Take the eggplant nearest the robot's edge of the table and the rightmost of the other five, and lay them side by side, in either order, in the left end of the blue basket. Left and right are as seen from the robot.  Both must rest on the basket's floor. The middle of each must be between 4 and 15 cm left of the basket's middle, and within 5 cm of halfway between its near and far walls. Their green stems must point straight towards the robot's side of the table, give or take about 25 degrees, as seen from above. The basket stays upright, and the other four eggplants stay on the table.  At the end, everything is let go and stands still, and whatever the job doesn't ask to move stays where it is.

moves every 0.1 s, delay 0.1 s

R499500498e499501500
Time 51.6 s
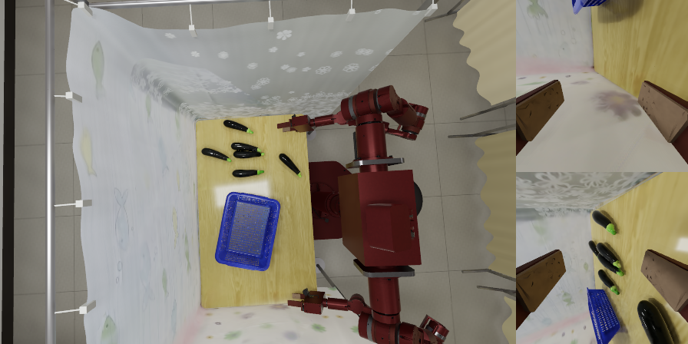C587 R526813321409540492540592500074e660771307 L537811116407537494537593500074e666764089

R498500492500497500500e498503501
R495499482500493500500e495507501
R493499474499490500500e492510500
R491498468499488500500e489513500
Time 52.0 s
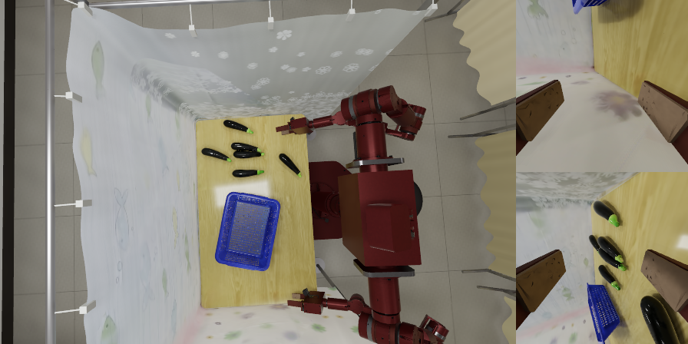C587 R524812315409539485539592502074e658773307 L537811116407537494537593500074e666764089

R491498462500486499500e486515500
R493499458501483499500e484517500
R496500456501482498500e481518500
R499503456502482497500e479519500
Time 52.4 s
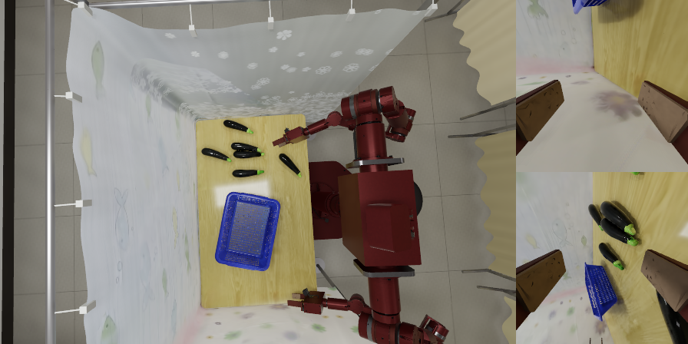C587 R520811295417540462539591512074e650782306 L537811116407537494537593500074e666764089

R502505458503481495500e476520499
R505508462504481493500e473521499
R508511467506482493500e472519499
R511513473507483491500e471518499
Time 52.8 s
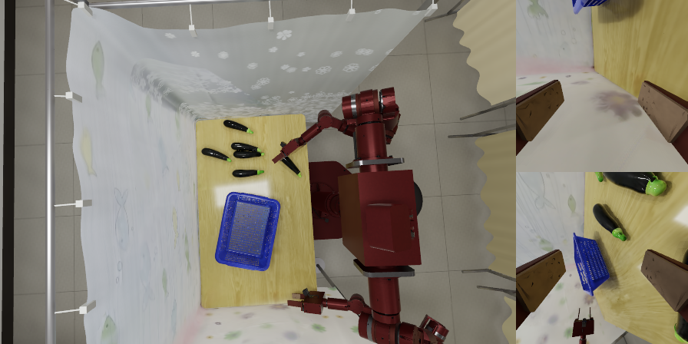C587 R522814277435549443540587529074e639790306 L537811116407537494537593500074e666764089

R512514480508485489500e468518500
R513515488509487489500e467516499
R514515495509488488500e467514499
R515513501510491487500e466513499
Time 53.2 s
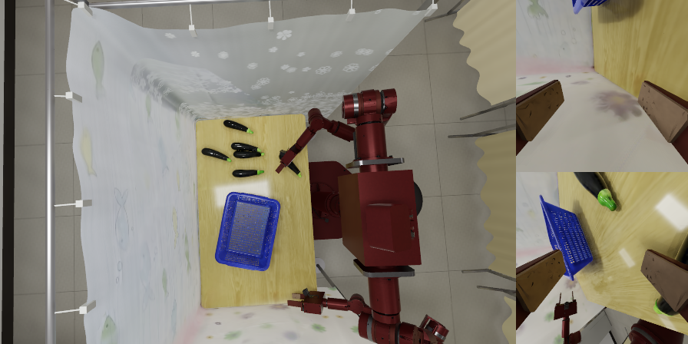C587 R528820270458566438546574548074e625797305 L537811116407537494537593500074e666764089

R514511507511493487500e467511499
R514510511511495486500e466509499
R513507514510497486500e468507499
R513503515510498487500e470506500
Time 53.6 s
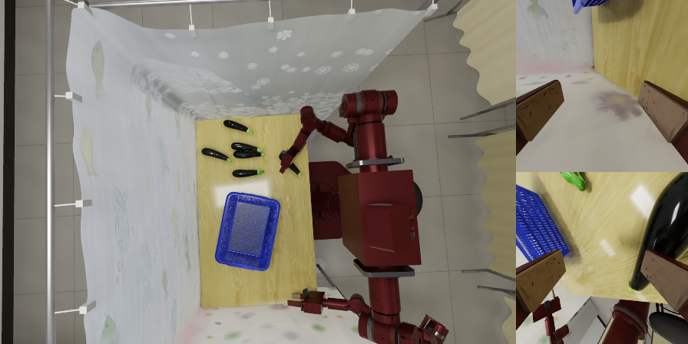C587 R534823274478582447555555563074e610801304 L537811116407537494537593500074e666764089

R512501516509500488500e474504500
R511499515508501490500e477503499
R511498514507502491500e480502500
R509497512506502491500e482501500
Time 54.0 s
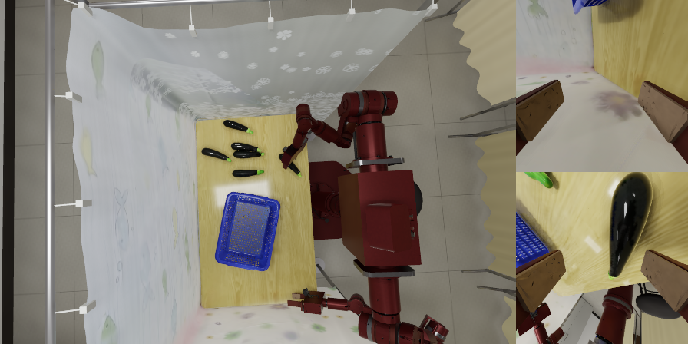C587 R539823280492590458563538568074e599803303 L537811116407537494537593500074e666764089

R507497510505502493500e484501500
R505498507503502495500e491500500
R504500504502501497500e496500500
R502501502e499500501
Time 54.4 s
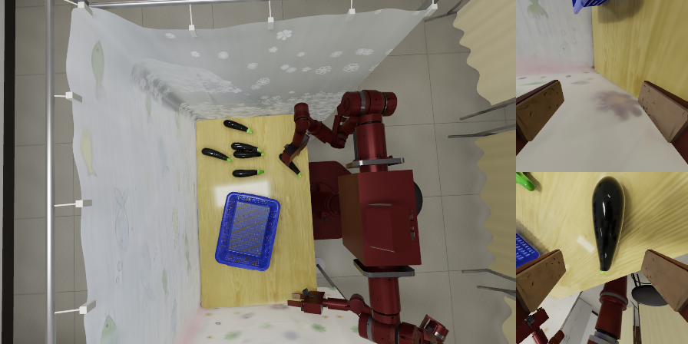C587 R541821282498592462566530568074e594803303 L537811116407537494537593500074e666764089

R502501502
R502501502
R501501501
R501502501
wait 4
R497505501500500500490
R494510502500501500490
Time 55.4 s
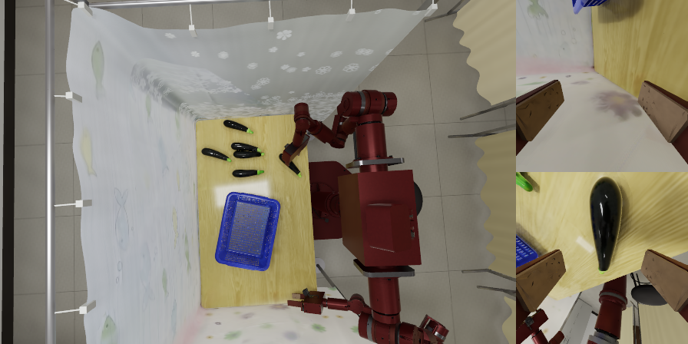C587 R541822283498593463567529568071e594803304 L537811116407537494537593500074e666764089

R494512503
R495512503e504502511
R494512502e503502512
R496508501
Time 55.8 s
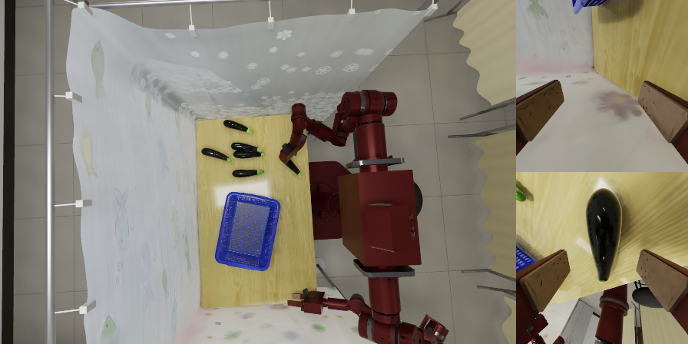C587 R538827284498593463568529568065e596803306 L537811116407537494537593500074e666764089

R497508501500500500493
R495511502500500500493
R494512502
R494512502
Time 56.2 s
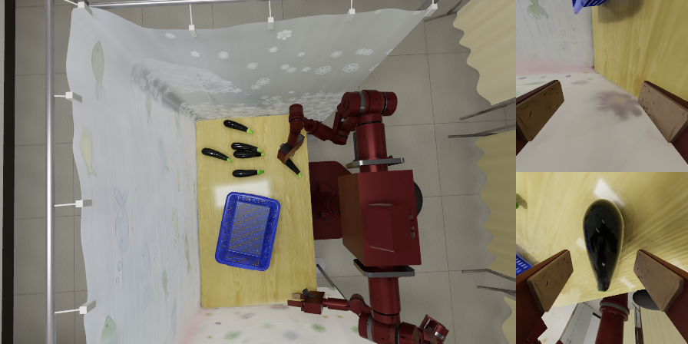C587 R536831285498593463568529568059e597804308 L537811116407537494537593500074e666764089

R494512502
R496507501e500501508
R497506501e500501508
R496508502
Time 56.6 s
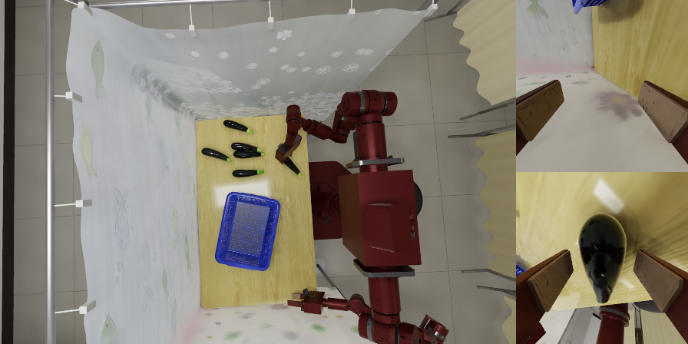C587 R534836285498593463568528568059e597804310 L537811116407537494537593500074e666764089

R498505501500500500460
R499501500500500500460
R500500500500500500462
R500500500500500500463
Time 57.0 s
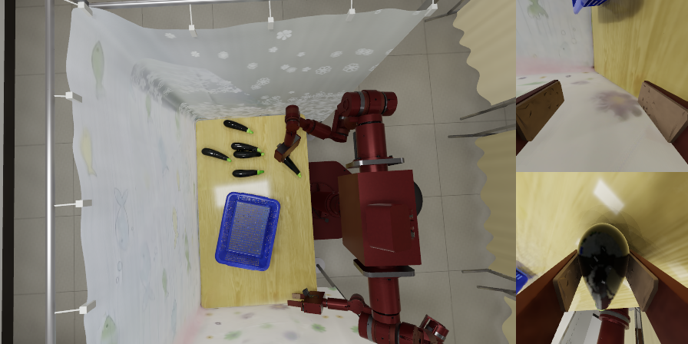C587 R534837286498593463568528567038e597804310 L537811116407537494537593500074e666764089

R500500500500500500463
R500500500500500500463
R498495499
R497489498
R497487498
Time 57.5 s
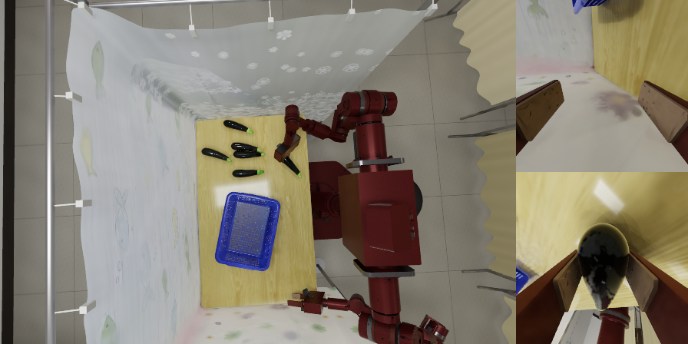C587 R533835285498593463568528568038e595804310 L537811116407537494537593500074e666764089

R496487498
R496486498
R496486498
R497491499
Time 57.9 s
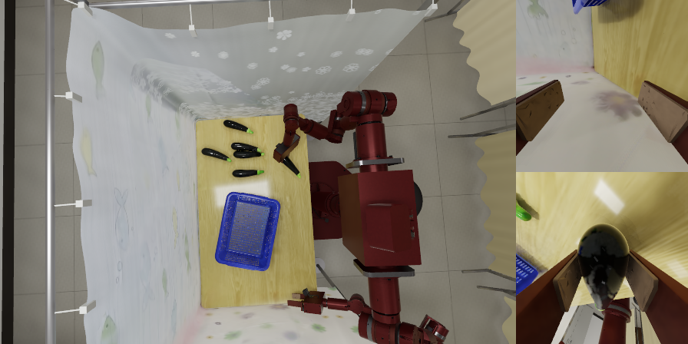C587 R531829284498593463568528568038e590804309 L537811116407537494537593500074e666764089

R497491498
R497488498e488500505
R497486498e486500506
R496487499
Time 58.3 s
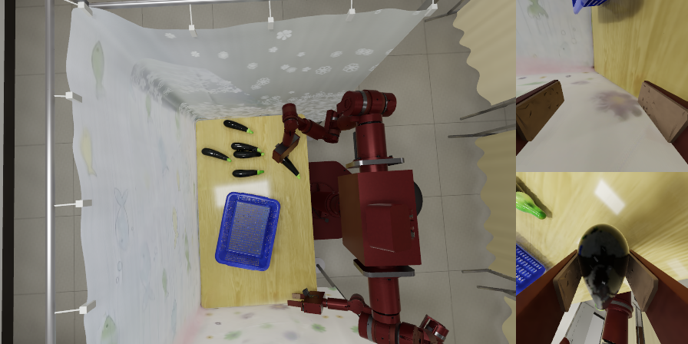C587 R530824284498593463568528568038e585803309 L537811116407537494537593500074e666764089

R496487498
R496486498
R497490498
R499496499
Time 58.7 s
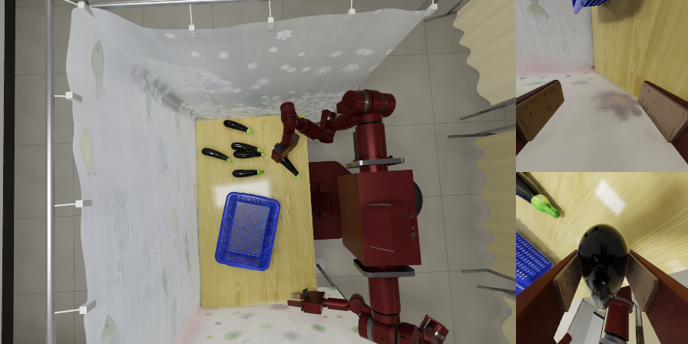C587 R529819283498593463568528568015e580803309 L537811116407537494537593500074e666764089

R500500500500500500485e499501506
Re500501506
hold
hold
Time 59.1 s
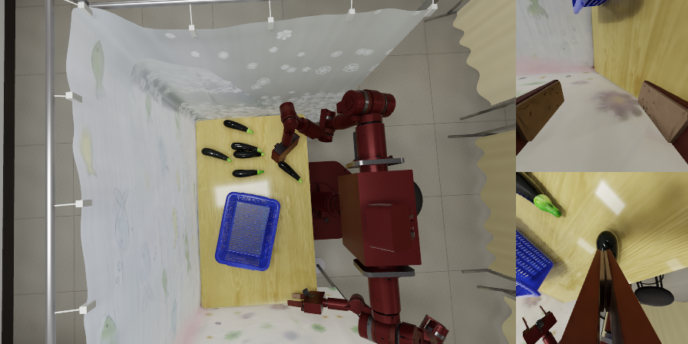C587 R529819283498593463568528568000e579803310 L537811116407537494537593500074e666764089

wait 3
R500500500500500500540
R500500500500500500540
R500500500500500500540
R500500500500500500534
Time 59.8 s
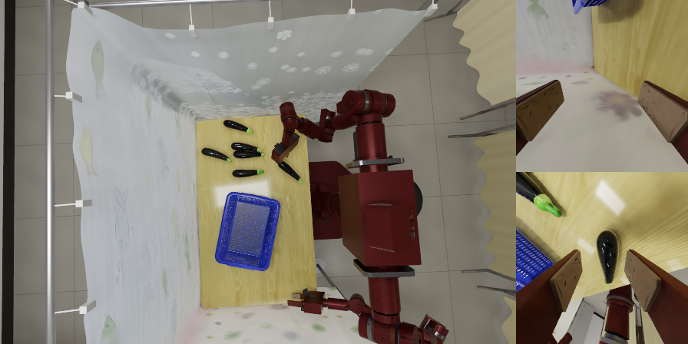C587 R529819283498593463568528568058e579803310 L537811116407537494537593500074e666764089

R500500500500500500516
hold
hold
hold
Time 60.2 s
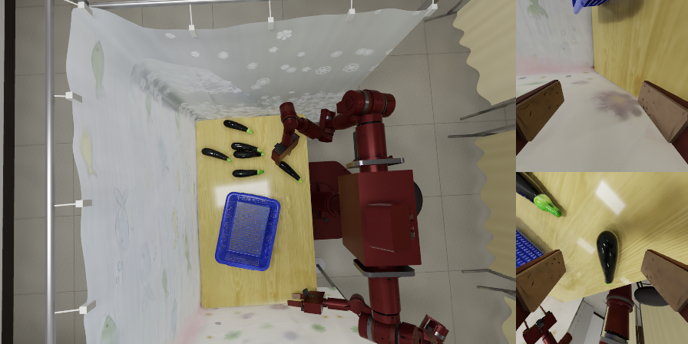C587 R529819283498593463568528568074e581803310 L537811116407537494537593500074e666764089

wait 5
R502505497503499501500e506501498
R508515491510498504500e518503493
R512520487515496506500e527503490
R509514489512496506500e521502491
R504505495504498503500e510501496
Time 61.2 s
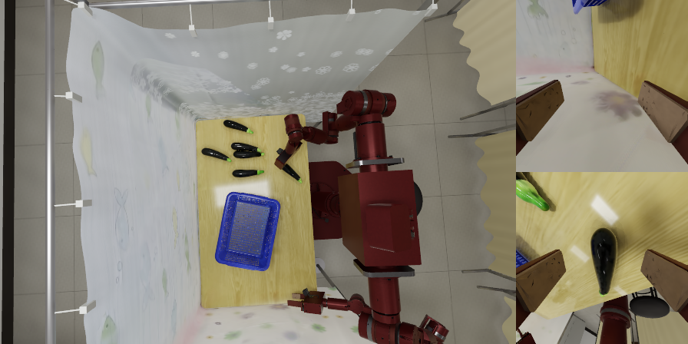C587 R532825278492597479563521575074e586804308 L537811116407537494537593500074e666764089

R502501499
hold
hold
hold
R500506499500500500485
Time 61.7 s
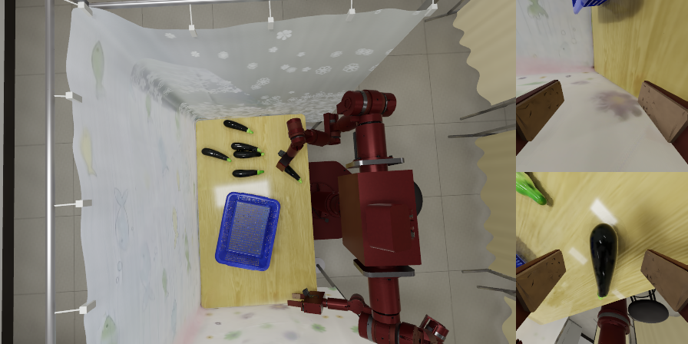C587 R533825278492597479562521575074e589804307 L537811116407537494537593500074e666764089

R499512497500500500485
R500514497
R500514497
R500513497
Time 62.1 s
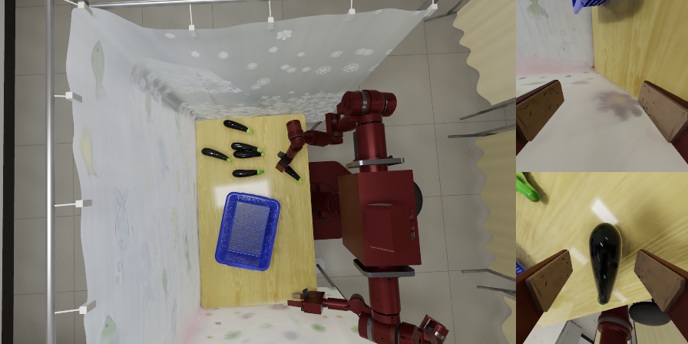C587 R532831277491597479562522575060e592804307 L537811116407537494537593500074e666764089

R500513497
R500513497
R500513497
R500511498
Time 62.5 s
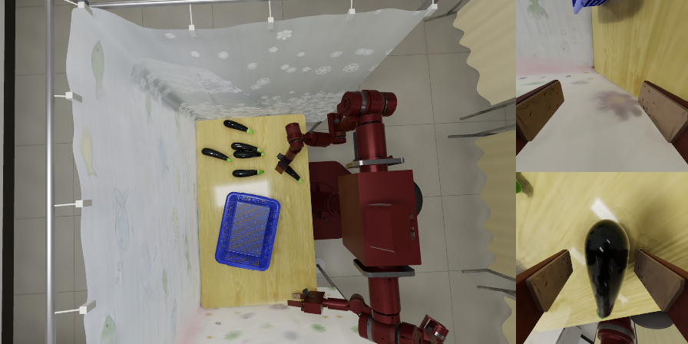C587 R532836275491597479562522575060e596804308 L537811116407537494537593500074e666764089

R500510498
R500506499500501500460
R501501500500501500460e498501505
R500500500500500500461e497501505
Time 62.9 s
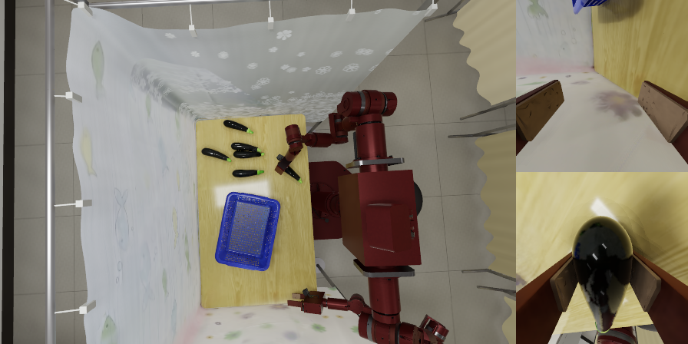C587 R532839275491597479563522575039e597804308 L537811116407537494537593500074e666764089

R500501500501499500462
R500500500500500500463
R500500500500500500463
R499494499
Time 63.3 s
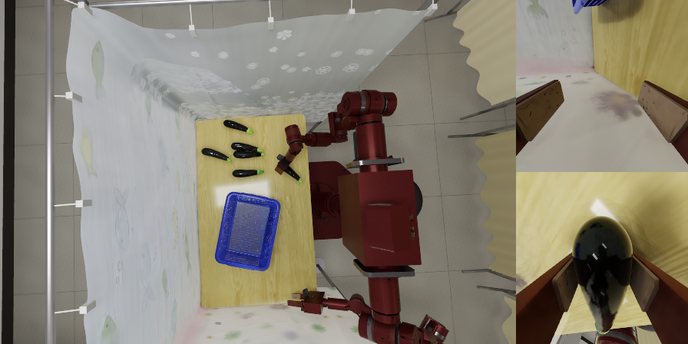C587 R532839275491597479563522575038e597804309 L537811116407537494537593500074e666764089

R498488499
R498487499
R498487498
R498486498
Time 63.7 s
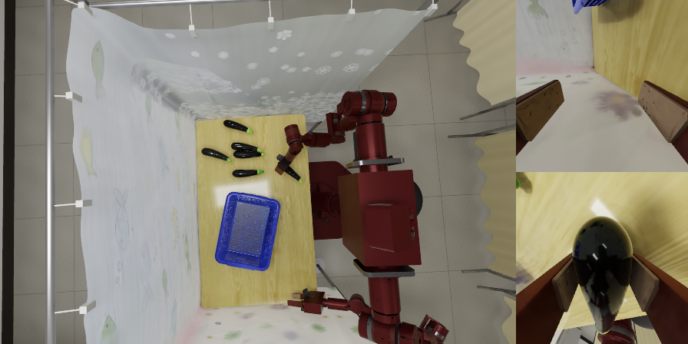C587 R532834274491598480562521575038e593804308 L537811116407537494537593500074e666764089

R498486498
R498487498
R498490499
R498489499
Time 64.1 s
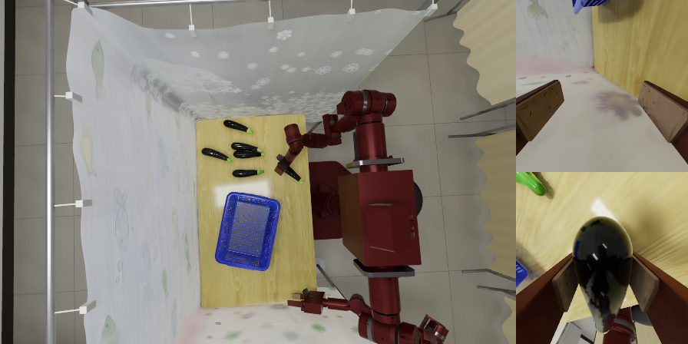C587 R531829274491598480562521576038e588804306 L537811116407537494537593500074e666764089

R499487499
R498487498
R498487498
R498486499e483498501
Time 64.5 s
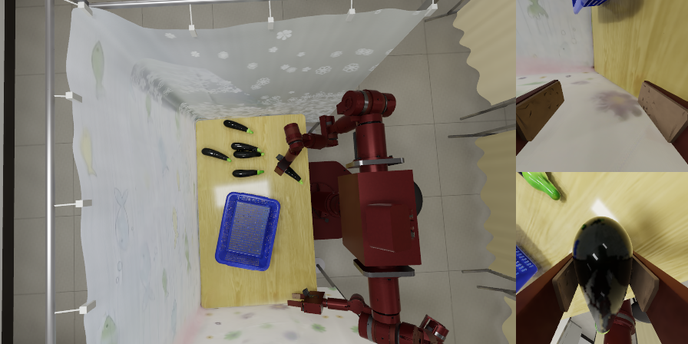C587 R530823273491598480562521576038e583803304 L537811116407537494537593500074e666764089

R498486499e483498502
R497486498
R498490498
R499496499
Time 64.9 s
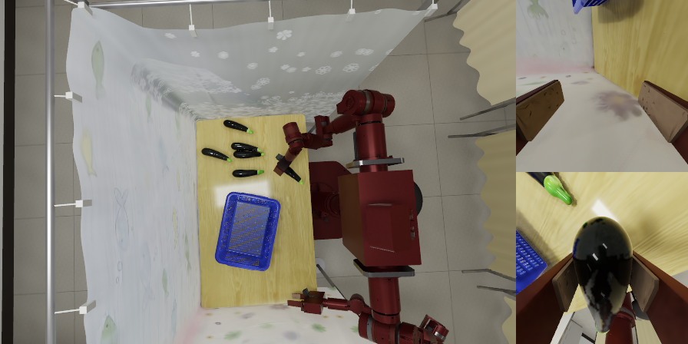C587 R530818273491598480562521575038e578802303 L537811116407537494537593500074e666764089

hold
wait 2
R496499496e497499499
R485496485499502503490e490497494
R470492470498503506490e482494489
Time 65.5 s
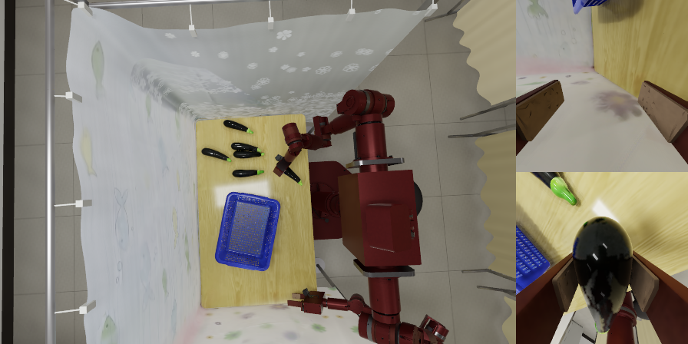C587 R528817271490597479563522575038e575801302 L537811116407537494537593500074e666764089

R459487455498503509490e473489484
R452481444498503512490e467485481
R448476436498504514490e463480478
R448472430498505516490e462476477
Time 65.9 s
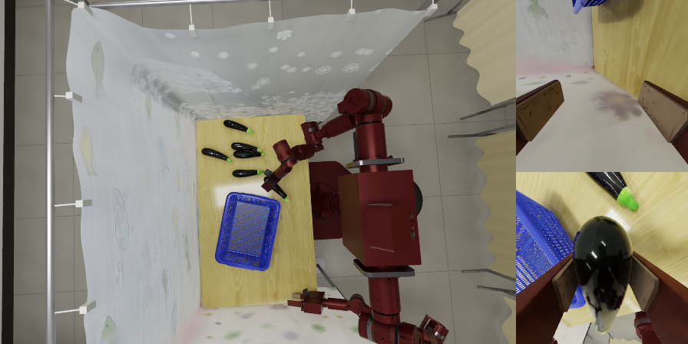C587 R510810250475594477563534570038e564796295 L537811116407537494537593500074e666764089

R450469428498504518490e462472477
R454468431498504519490e465470478
R458468435498504519490e468468479
R462469443498503519490e472469481
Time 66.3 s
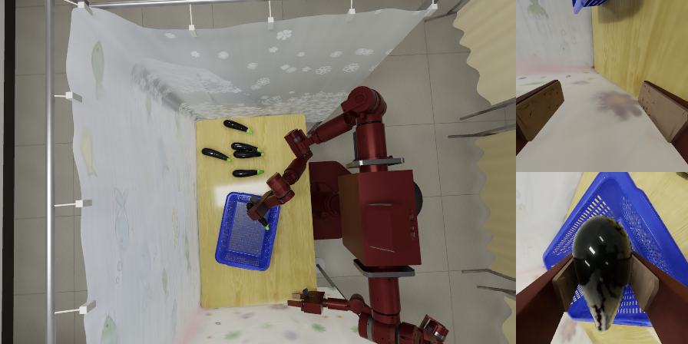C587 R487796216447581477556555562038e548783284 L537811116407537494537593500074e666764089

R467470453497503518490e477471484
R474475463497502515490e482475487
R481481474499501512490e488481490
R488488485499501507490e493488494
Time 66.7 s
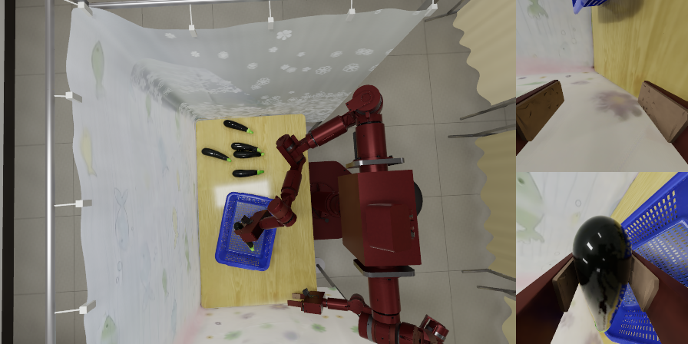C587 R476786199429566476544569558038e540773279 L537811116407537494537593500074e666764089

R496496494e497496498
hold
hold
hold
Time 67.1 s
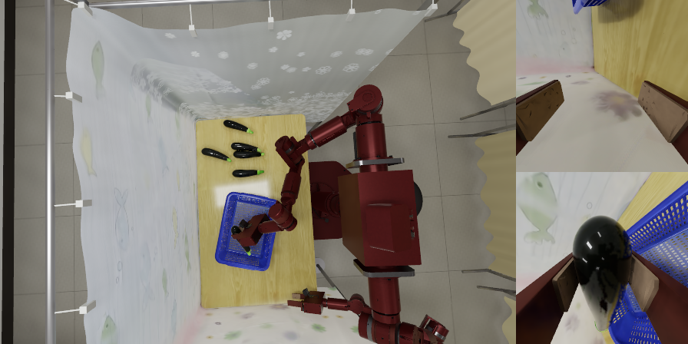C587 R474785197427564476543570557038e538771277 L537811116407537494537593500074e666765089

hold
L497499501501499501500e498504502
L489497503504495502500e493515507
L479495506508491504500e485528515
L470493512512489505500e477539522
L464492520515488505500e466546527
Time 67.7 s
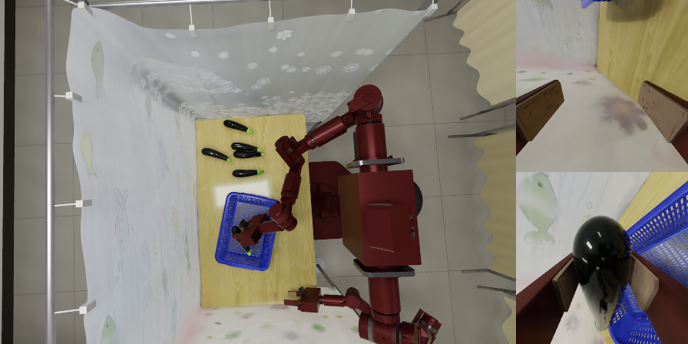C587 R474785197427564476543570557038e538771277 L529809120407534488532594515074e658776095

L458490530518489505500e454550531
L455488542519492503500e444548535
L454484555519495501500e435544538
L457479565518499500500e429536540
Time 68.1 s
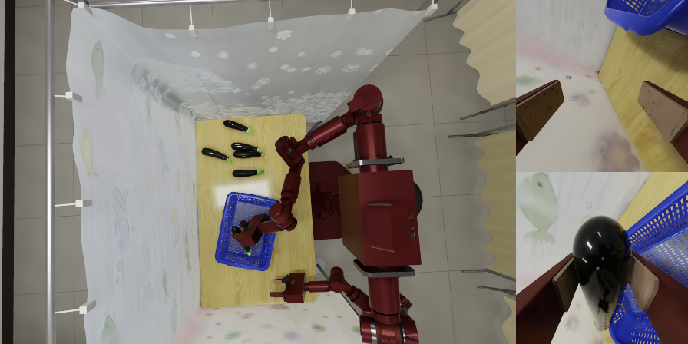C587 R474785197427564476543570557038e538771277 L513805134407534485525588541074e640793107

L462473571515504499500e428525538
L469469573511507499500e430516536
L477468569508508499500e436508533
L485471559505509499500e447501527
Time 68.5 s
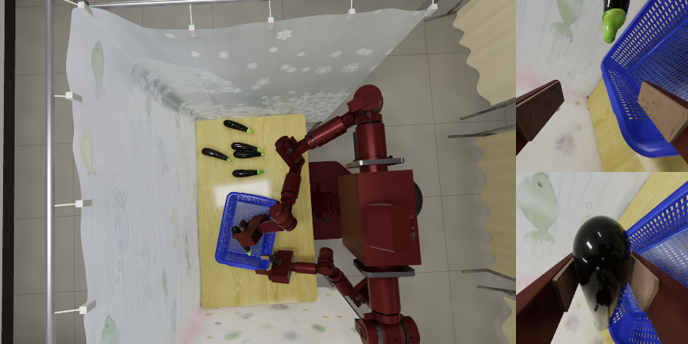C587 R474785197427564476543570557038e538771277 L498794164407538498530577556074e611803122

L491477545503508500500e462498519
L496486525501504500500e478498511
L499494509e491499505
L499498502
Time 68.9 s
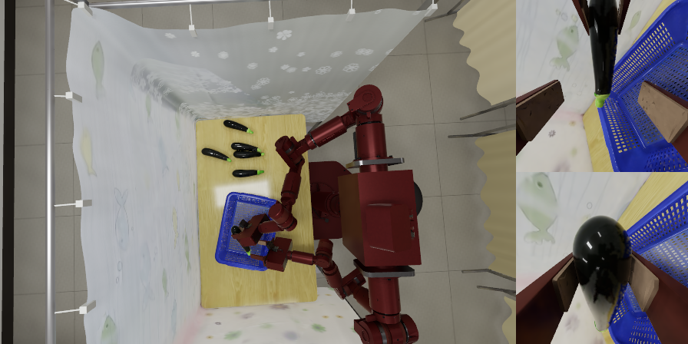C587 R474785197427564476543570557038e538771277 L495786181408538508536575556074e596803130

L500500500
hold
hold
L494503501500501501478
L489506501501501501478
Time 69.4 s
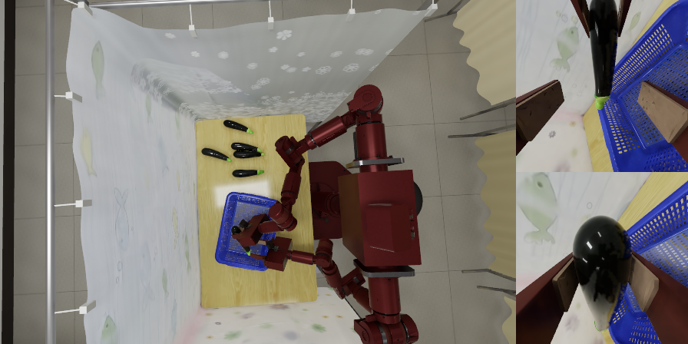C587 R474785197427564476543570557038e538771277 L495786181408538508536575556066e595803130

L488506501501501501494
Re511507494 L488505501
Re514508493 L488505502501501501500
L488506502
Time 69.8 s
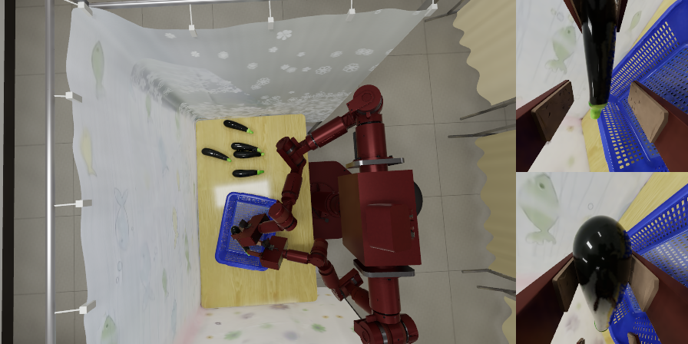C587 R474784197427564476543570557038e540772276 L490789182408537509536575556054e593803128

L488506501501501501500
L489505501
L491504501501501501495
Re511505494 L491504501501501501495
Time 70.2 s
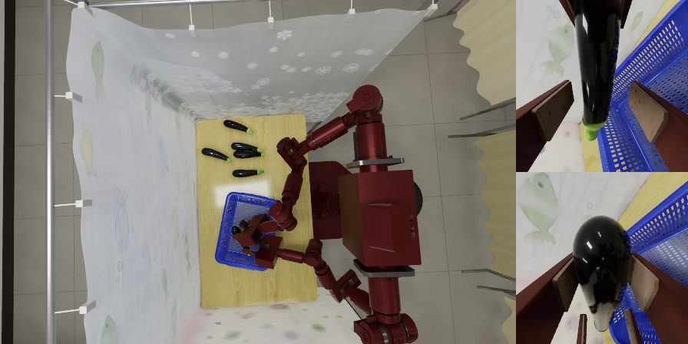C587 R474784197427564476543570557038e541772276 L485791182407536511536574556052e591802127

Re509504495 L495502500500500500460
L499500500500500500460e503501504
L500500501500500500472e504501503
L501500501500500500473
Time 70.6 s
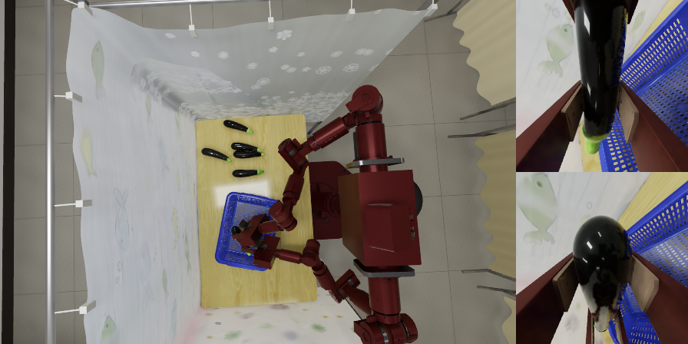C587 R474785197427564476543570557038e543773275 L483792182407535512535574557028e591802126

L500500500500500500474
L500500500500500500474
R500500500501500500522
R500500500501500500522
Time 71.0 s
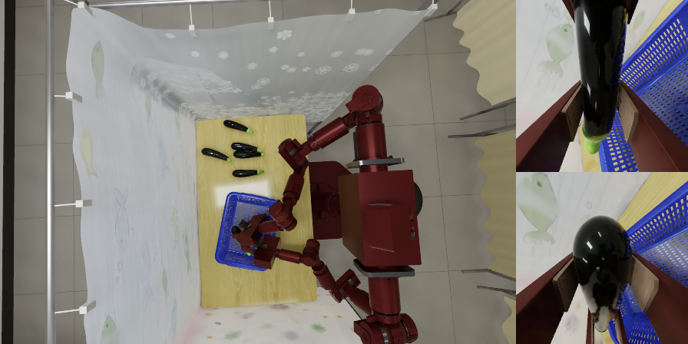C587 R474785197427564476543570557047e543773275 L483792182407535511535574557028e591802127

R500499500500500500512
hold
hold
hold
R502495502500500500509 L500498500
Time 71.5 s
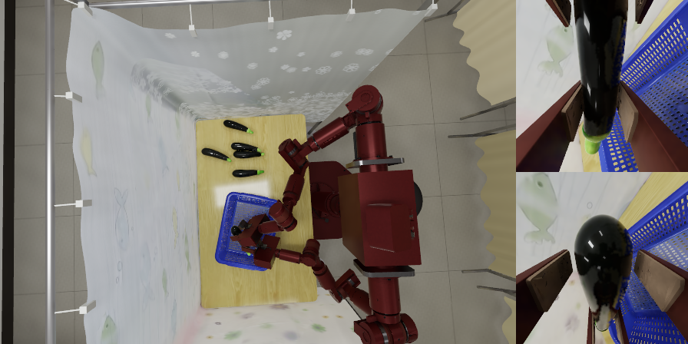C587 R474785197427564476543570557060e543773275 L483792182407535511535574557028e591802127

R504490504500500500509 L500496500
R504490504 L500496500
R503491504 L500496500
R503492504 L500496500
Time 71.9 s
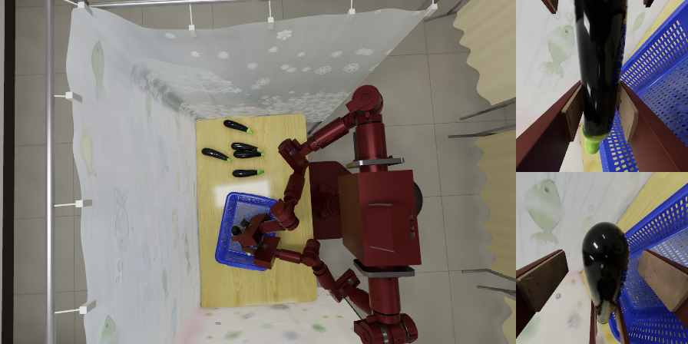C587 R476781199427564477543570557068e543773274 L483791182407535512535574557028e591802127

R503492503e505502497 L500497500
R502494502e506503497 L500498500
R502496502500500500505 L500498500
R502495502500500500505 L500498500
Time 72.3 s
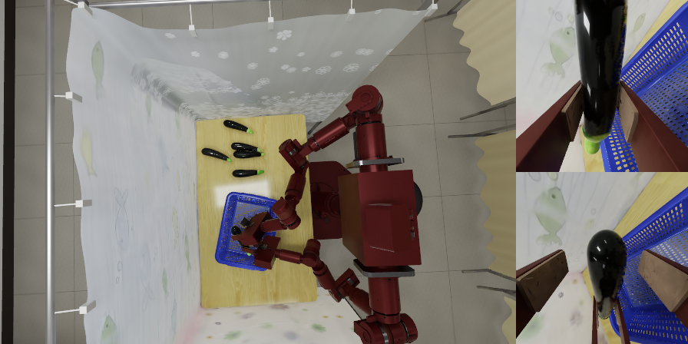C587 R477778200427564477543570557072e544773274 L483790182407535512535574557028e590802127

R502495502 L500498500
R502496502 L500497500
R501496502 L500498500
R501496501 L499499500
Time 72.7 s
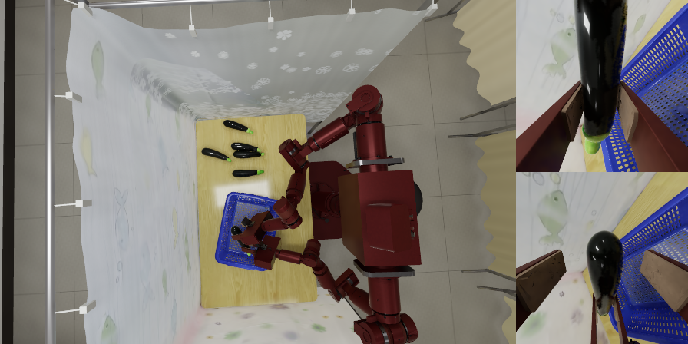C587 R478776201427564477543570557073e544772274 L483789182407535512535574557028e590802128

R501496501 L500499500
R501497501 L500498499
R501497501
R501497501 L500499500
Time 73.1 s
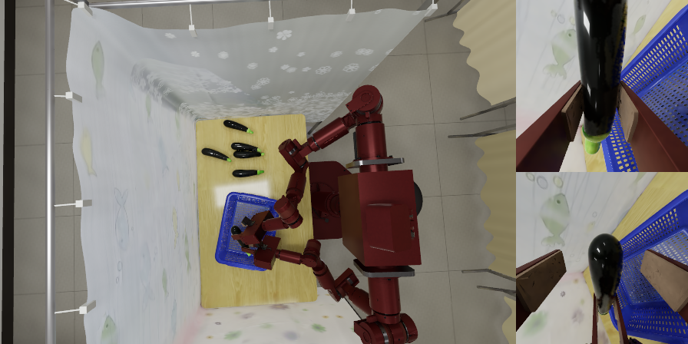C587 R478775202427564477543570557073e543772274 L483788182407535512535574557028e589802128

R501498501
R501498501 L500499500
R501498501
R501498501 L500499500
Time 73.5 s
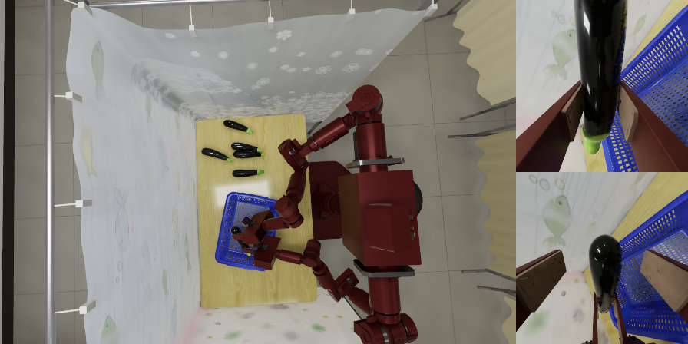C587 R478774202427564477543570557073e543772274 L483788182407535512535575556028e589802128

R501498501
R501498501 L500499500
R501498501
R501498500 L500498500
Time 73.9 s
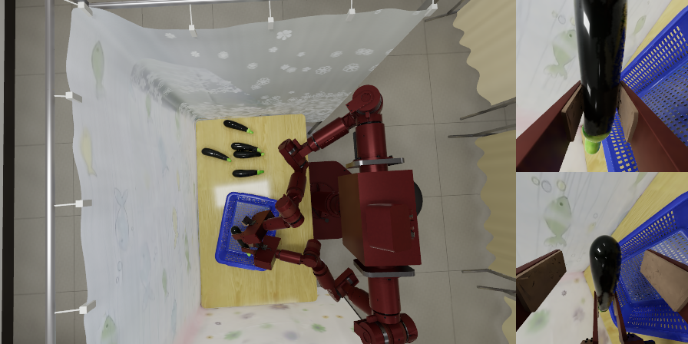C587 R479773202427564477543570557073e543772274 L483788182407535512535575557028e589802128

R501498500
R501498501
hold
hold
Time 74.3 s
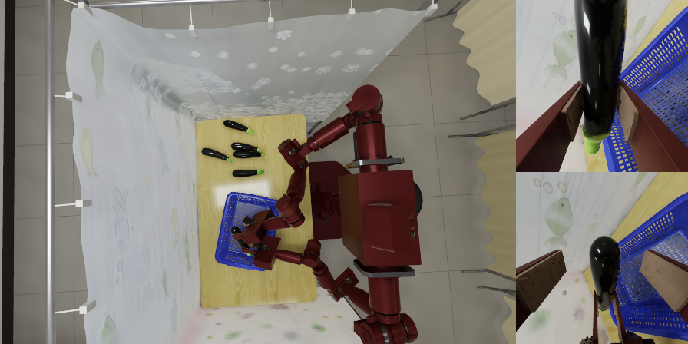C587 R479772203427564477543570557073e543771274 L483787182407535512535575556028e588802128

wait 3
L499504499501499498490e498499500
L496517498504496493490e491498502
L494533497507491486490e482496504
L494543494509486481490e475493507
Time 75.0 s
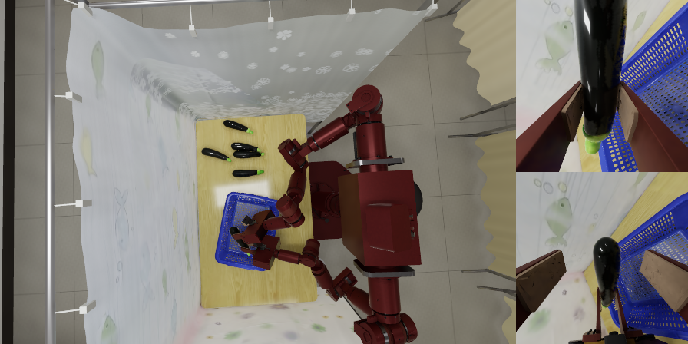C587 R479772203427564477543570557073e543771274 L482795181411545508539566564028e584800129

L497547489510482479490e470491508
L502548485508479477490e468488508
L506543482506476477490e466486510
L511533480504474479490e467484510
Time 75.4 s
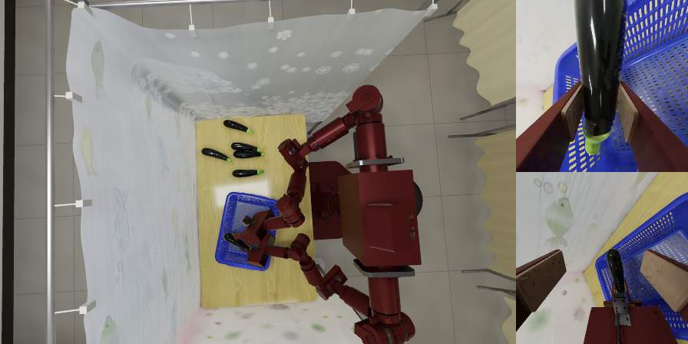C587 R479772203427564477543570557073e543771274 L482814176429570493536545582028e573797132

L514524479501475482490e471484509
L514515481499479486490e476486507
L512507485499484490490e482489505
L507503491499490494490e490493503
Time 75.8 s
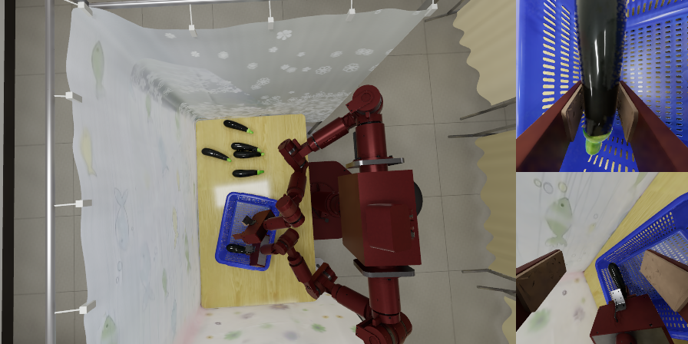C587 R479772203427564477543570557073e543771274 L488824167455585474515536592028e562791135

L502500497499497498490e496497502
hold
hold
hold
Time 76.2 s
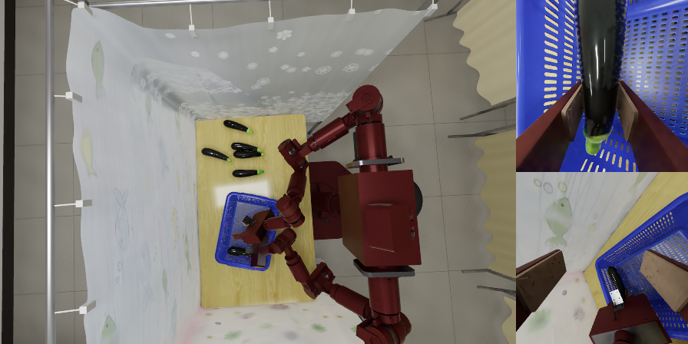C587 R479772203427564477543570557073e543771274 L489824166460587470511537592028e560789136

hold
L501506500
L500512499
L500514500
L500514500
L500514500e499500492
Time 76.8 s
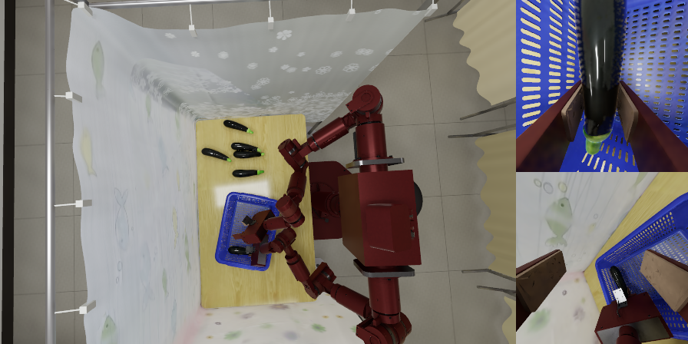C587 R479772203427564477543570557073e543771274 L489829166460587470511537592028e561790136

L500514499e498499492
L500514499
L500509500
L500507500
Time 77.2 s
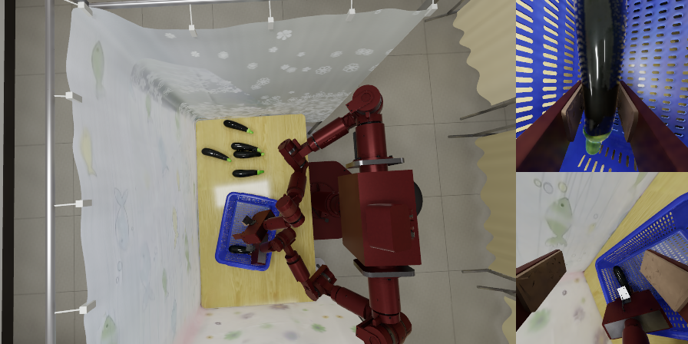C587 R479772203427564477543570557073e543771274 L489835166460587470511537592028e561791134

L500508500
L500505500500500500514
L499501500500500500505e497498497
Le497498497
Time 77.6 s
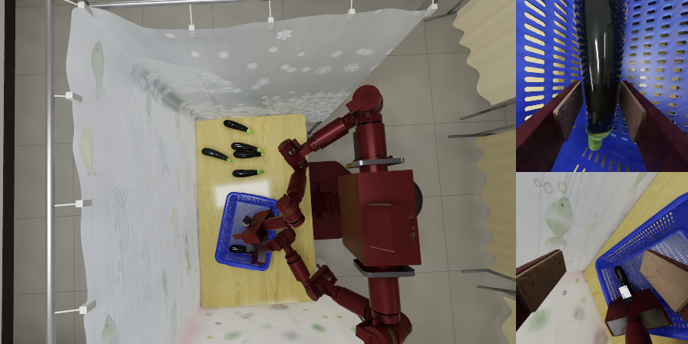C587 R479772203427564477543570557073e543771274 L489837166460587470511537592035e562791133

hold
hold
hold
hold
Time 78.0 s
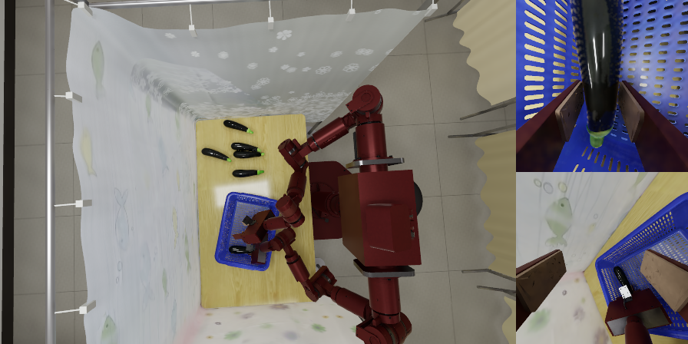C587 R479772203427564477543570557073e543771274 L489837166460587470510537592033e561790133

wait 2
L501495502500500500504
L501489505
L500487506
L500487505
L501487505
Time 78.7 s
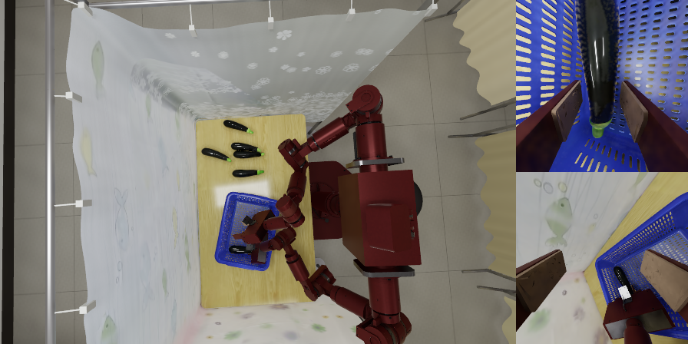C587 R479772203427564477543570557073e543771274 L489833167460587470511537592036e560789134

L501491504e491494498
L500491504500500500519e490493497
L500487504500500500519
L500486504
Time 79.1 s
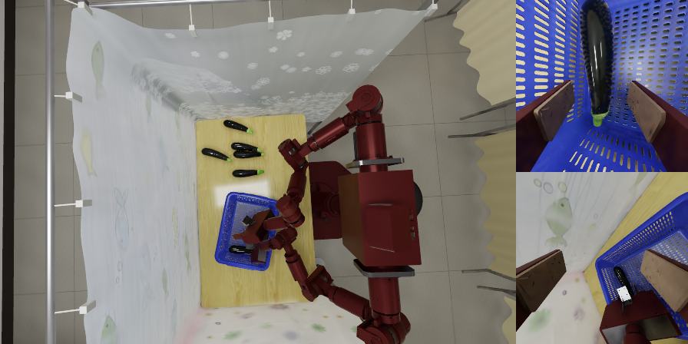C587 R479772203427564477543570557073e543771274 L490828169460587470511537592053e557787135

L501487505
L501487505
L500489505
L500489505500500500519e490492500
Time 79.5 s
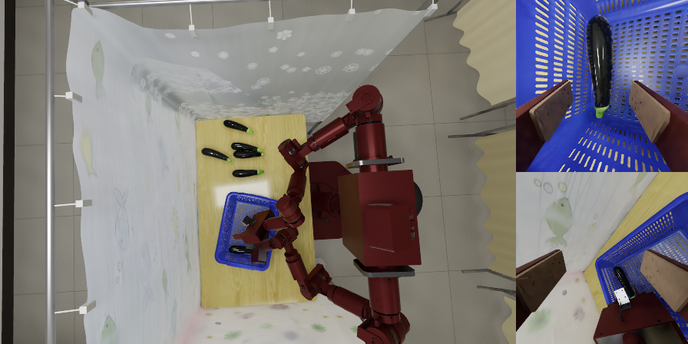C587 R479772203427564477543570557073e543771274 L490823171460587470511537592055e555785137

L501487505500500500519e489491500
L500486505
L501487505
L501487506
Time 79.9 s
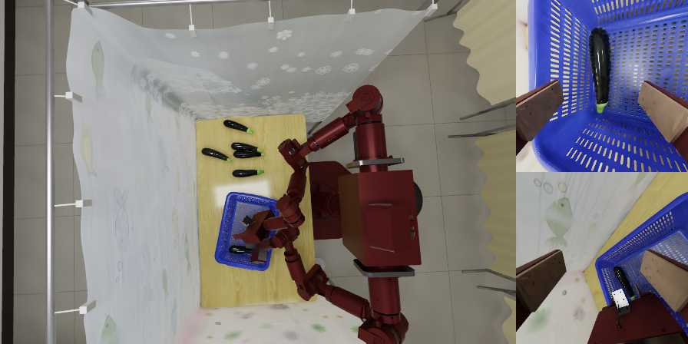C587 R479772203427564477543570557073e543771274 L490817174460587470511537592074e551782138

L500488505
L500493502e493493498
Le494495496
hold
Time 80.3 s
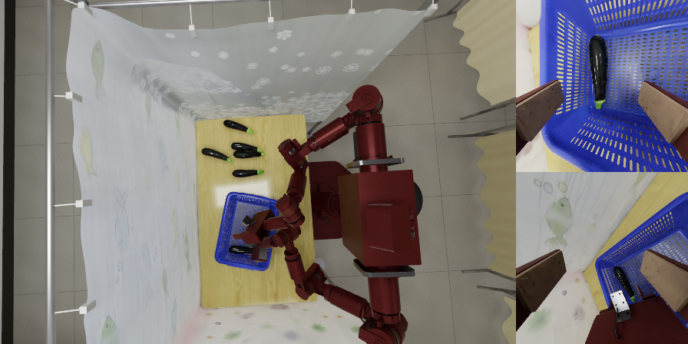C587 R479772203427564477543570557073e543771274 L490814176460587471511536593074e549780139

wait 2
R499500501e500501501
R498502504501499500500e502504503
R496506508501497500500e504508505
R494510513501497499500e507512507
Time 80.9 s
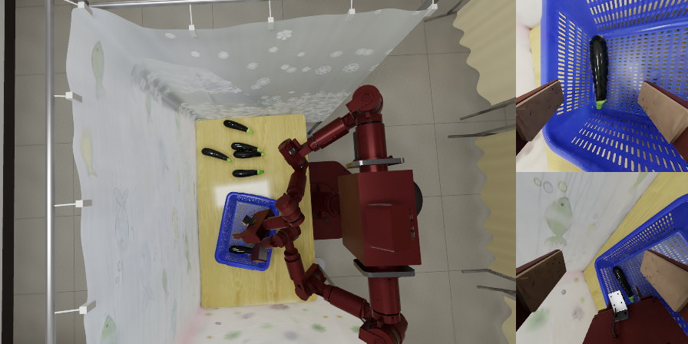C587 R479773204427564476542569559073e543772274 L490814175460587471511536593074e549780139

R492512518503497498500e509513507
R490515523503496498500e511516509
R489519529503496499500e514519512
R488523535505497499500e516521514
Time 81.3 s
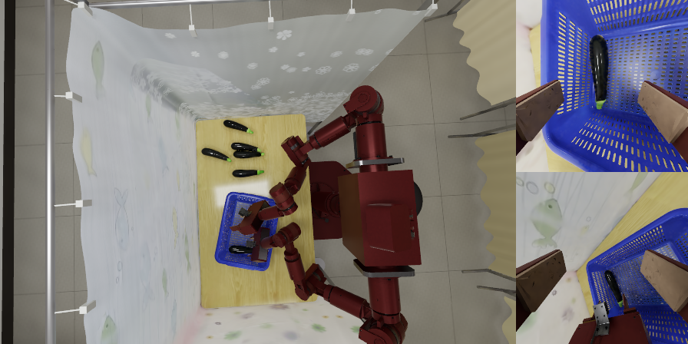C587 R474779214431567474539565565073e548780279 L490814175460587471511536593074e549780139

R488526542506497499500e518521514
R488529549507497500500e521522516
R490532555508497500500e524522518
R492534561510498499500e525521518
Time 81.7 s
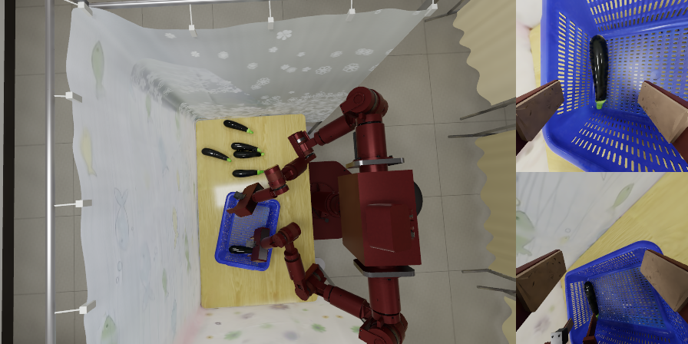C587 R469791234432570478534557575073e557789286 L490814175460587471511536593074e549780139

R495536566512499499500e527520518
R499537571513499500500e529519520
R504537575514499500500e531518521
R509536576515499499500e531515520
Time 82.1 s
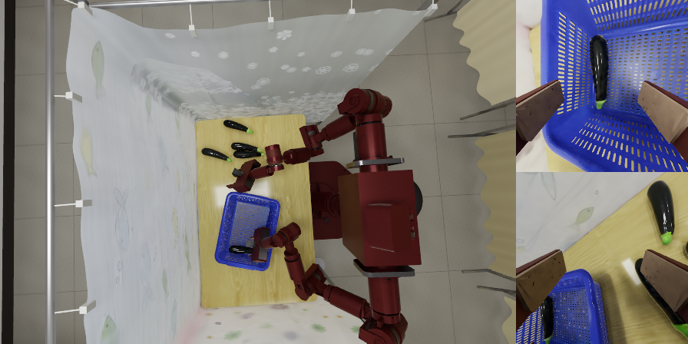C587 R467804260432572489532543584073e567796293 L490814175460587471511536593074e549780139

R513533576516499498500e530513519
R516530575517499497500e528510519
R518525571516499497500e527508518
R520521566515499497500e526507516
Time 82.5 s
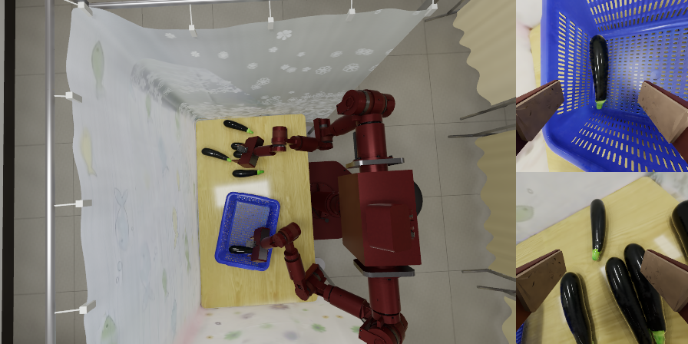C587 R473818293434575505530520593073e580802301 L490814175460587471511536593074e549780139

R520517558514499497500e523505514
R519513550513499497500e519503513
R516509540511499497500e515502510
R512505528507499497500e510501507
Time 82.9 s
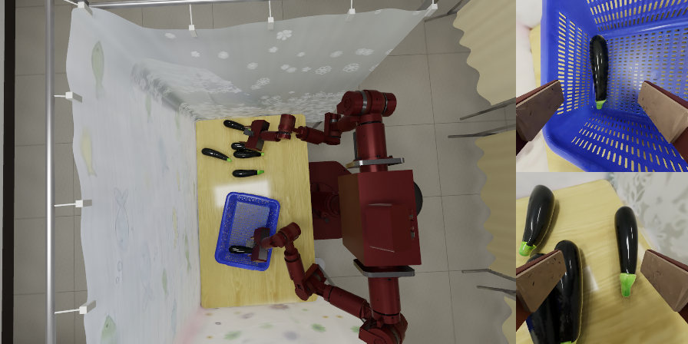C587 R481825318437575521528497596073e589804307 L490814175460587471511536593074e549780139

R507503516504500499500e506501504
R503502506e503500502
hold
hold
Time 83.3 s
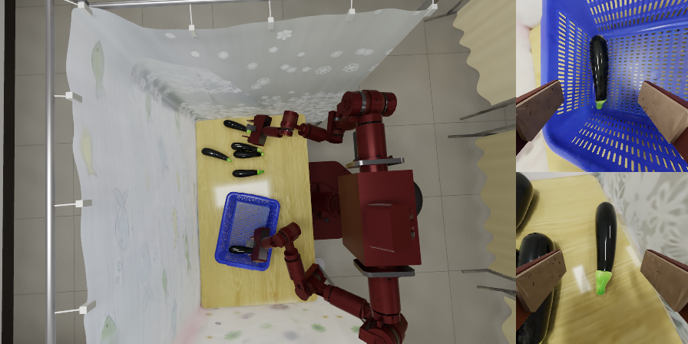C587 R483826323438575523528493596073e592804309 L490814175460587471511536593074e549780139

hold
hold
R498505502500500500474
R497511503500500500474
R497513503500501499493
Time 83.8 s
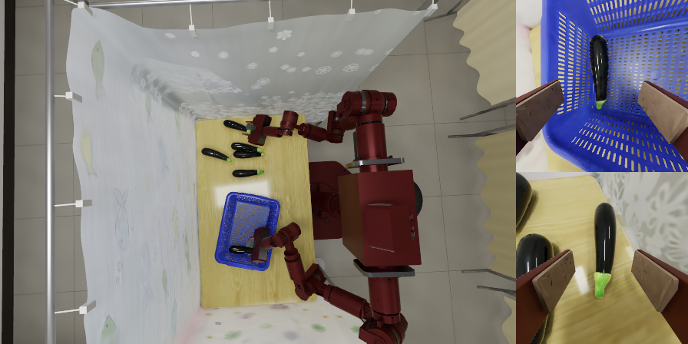C587 R482827323437574524528493596052e592804309 L490814175460587471511536593074e549780139

R497513502
R497514502
R497513503500501500500
R497513503
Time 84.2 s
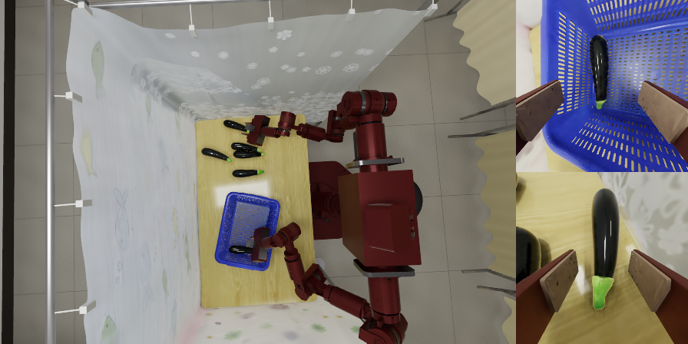C587 R481832324438575524529493595048e592804310 L490814175460587471511536593074e549780139

R497512503
R497511503500501500500
R497510502
R499505501500501500460
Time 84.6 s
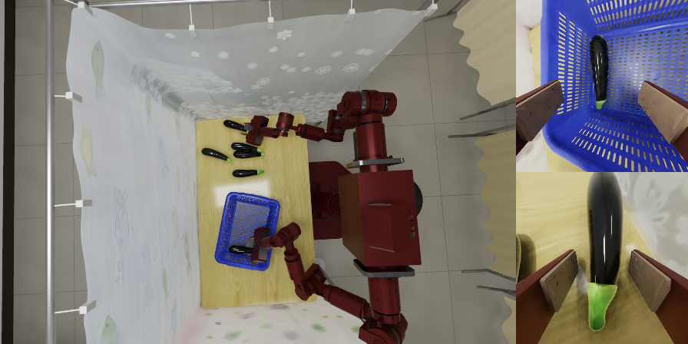C587 R479838325439575525530493595048e593804311 L490814175460587471511536593074e549780139

R500501500500500500460
R500500500500500500472
R500500500500500500474
R500500500500500500474
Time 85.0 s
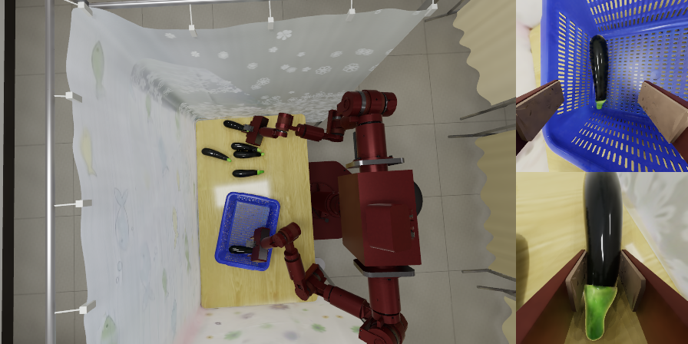C587 R479839326439575525531493595027e593804310 L490814175460587471511536593074e549780139

R500500500500500500474
R500494498
R501489497
R501487496
R501487496
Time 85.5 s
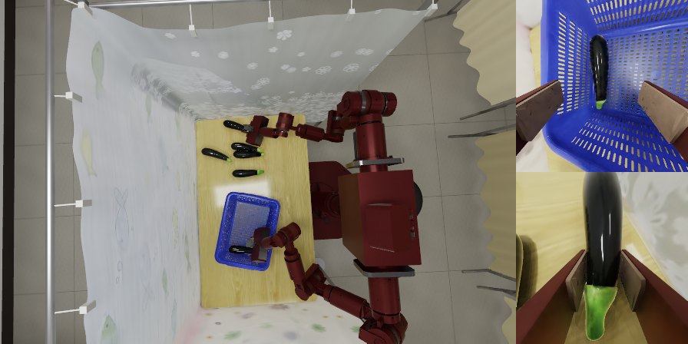C587 R480835325439575525531493595027e592804310 L490814175460587471511536593074e549780139

R500487496
R500487496
R501487496
R501488496
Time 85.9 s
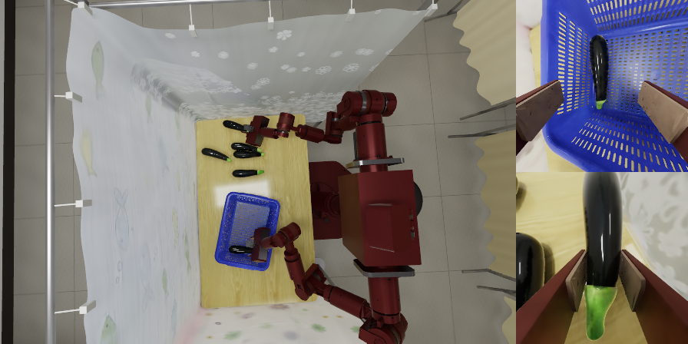C587 R480830323439575525531493595027e590804308 L490814175460587471511536593074e549780139

R500494498
hold
hold
hold
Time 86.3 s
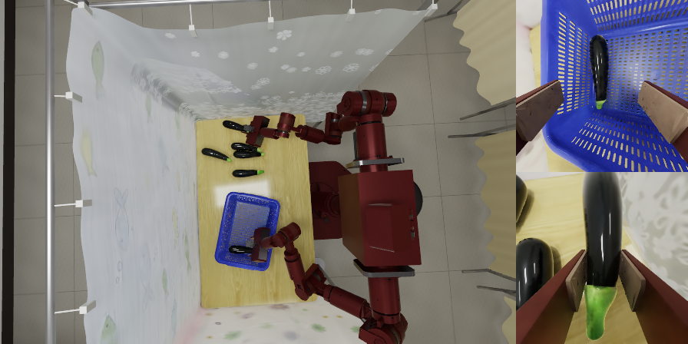C587 R480827323439575525531493595027e589804307 L490814175460587471511536593074e549780139

R500498488500497500490e501500497
R501493455499490500490e502499492
R506485417498482500490e502498485
R515477390498474499490e502497480
R528470375498469500490e502496477
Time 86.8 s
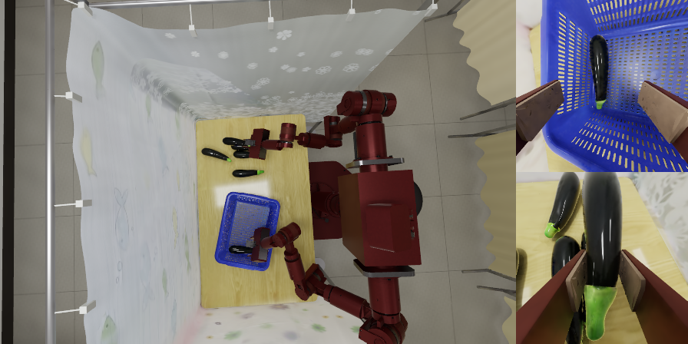C587 R482823297435576511511494599027e590803303 L490814175460587471511536593074e549780139

R541466375498468501490e504496477
R551465386499468502490e503496479
R554467406500471503490e503496483
R547474431501477503490e502497487
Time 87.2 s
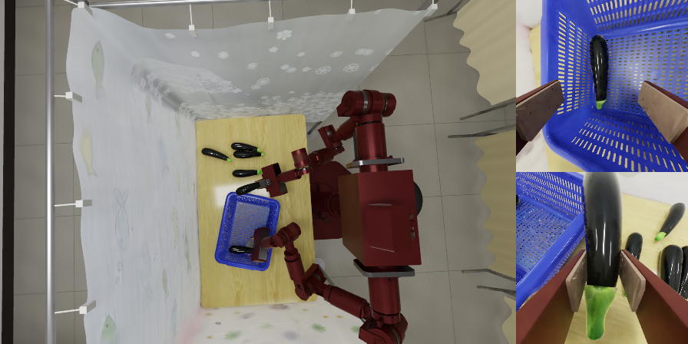C587 R502809246437574479463495593027e591802294 L490814175460587471511536593074e549780139

R530484461501487502490e501498492
R511495486500496501490e501499497
R502499497
hold
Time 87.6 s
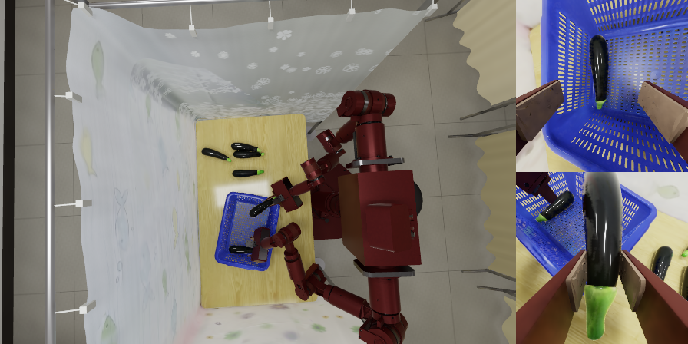C587 R513803231439573469448494585027e592801290 L490814175460587471511536593074e549780139

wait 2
L499500503501499500500e499499500
L496498509503498501500e494494501
L492494517507497501500e487487501
L490491525510496501500e482480501
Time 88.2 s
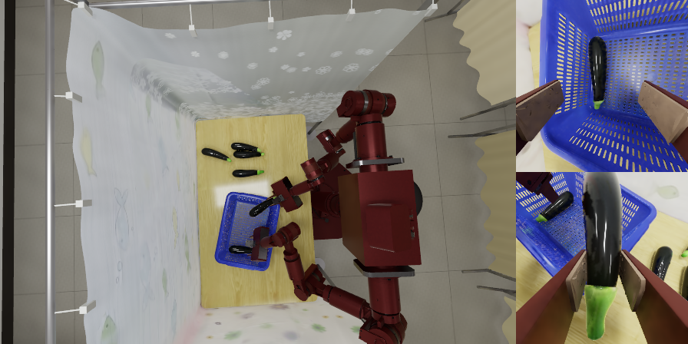C587 R513803231439573469448494585027e592801290 L489813178461588474507531595074e545776139

L489489530512494501500e478474502
L489487532513492499500e476469503
L491483534514490498500e476465504
L495481535515488497500e477462504
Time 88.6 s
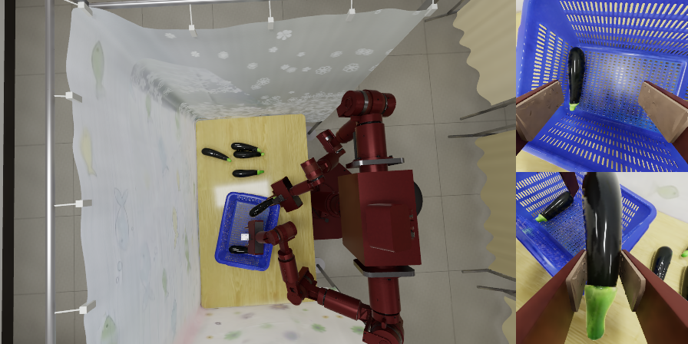C587 R513803231439573469448494585027e592801290 L485808190463592485497515599074e537766139

L498479533514486496500e478459504
L500477531514485495500e481458504
L501477528513484495500e484460503
L502478525511484495500e487461504
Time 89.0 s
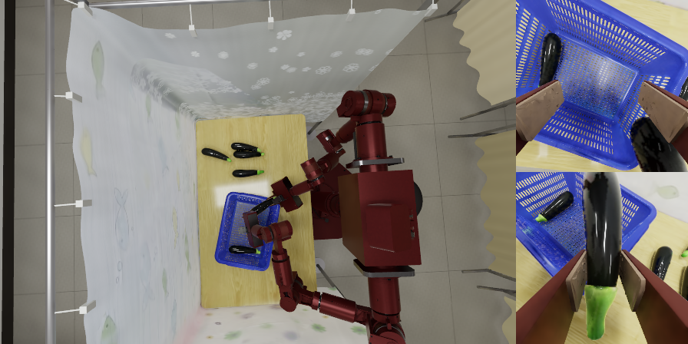C587 R513803231439573469448494585027e592801290 L485800204472596498474494596074e529749141

L503479521510485495500e490465503
L504482517508487495500e493472502
L503486513506491496500e496479502
L502491508504495498500e498488501
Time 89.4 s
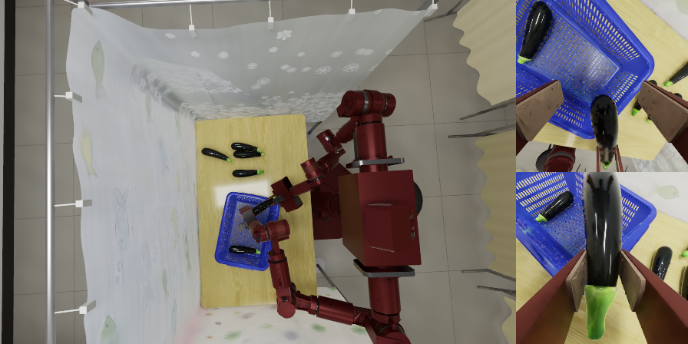C587 R513803231439573469448494585027e592801290 L487792213479597506453484587074e525736142

L500496502e499496500
hold
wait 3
L503505503500500500494
L507509505500499499494
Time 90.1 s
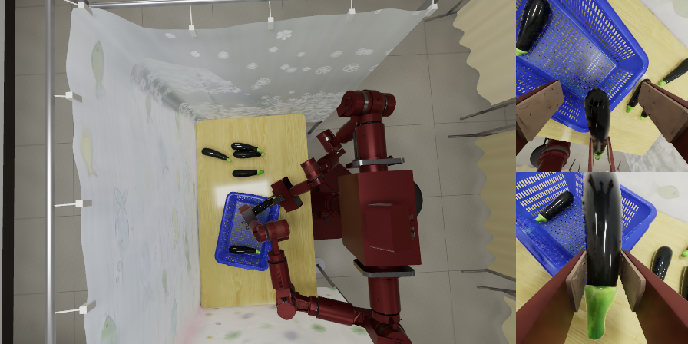C587 R513803231439573469448494585027e591801291 L487791214480598508450482585071e525734142

Re488502508 L508510505
Re484503510 L508510506501499499500
L508511506
L504507503e499496499
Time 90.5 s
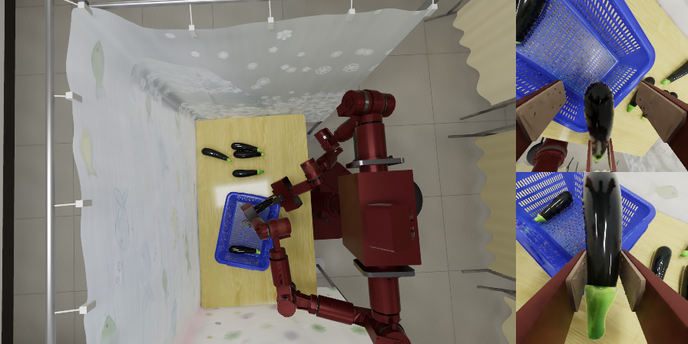C587 R512803231439573469448493585027e588801292 L490795217481598508448483584070e525736143

L504506503500500499493e499494499
Re483502510 L506508505501499499493
Re482502511 L508510505
L508511505500499499500
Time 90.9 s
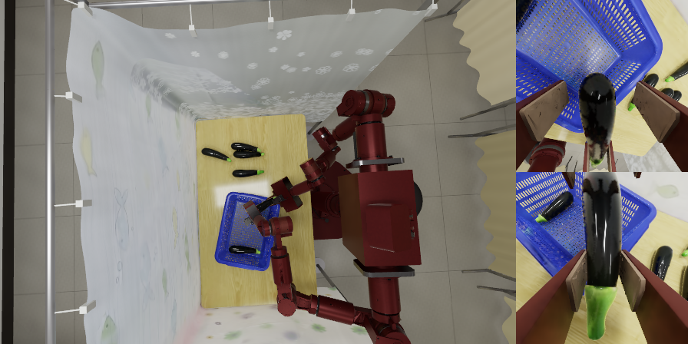C587 R512803231439573469449493586027e586802294 L493799219482598509447482583064e525736144

L508510505
L506506504
Re486501509 L504505503501500499500e499496499
Re485501509 L504506503e499495499
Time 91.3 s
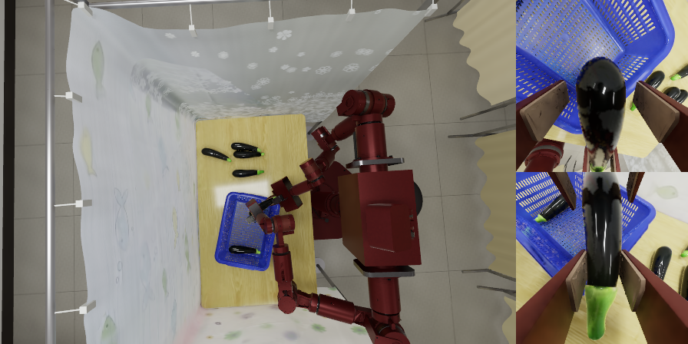C587 R513803231439573469449494586027e584802295 L496802221483598510447483583064e526738145

L502503502500499500460
L500501501500499500460
L500500500500500500461
L500500500500500500463
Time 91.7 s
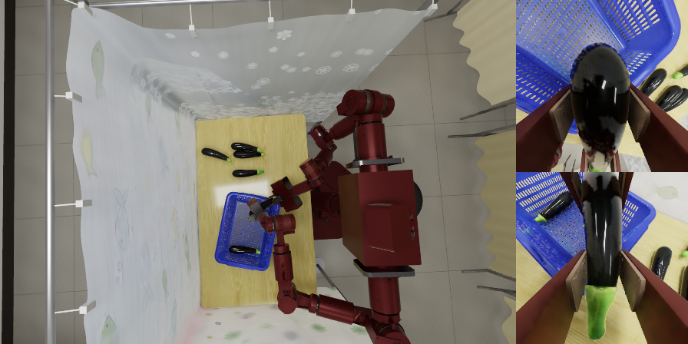C587 R512803231439573469448493585027e582802296 L496803221483598510446483582038e526737145

L500500500500500500464
L500500500500500500464
R500500500500500500522
R500500500500500500522
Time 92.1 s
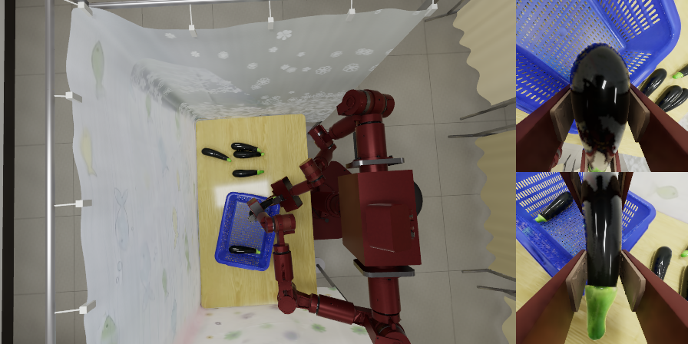C587 R512803231439573469449494586038e581802296 L496803221483598510446483582038e526737145

R500500500500500500510
hold
hold
hold
R500495500500500500520 L500498500
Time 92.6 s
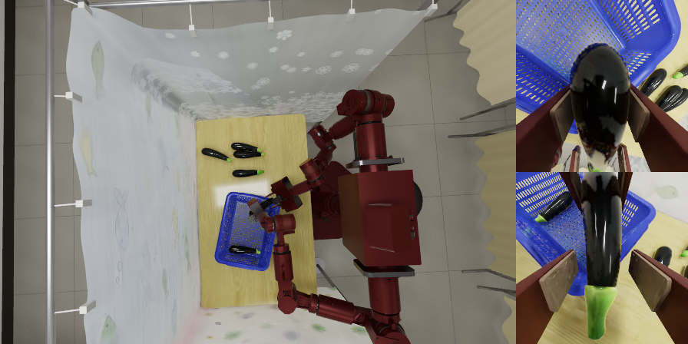C587 R512803231439573469449494586049e581802296 L496803221483598510446483582038e526737145

R500490500500500500520 L500496500
R500488499 L500496500
R500489499e485496497 L500496500
R500491499e483497500 L500496500
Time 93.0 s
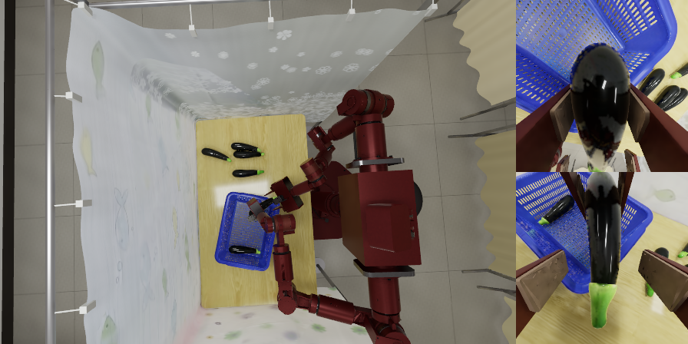C587 R513799231439573469449494586069e579801294 L496802221483598510446482582038e526736145

R500491499 L500497499
R500493500 L500498499e498491498
R500494500500500500505 L500498500e498489499
R500494500500500500505e487497501 L500497500
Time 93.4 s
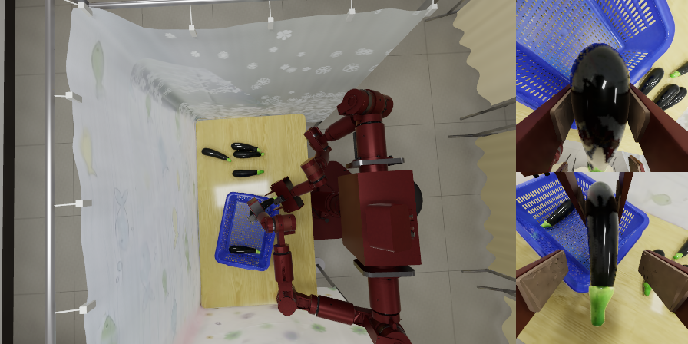C587 R513796231439573469449494585072e574799293 L497801221483598510446483582038e525734145

R500494499e484497502 L500497500
R499494499 L500498500
R500495500 L500498500
R500496500
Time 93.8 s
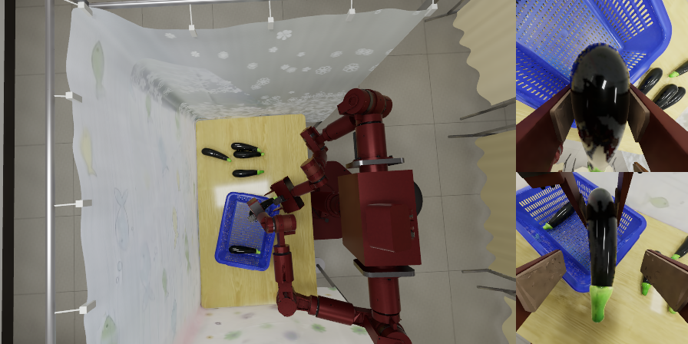C587 R513793231439573469449493586073e569798293 L496800221483598510446483582038e525733145

R500496500e488497502 L500499500
R500497500e486497504
R500497500 L500499500e499492499
R500497499 L500498500e498491499
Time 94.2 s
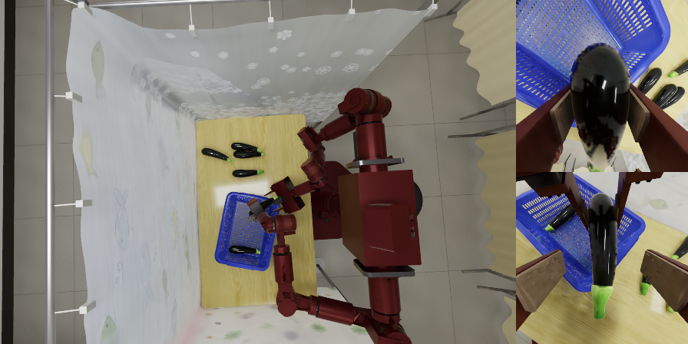C587 R513792231439573469449494586073e566797293 L497799221483598510446483582038e525732145

R500497499 L499498500
R500498500e489497503
R500498500e487497504 L500499500
R500497500
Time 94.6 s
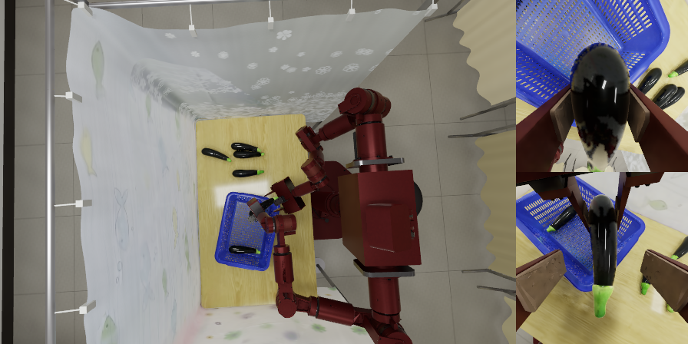C587 R513791230439573469449494586073e564796293 L496799221483598509446483582038e524731145

R500497500
R500497500 L500499500
R500498500e490497503 Le499492499
R500498500e488496504 L500499500e499492499
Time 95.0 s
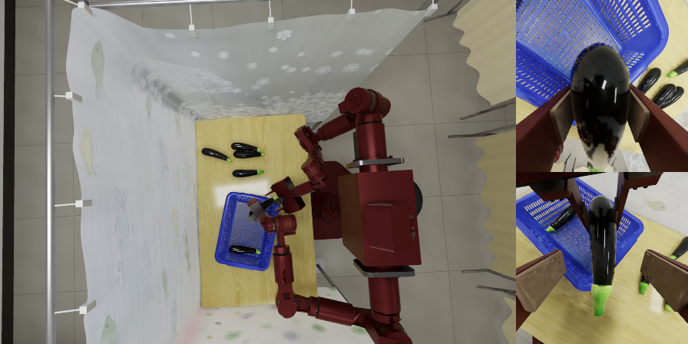C587 R513790230439573469449494586073e562795294 L497799221483598510446483582038e524730145

R499497500 L500498500
R500498500
hold
hold
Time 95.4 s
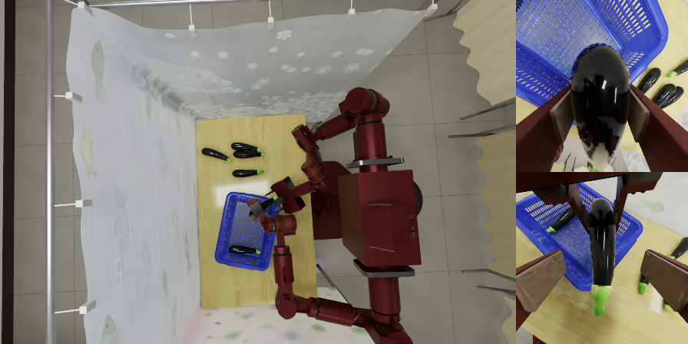C587 R513789230439573469449493586073e559794294 L496798221483598509446483582037e524729145

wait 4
L499500499e500500499
L496502497500503500490e500503496
L492504494500506500490e500506494
L490506492500507499490e500509492
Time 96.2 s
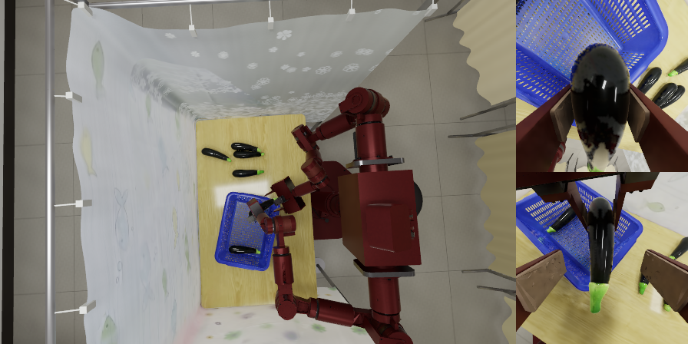C587 R513789230439573469449493586073e559794294 L496799220484598510449483584037e524729144

L487509489500509499490e500511490
L485512486500510499490e500513487
L483513482500511500490e501514485
L482515479500512500490e501516483
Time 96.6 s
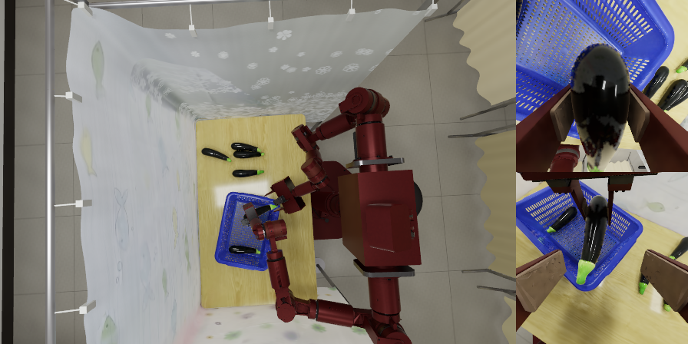C587 R513789230439573469449493586073e559794294 L490803215486598512462484591037e524734139

L482518477500513500490e502517483
L483520475500513500490e503517483
L484521473500513500490e504517484
L485522471499513500490e504517484
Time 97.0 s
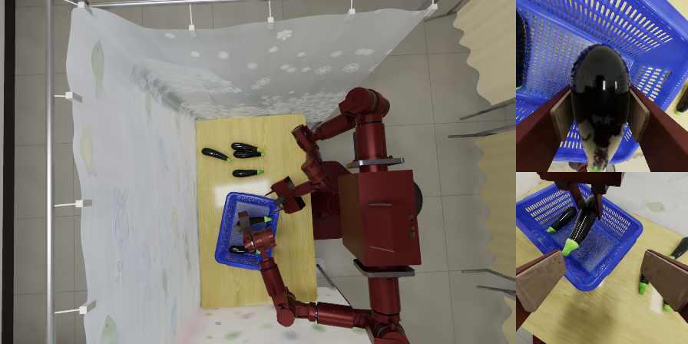C587 R513789230439573469449493586073e559794294 L482810205489598515483484597037e525741132

L487522471499512500490e505516486
L490521472499511500490e505515486
L492519473499510500490e505513488
L493517476499509500490e505511489
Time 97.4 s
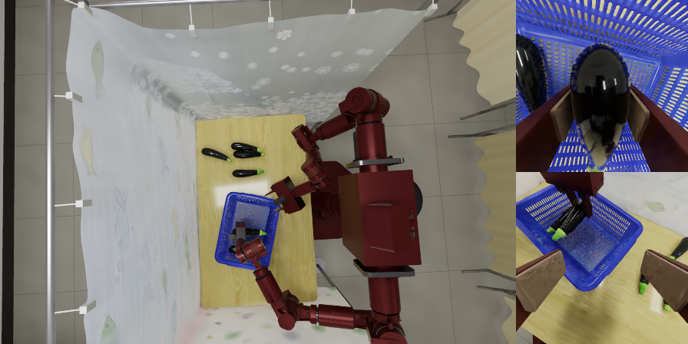C587 R513789230439573469449493586073e559794294 L476819192491598515502485599037e527747126

L495515480499507500490e504509492
L497511485499505500490e503507494
L498506491500503500490e502504497
L500503497e501501499
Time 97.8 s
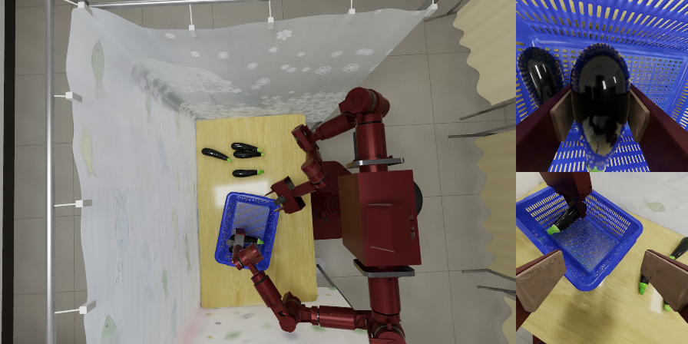C587 R513789230439573469449493586073e559794294 L474825185493599515512486598037e529751122

hold
hold
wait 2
L499506499
L499511498
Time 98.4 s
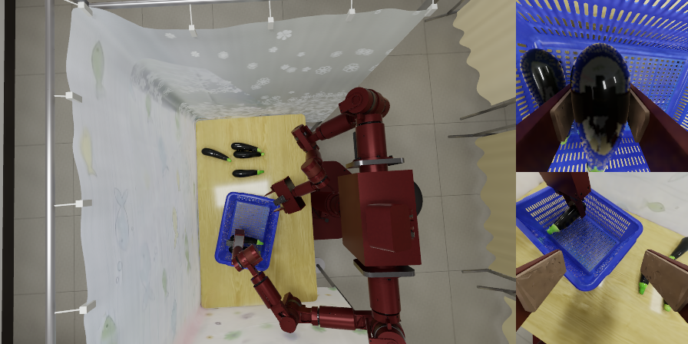C587 R513789230439573469449493586073e559794294 L474826184492599515512486598037e529752122

L499513498
L499514498
L499514498
L499513498
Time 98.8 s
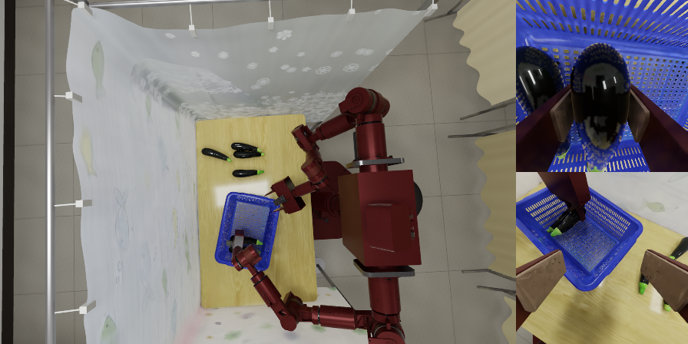C587 R513789230439573469449493586073e559794294 L473831183492599515512486598037e530754122

L499513498
L499509499
L500508499
L500509499
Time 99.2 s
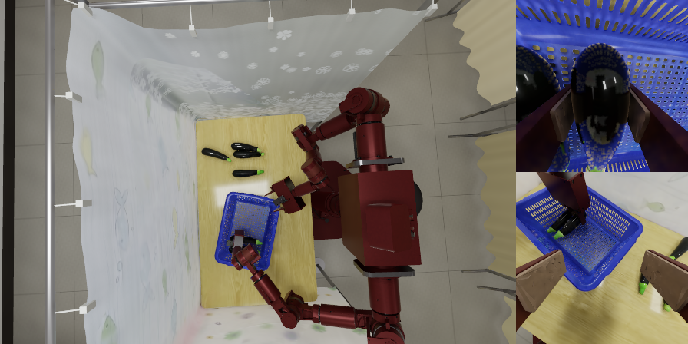C587 R513789230439573469449493586073e559794294 L473836182492599515512486598037e531756123

L500505499500500500514
L500501500500500500505
hold
L500500500500500500495
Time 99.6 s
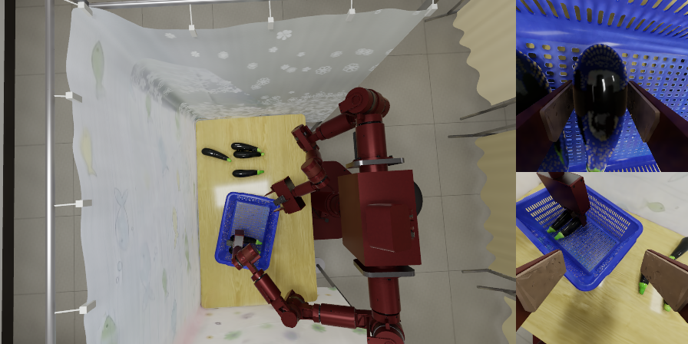C587 R513789230439573469449493586073e559794294 L473838182492599515512486598045e531757123

hold
hold
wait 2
L499494499500500500504
L499488498
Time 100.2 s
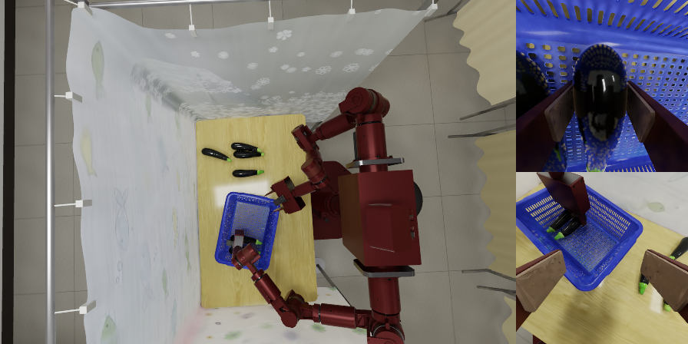C587 R513789230439573469449493586073e559794294 L473837182492599515512486598045e531756123

L500486497
L500486498
L500487498
L500491498
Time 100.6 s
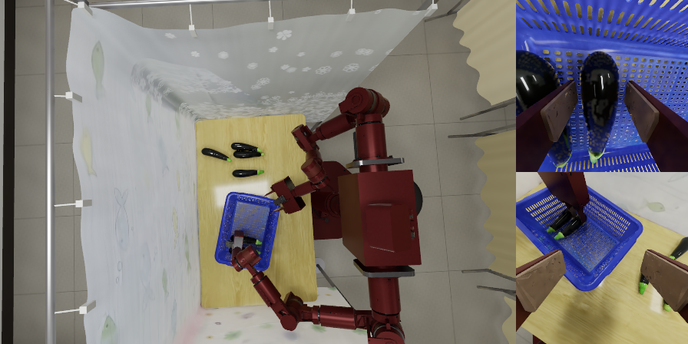C587 R513789230439573469449493586073e559794294 L472831181492598515513486598046e530754121

L500490498499500500515
L500487498499500500515
L499486498
L499486498
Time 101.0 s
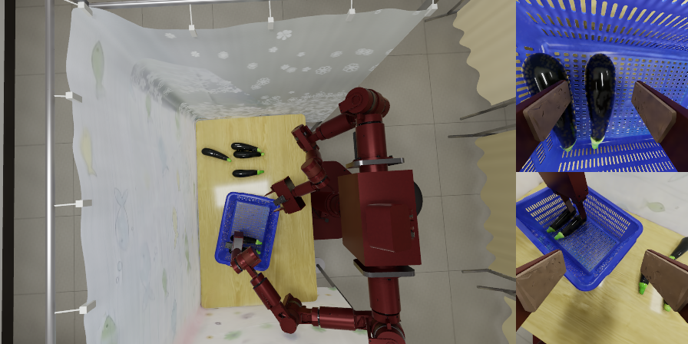C587 R513789230439573469449493586073e559794294 L472827181492599515513486598061e529752120

L500487497
L500490498
L500489498500500499514
L500487498500500499514
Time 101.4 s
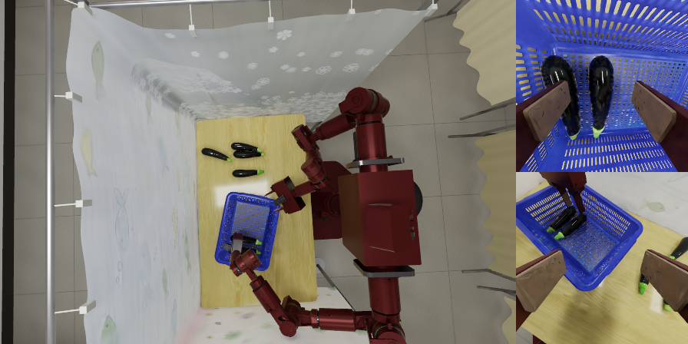C587 R513789230439573469449493586073e559794294 L472821180492599515513486598072e528749119

L499486498
L500486498
L500486498
L500490498
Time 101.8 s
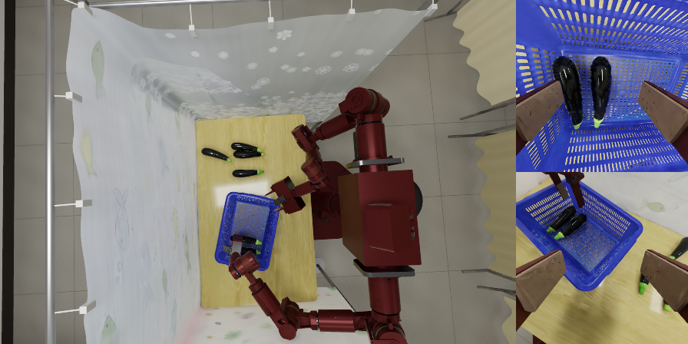C587 R513789230439573469449493586073e559794294 L472815179493599515513486598074e528747118

L500495499
hold
hold
L500500500500500500500
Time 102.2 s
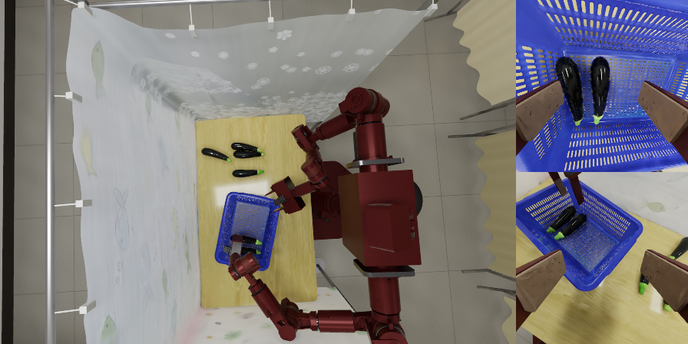C587 R513789230439573469449493586073e559794294 L472814180493599515513486598074e527746118

L500500500
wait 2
L497486517501505503500e497493508
L494459548502513510500e492481522
L495454553503514511500e492479525
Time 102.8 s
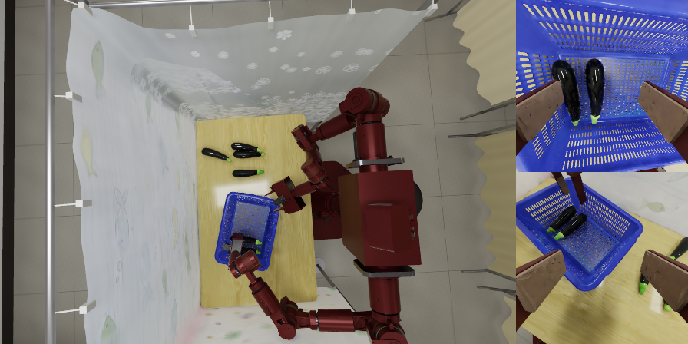C587 R513789230439573469449493586073e559794294 L471807189488598517523486596074e526743121

L498477526502507505500e496489512
L500495505
hold
hold
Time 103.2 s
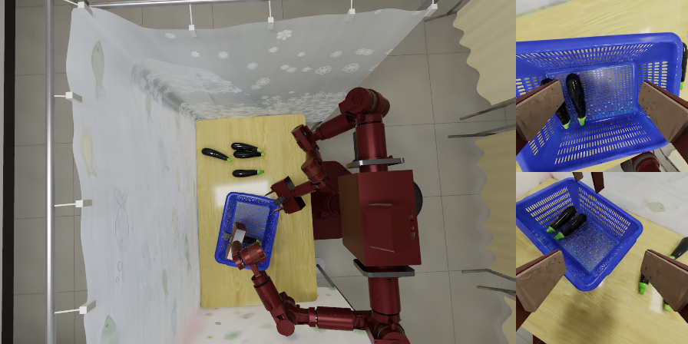C587 R513789230439573469449493586073e559794294 L471800197484597520530486594074e525739125

hold
hold
hold
hold
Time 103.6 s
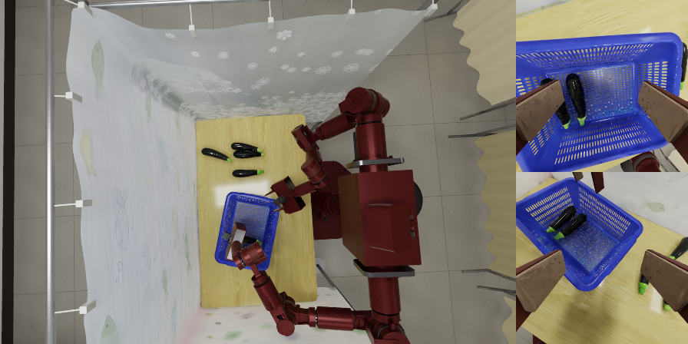C587 R513789230439573469449493586073e559794294 L471800197484597520530486594074e525739125

hold
hold
hold
hold
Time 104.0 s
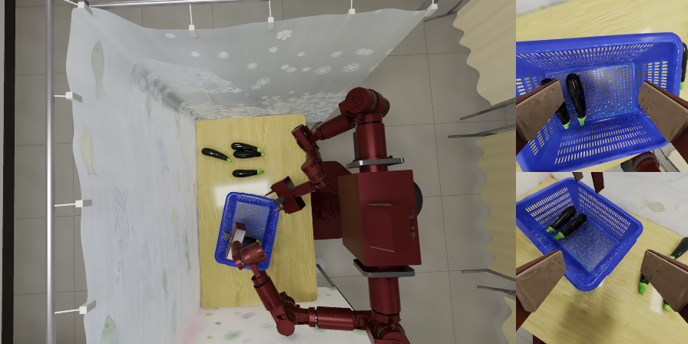C587 R513789230439573469449493586073e559794294 L471800197484597520530486594074e525739125

hold
hold
hold
hold
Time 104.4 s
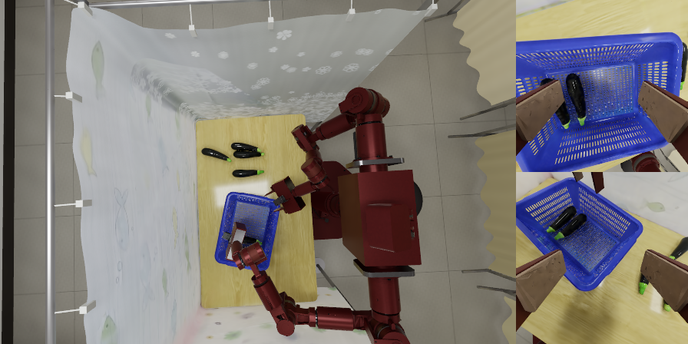C587 R513789230439573469449493586073e559794294 L471800197484597520530486594074e525739125

done
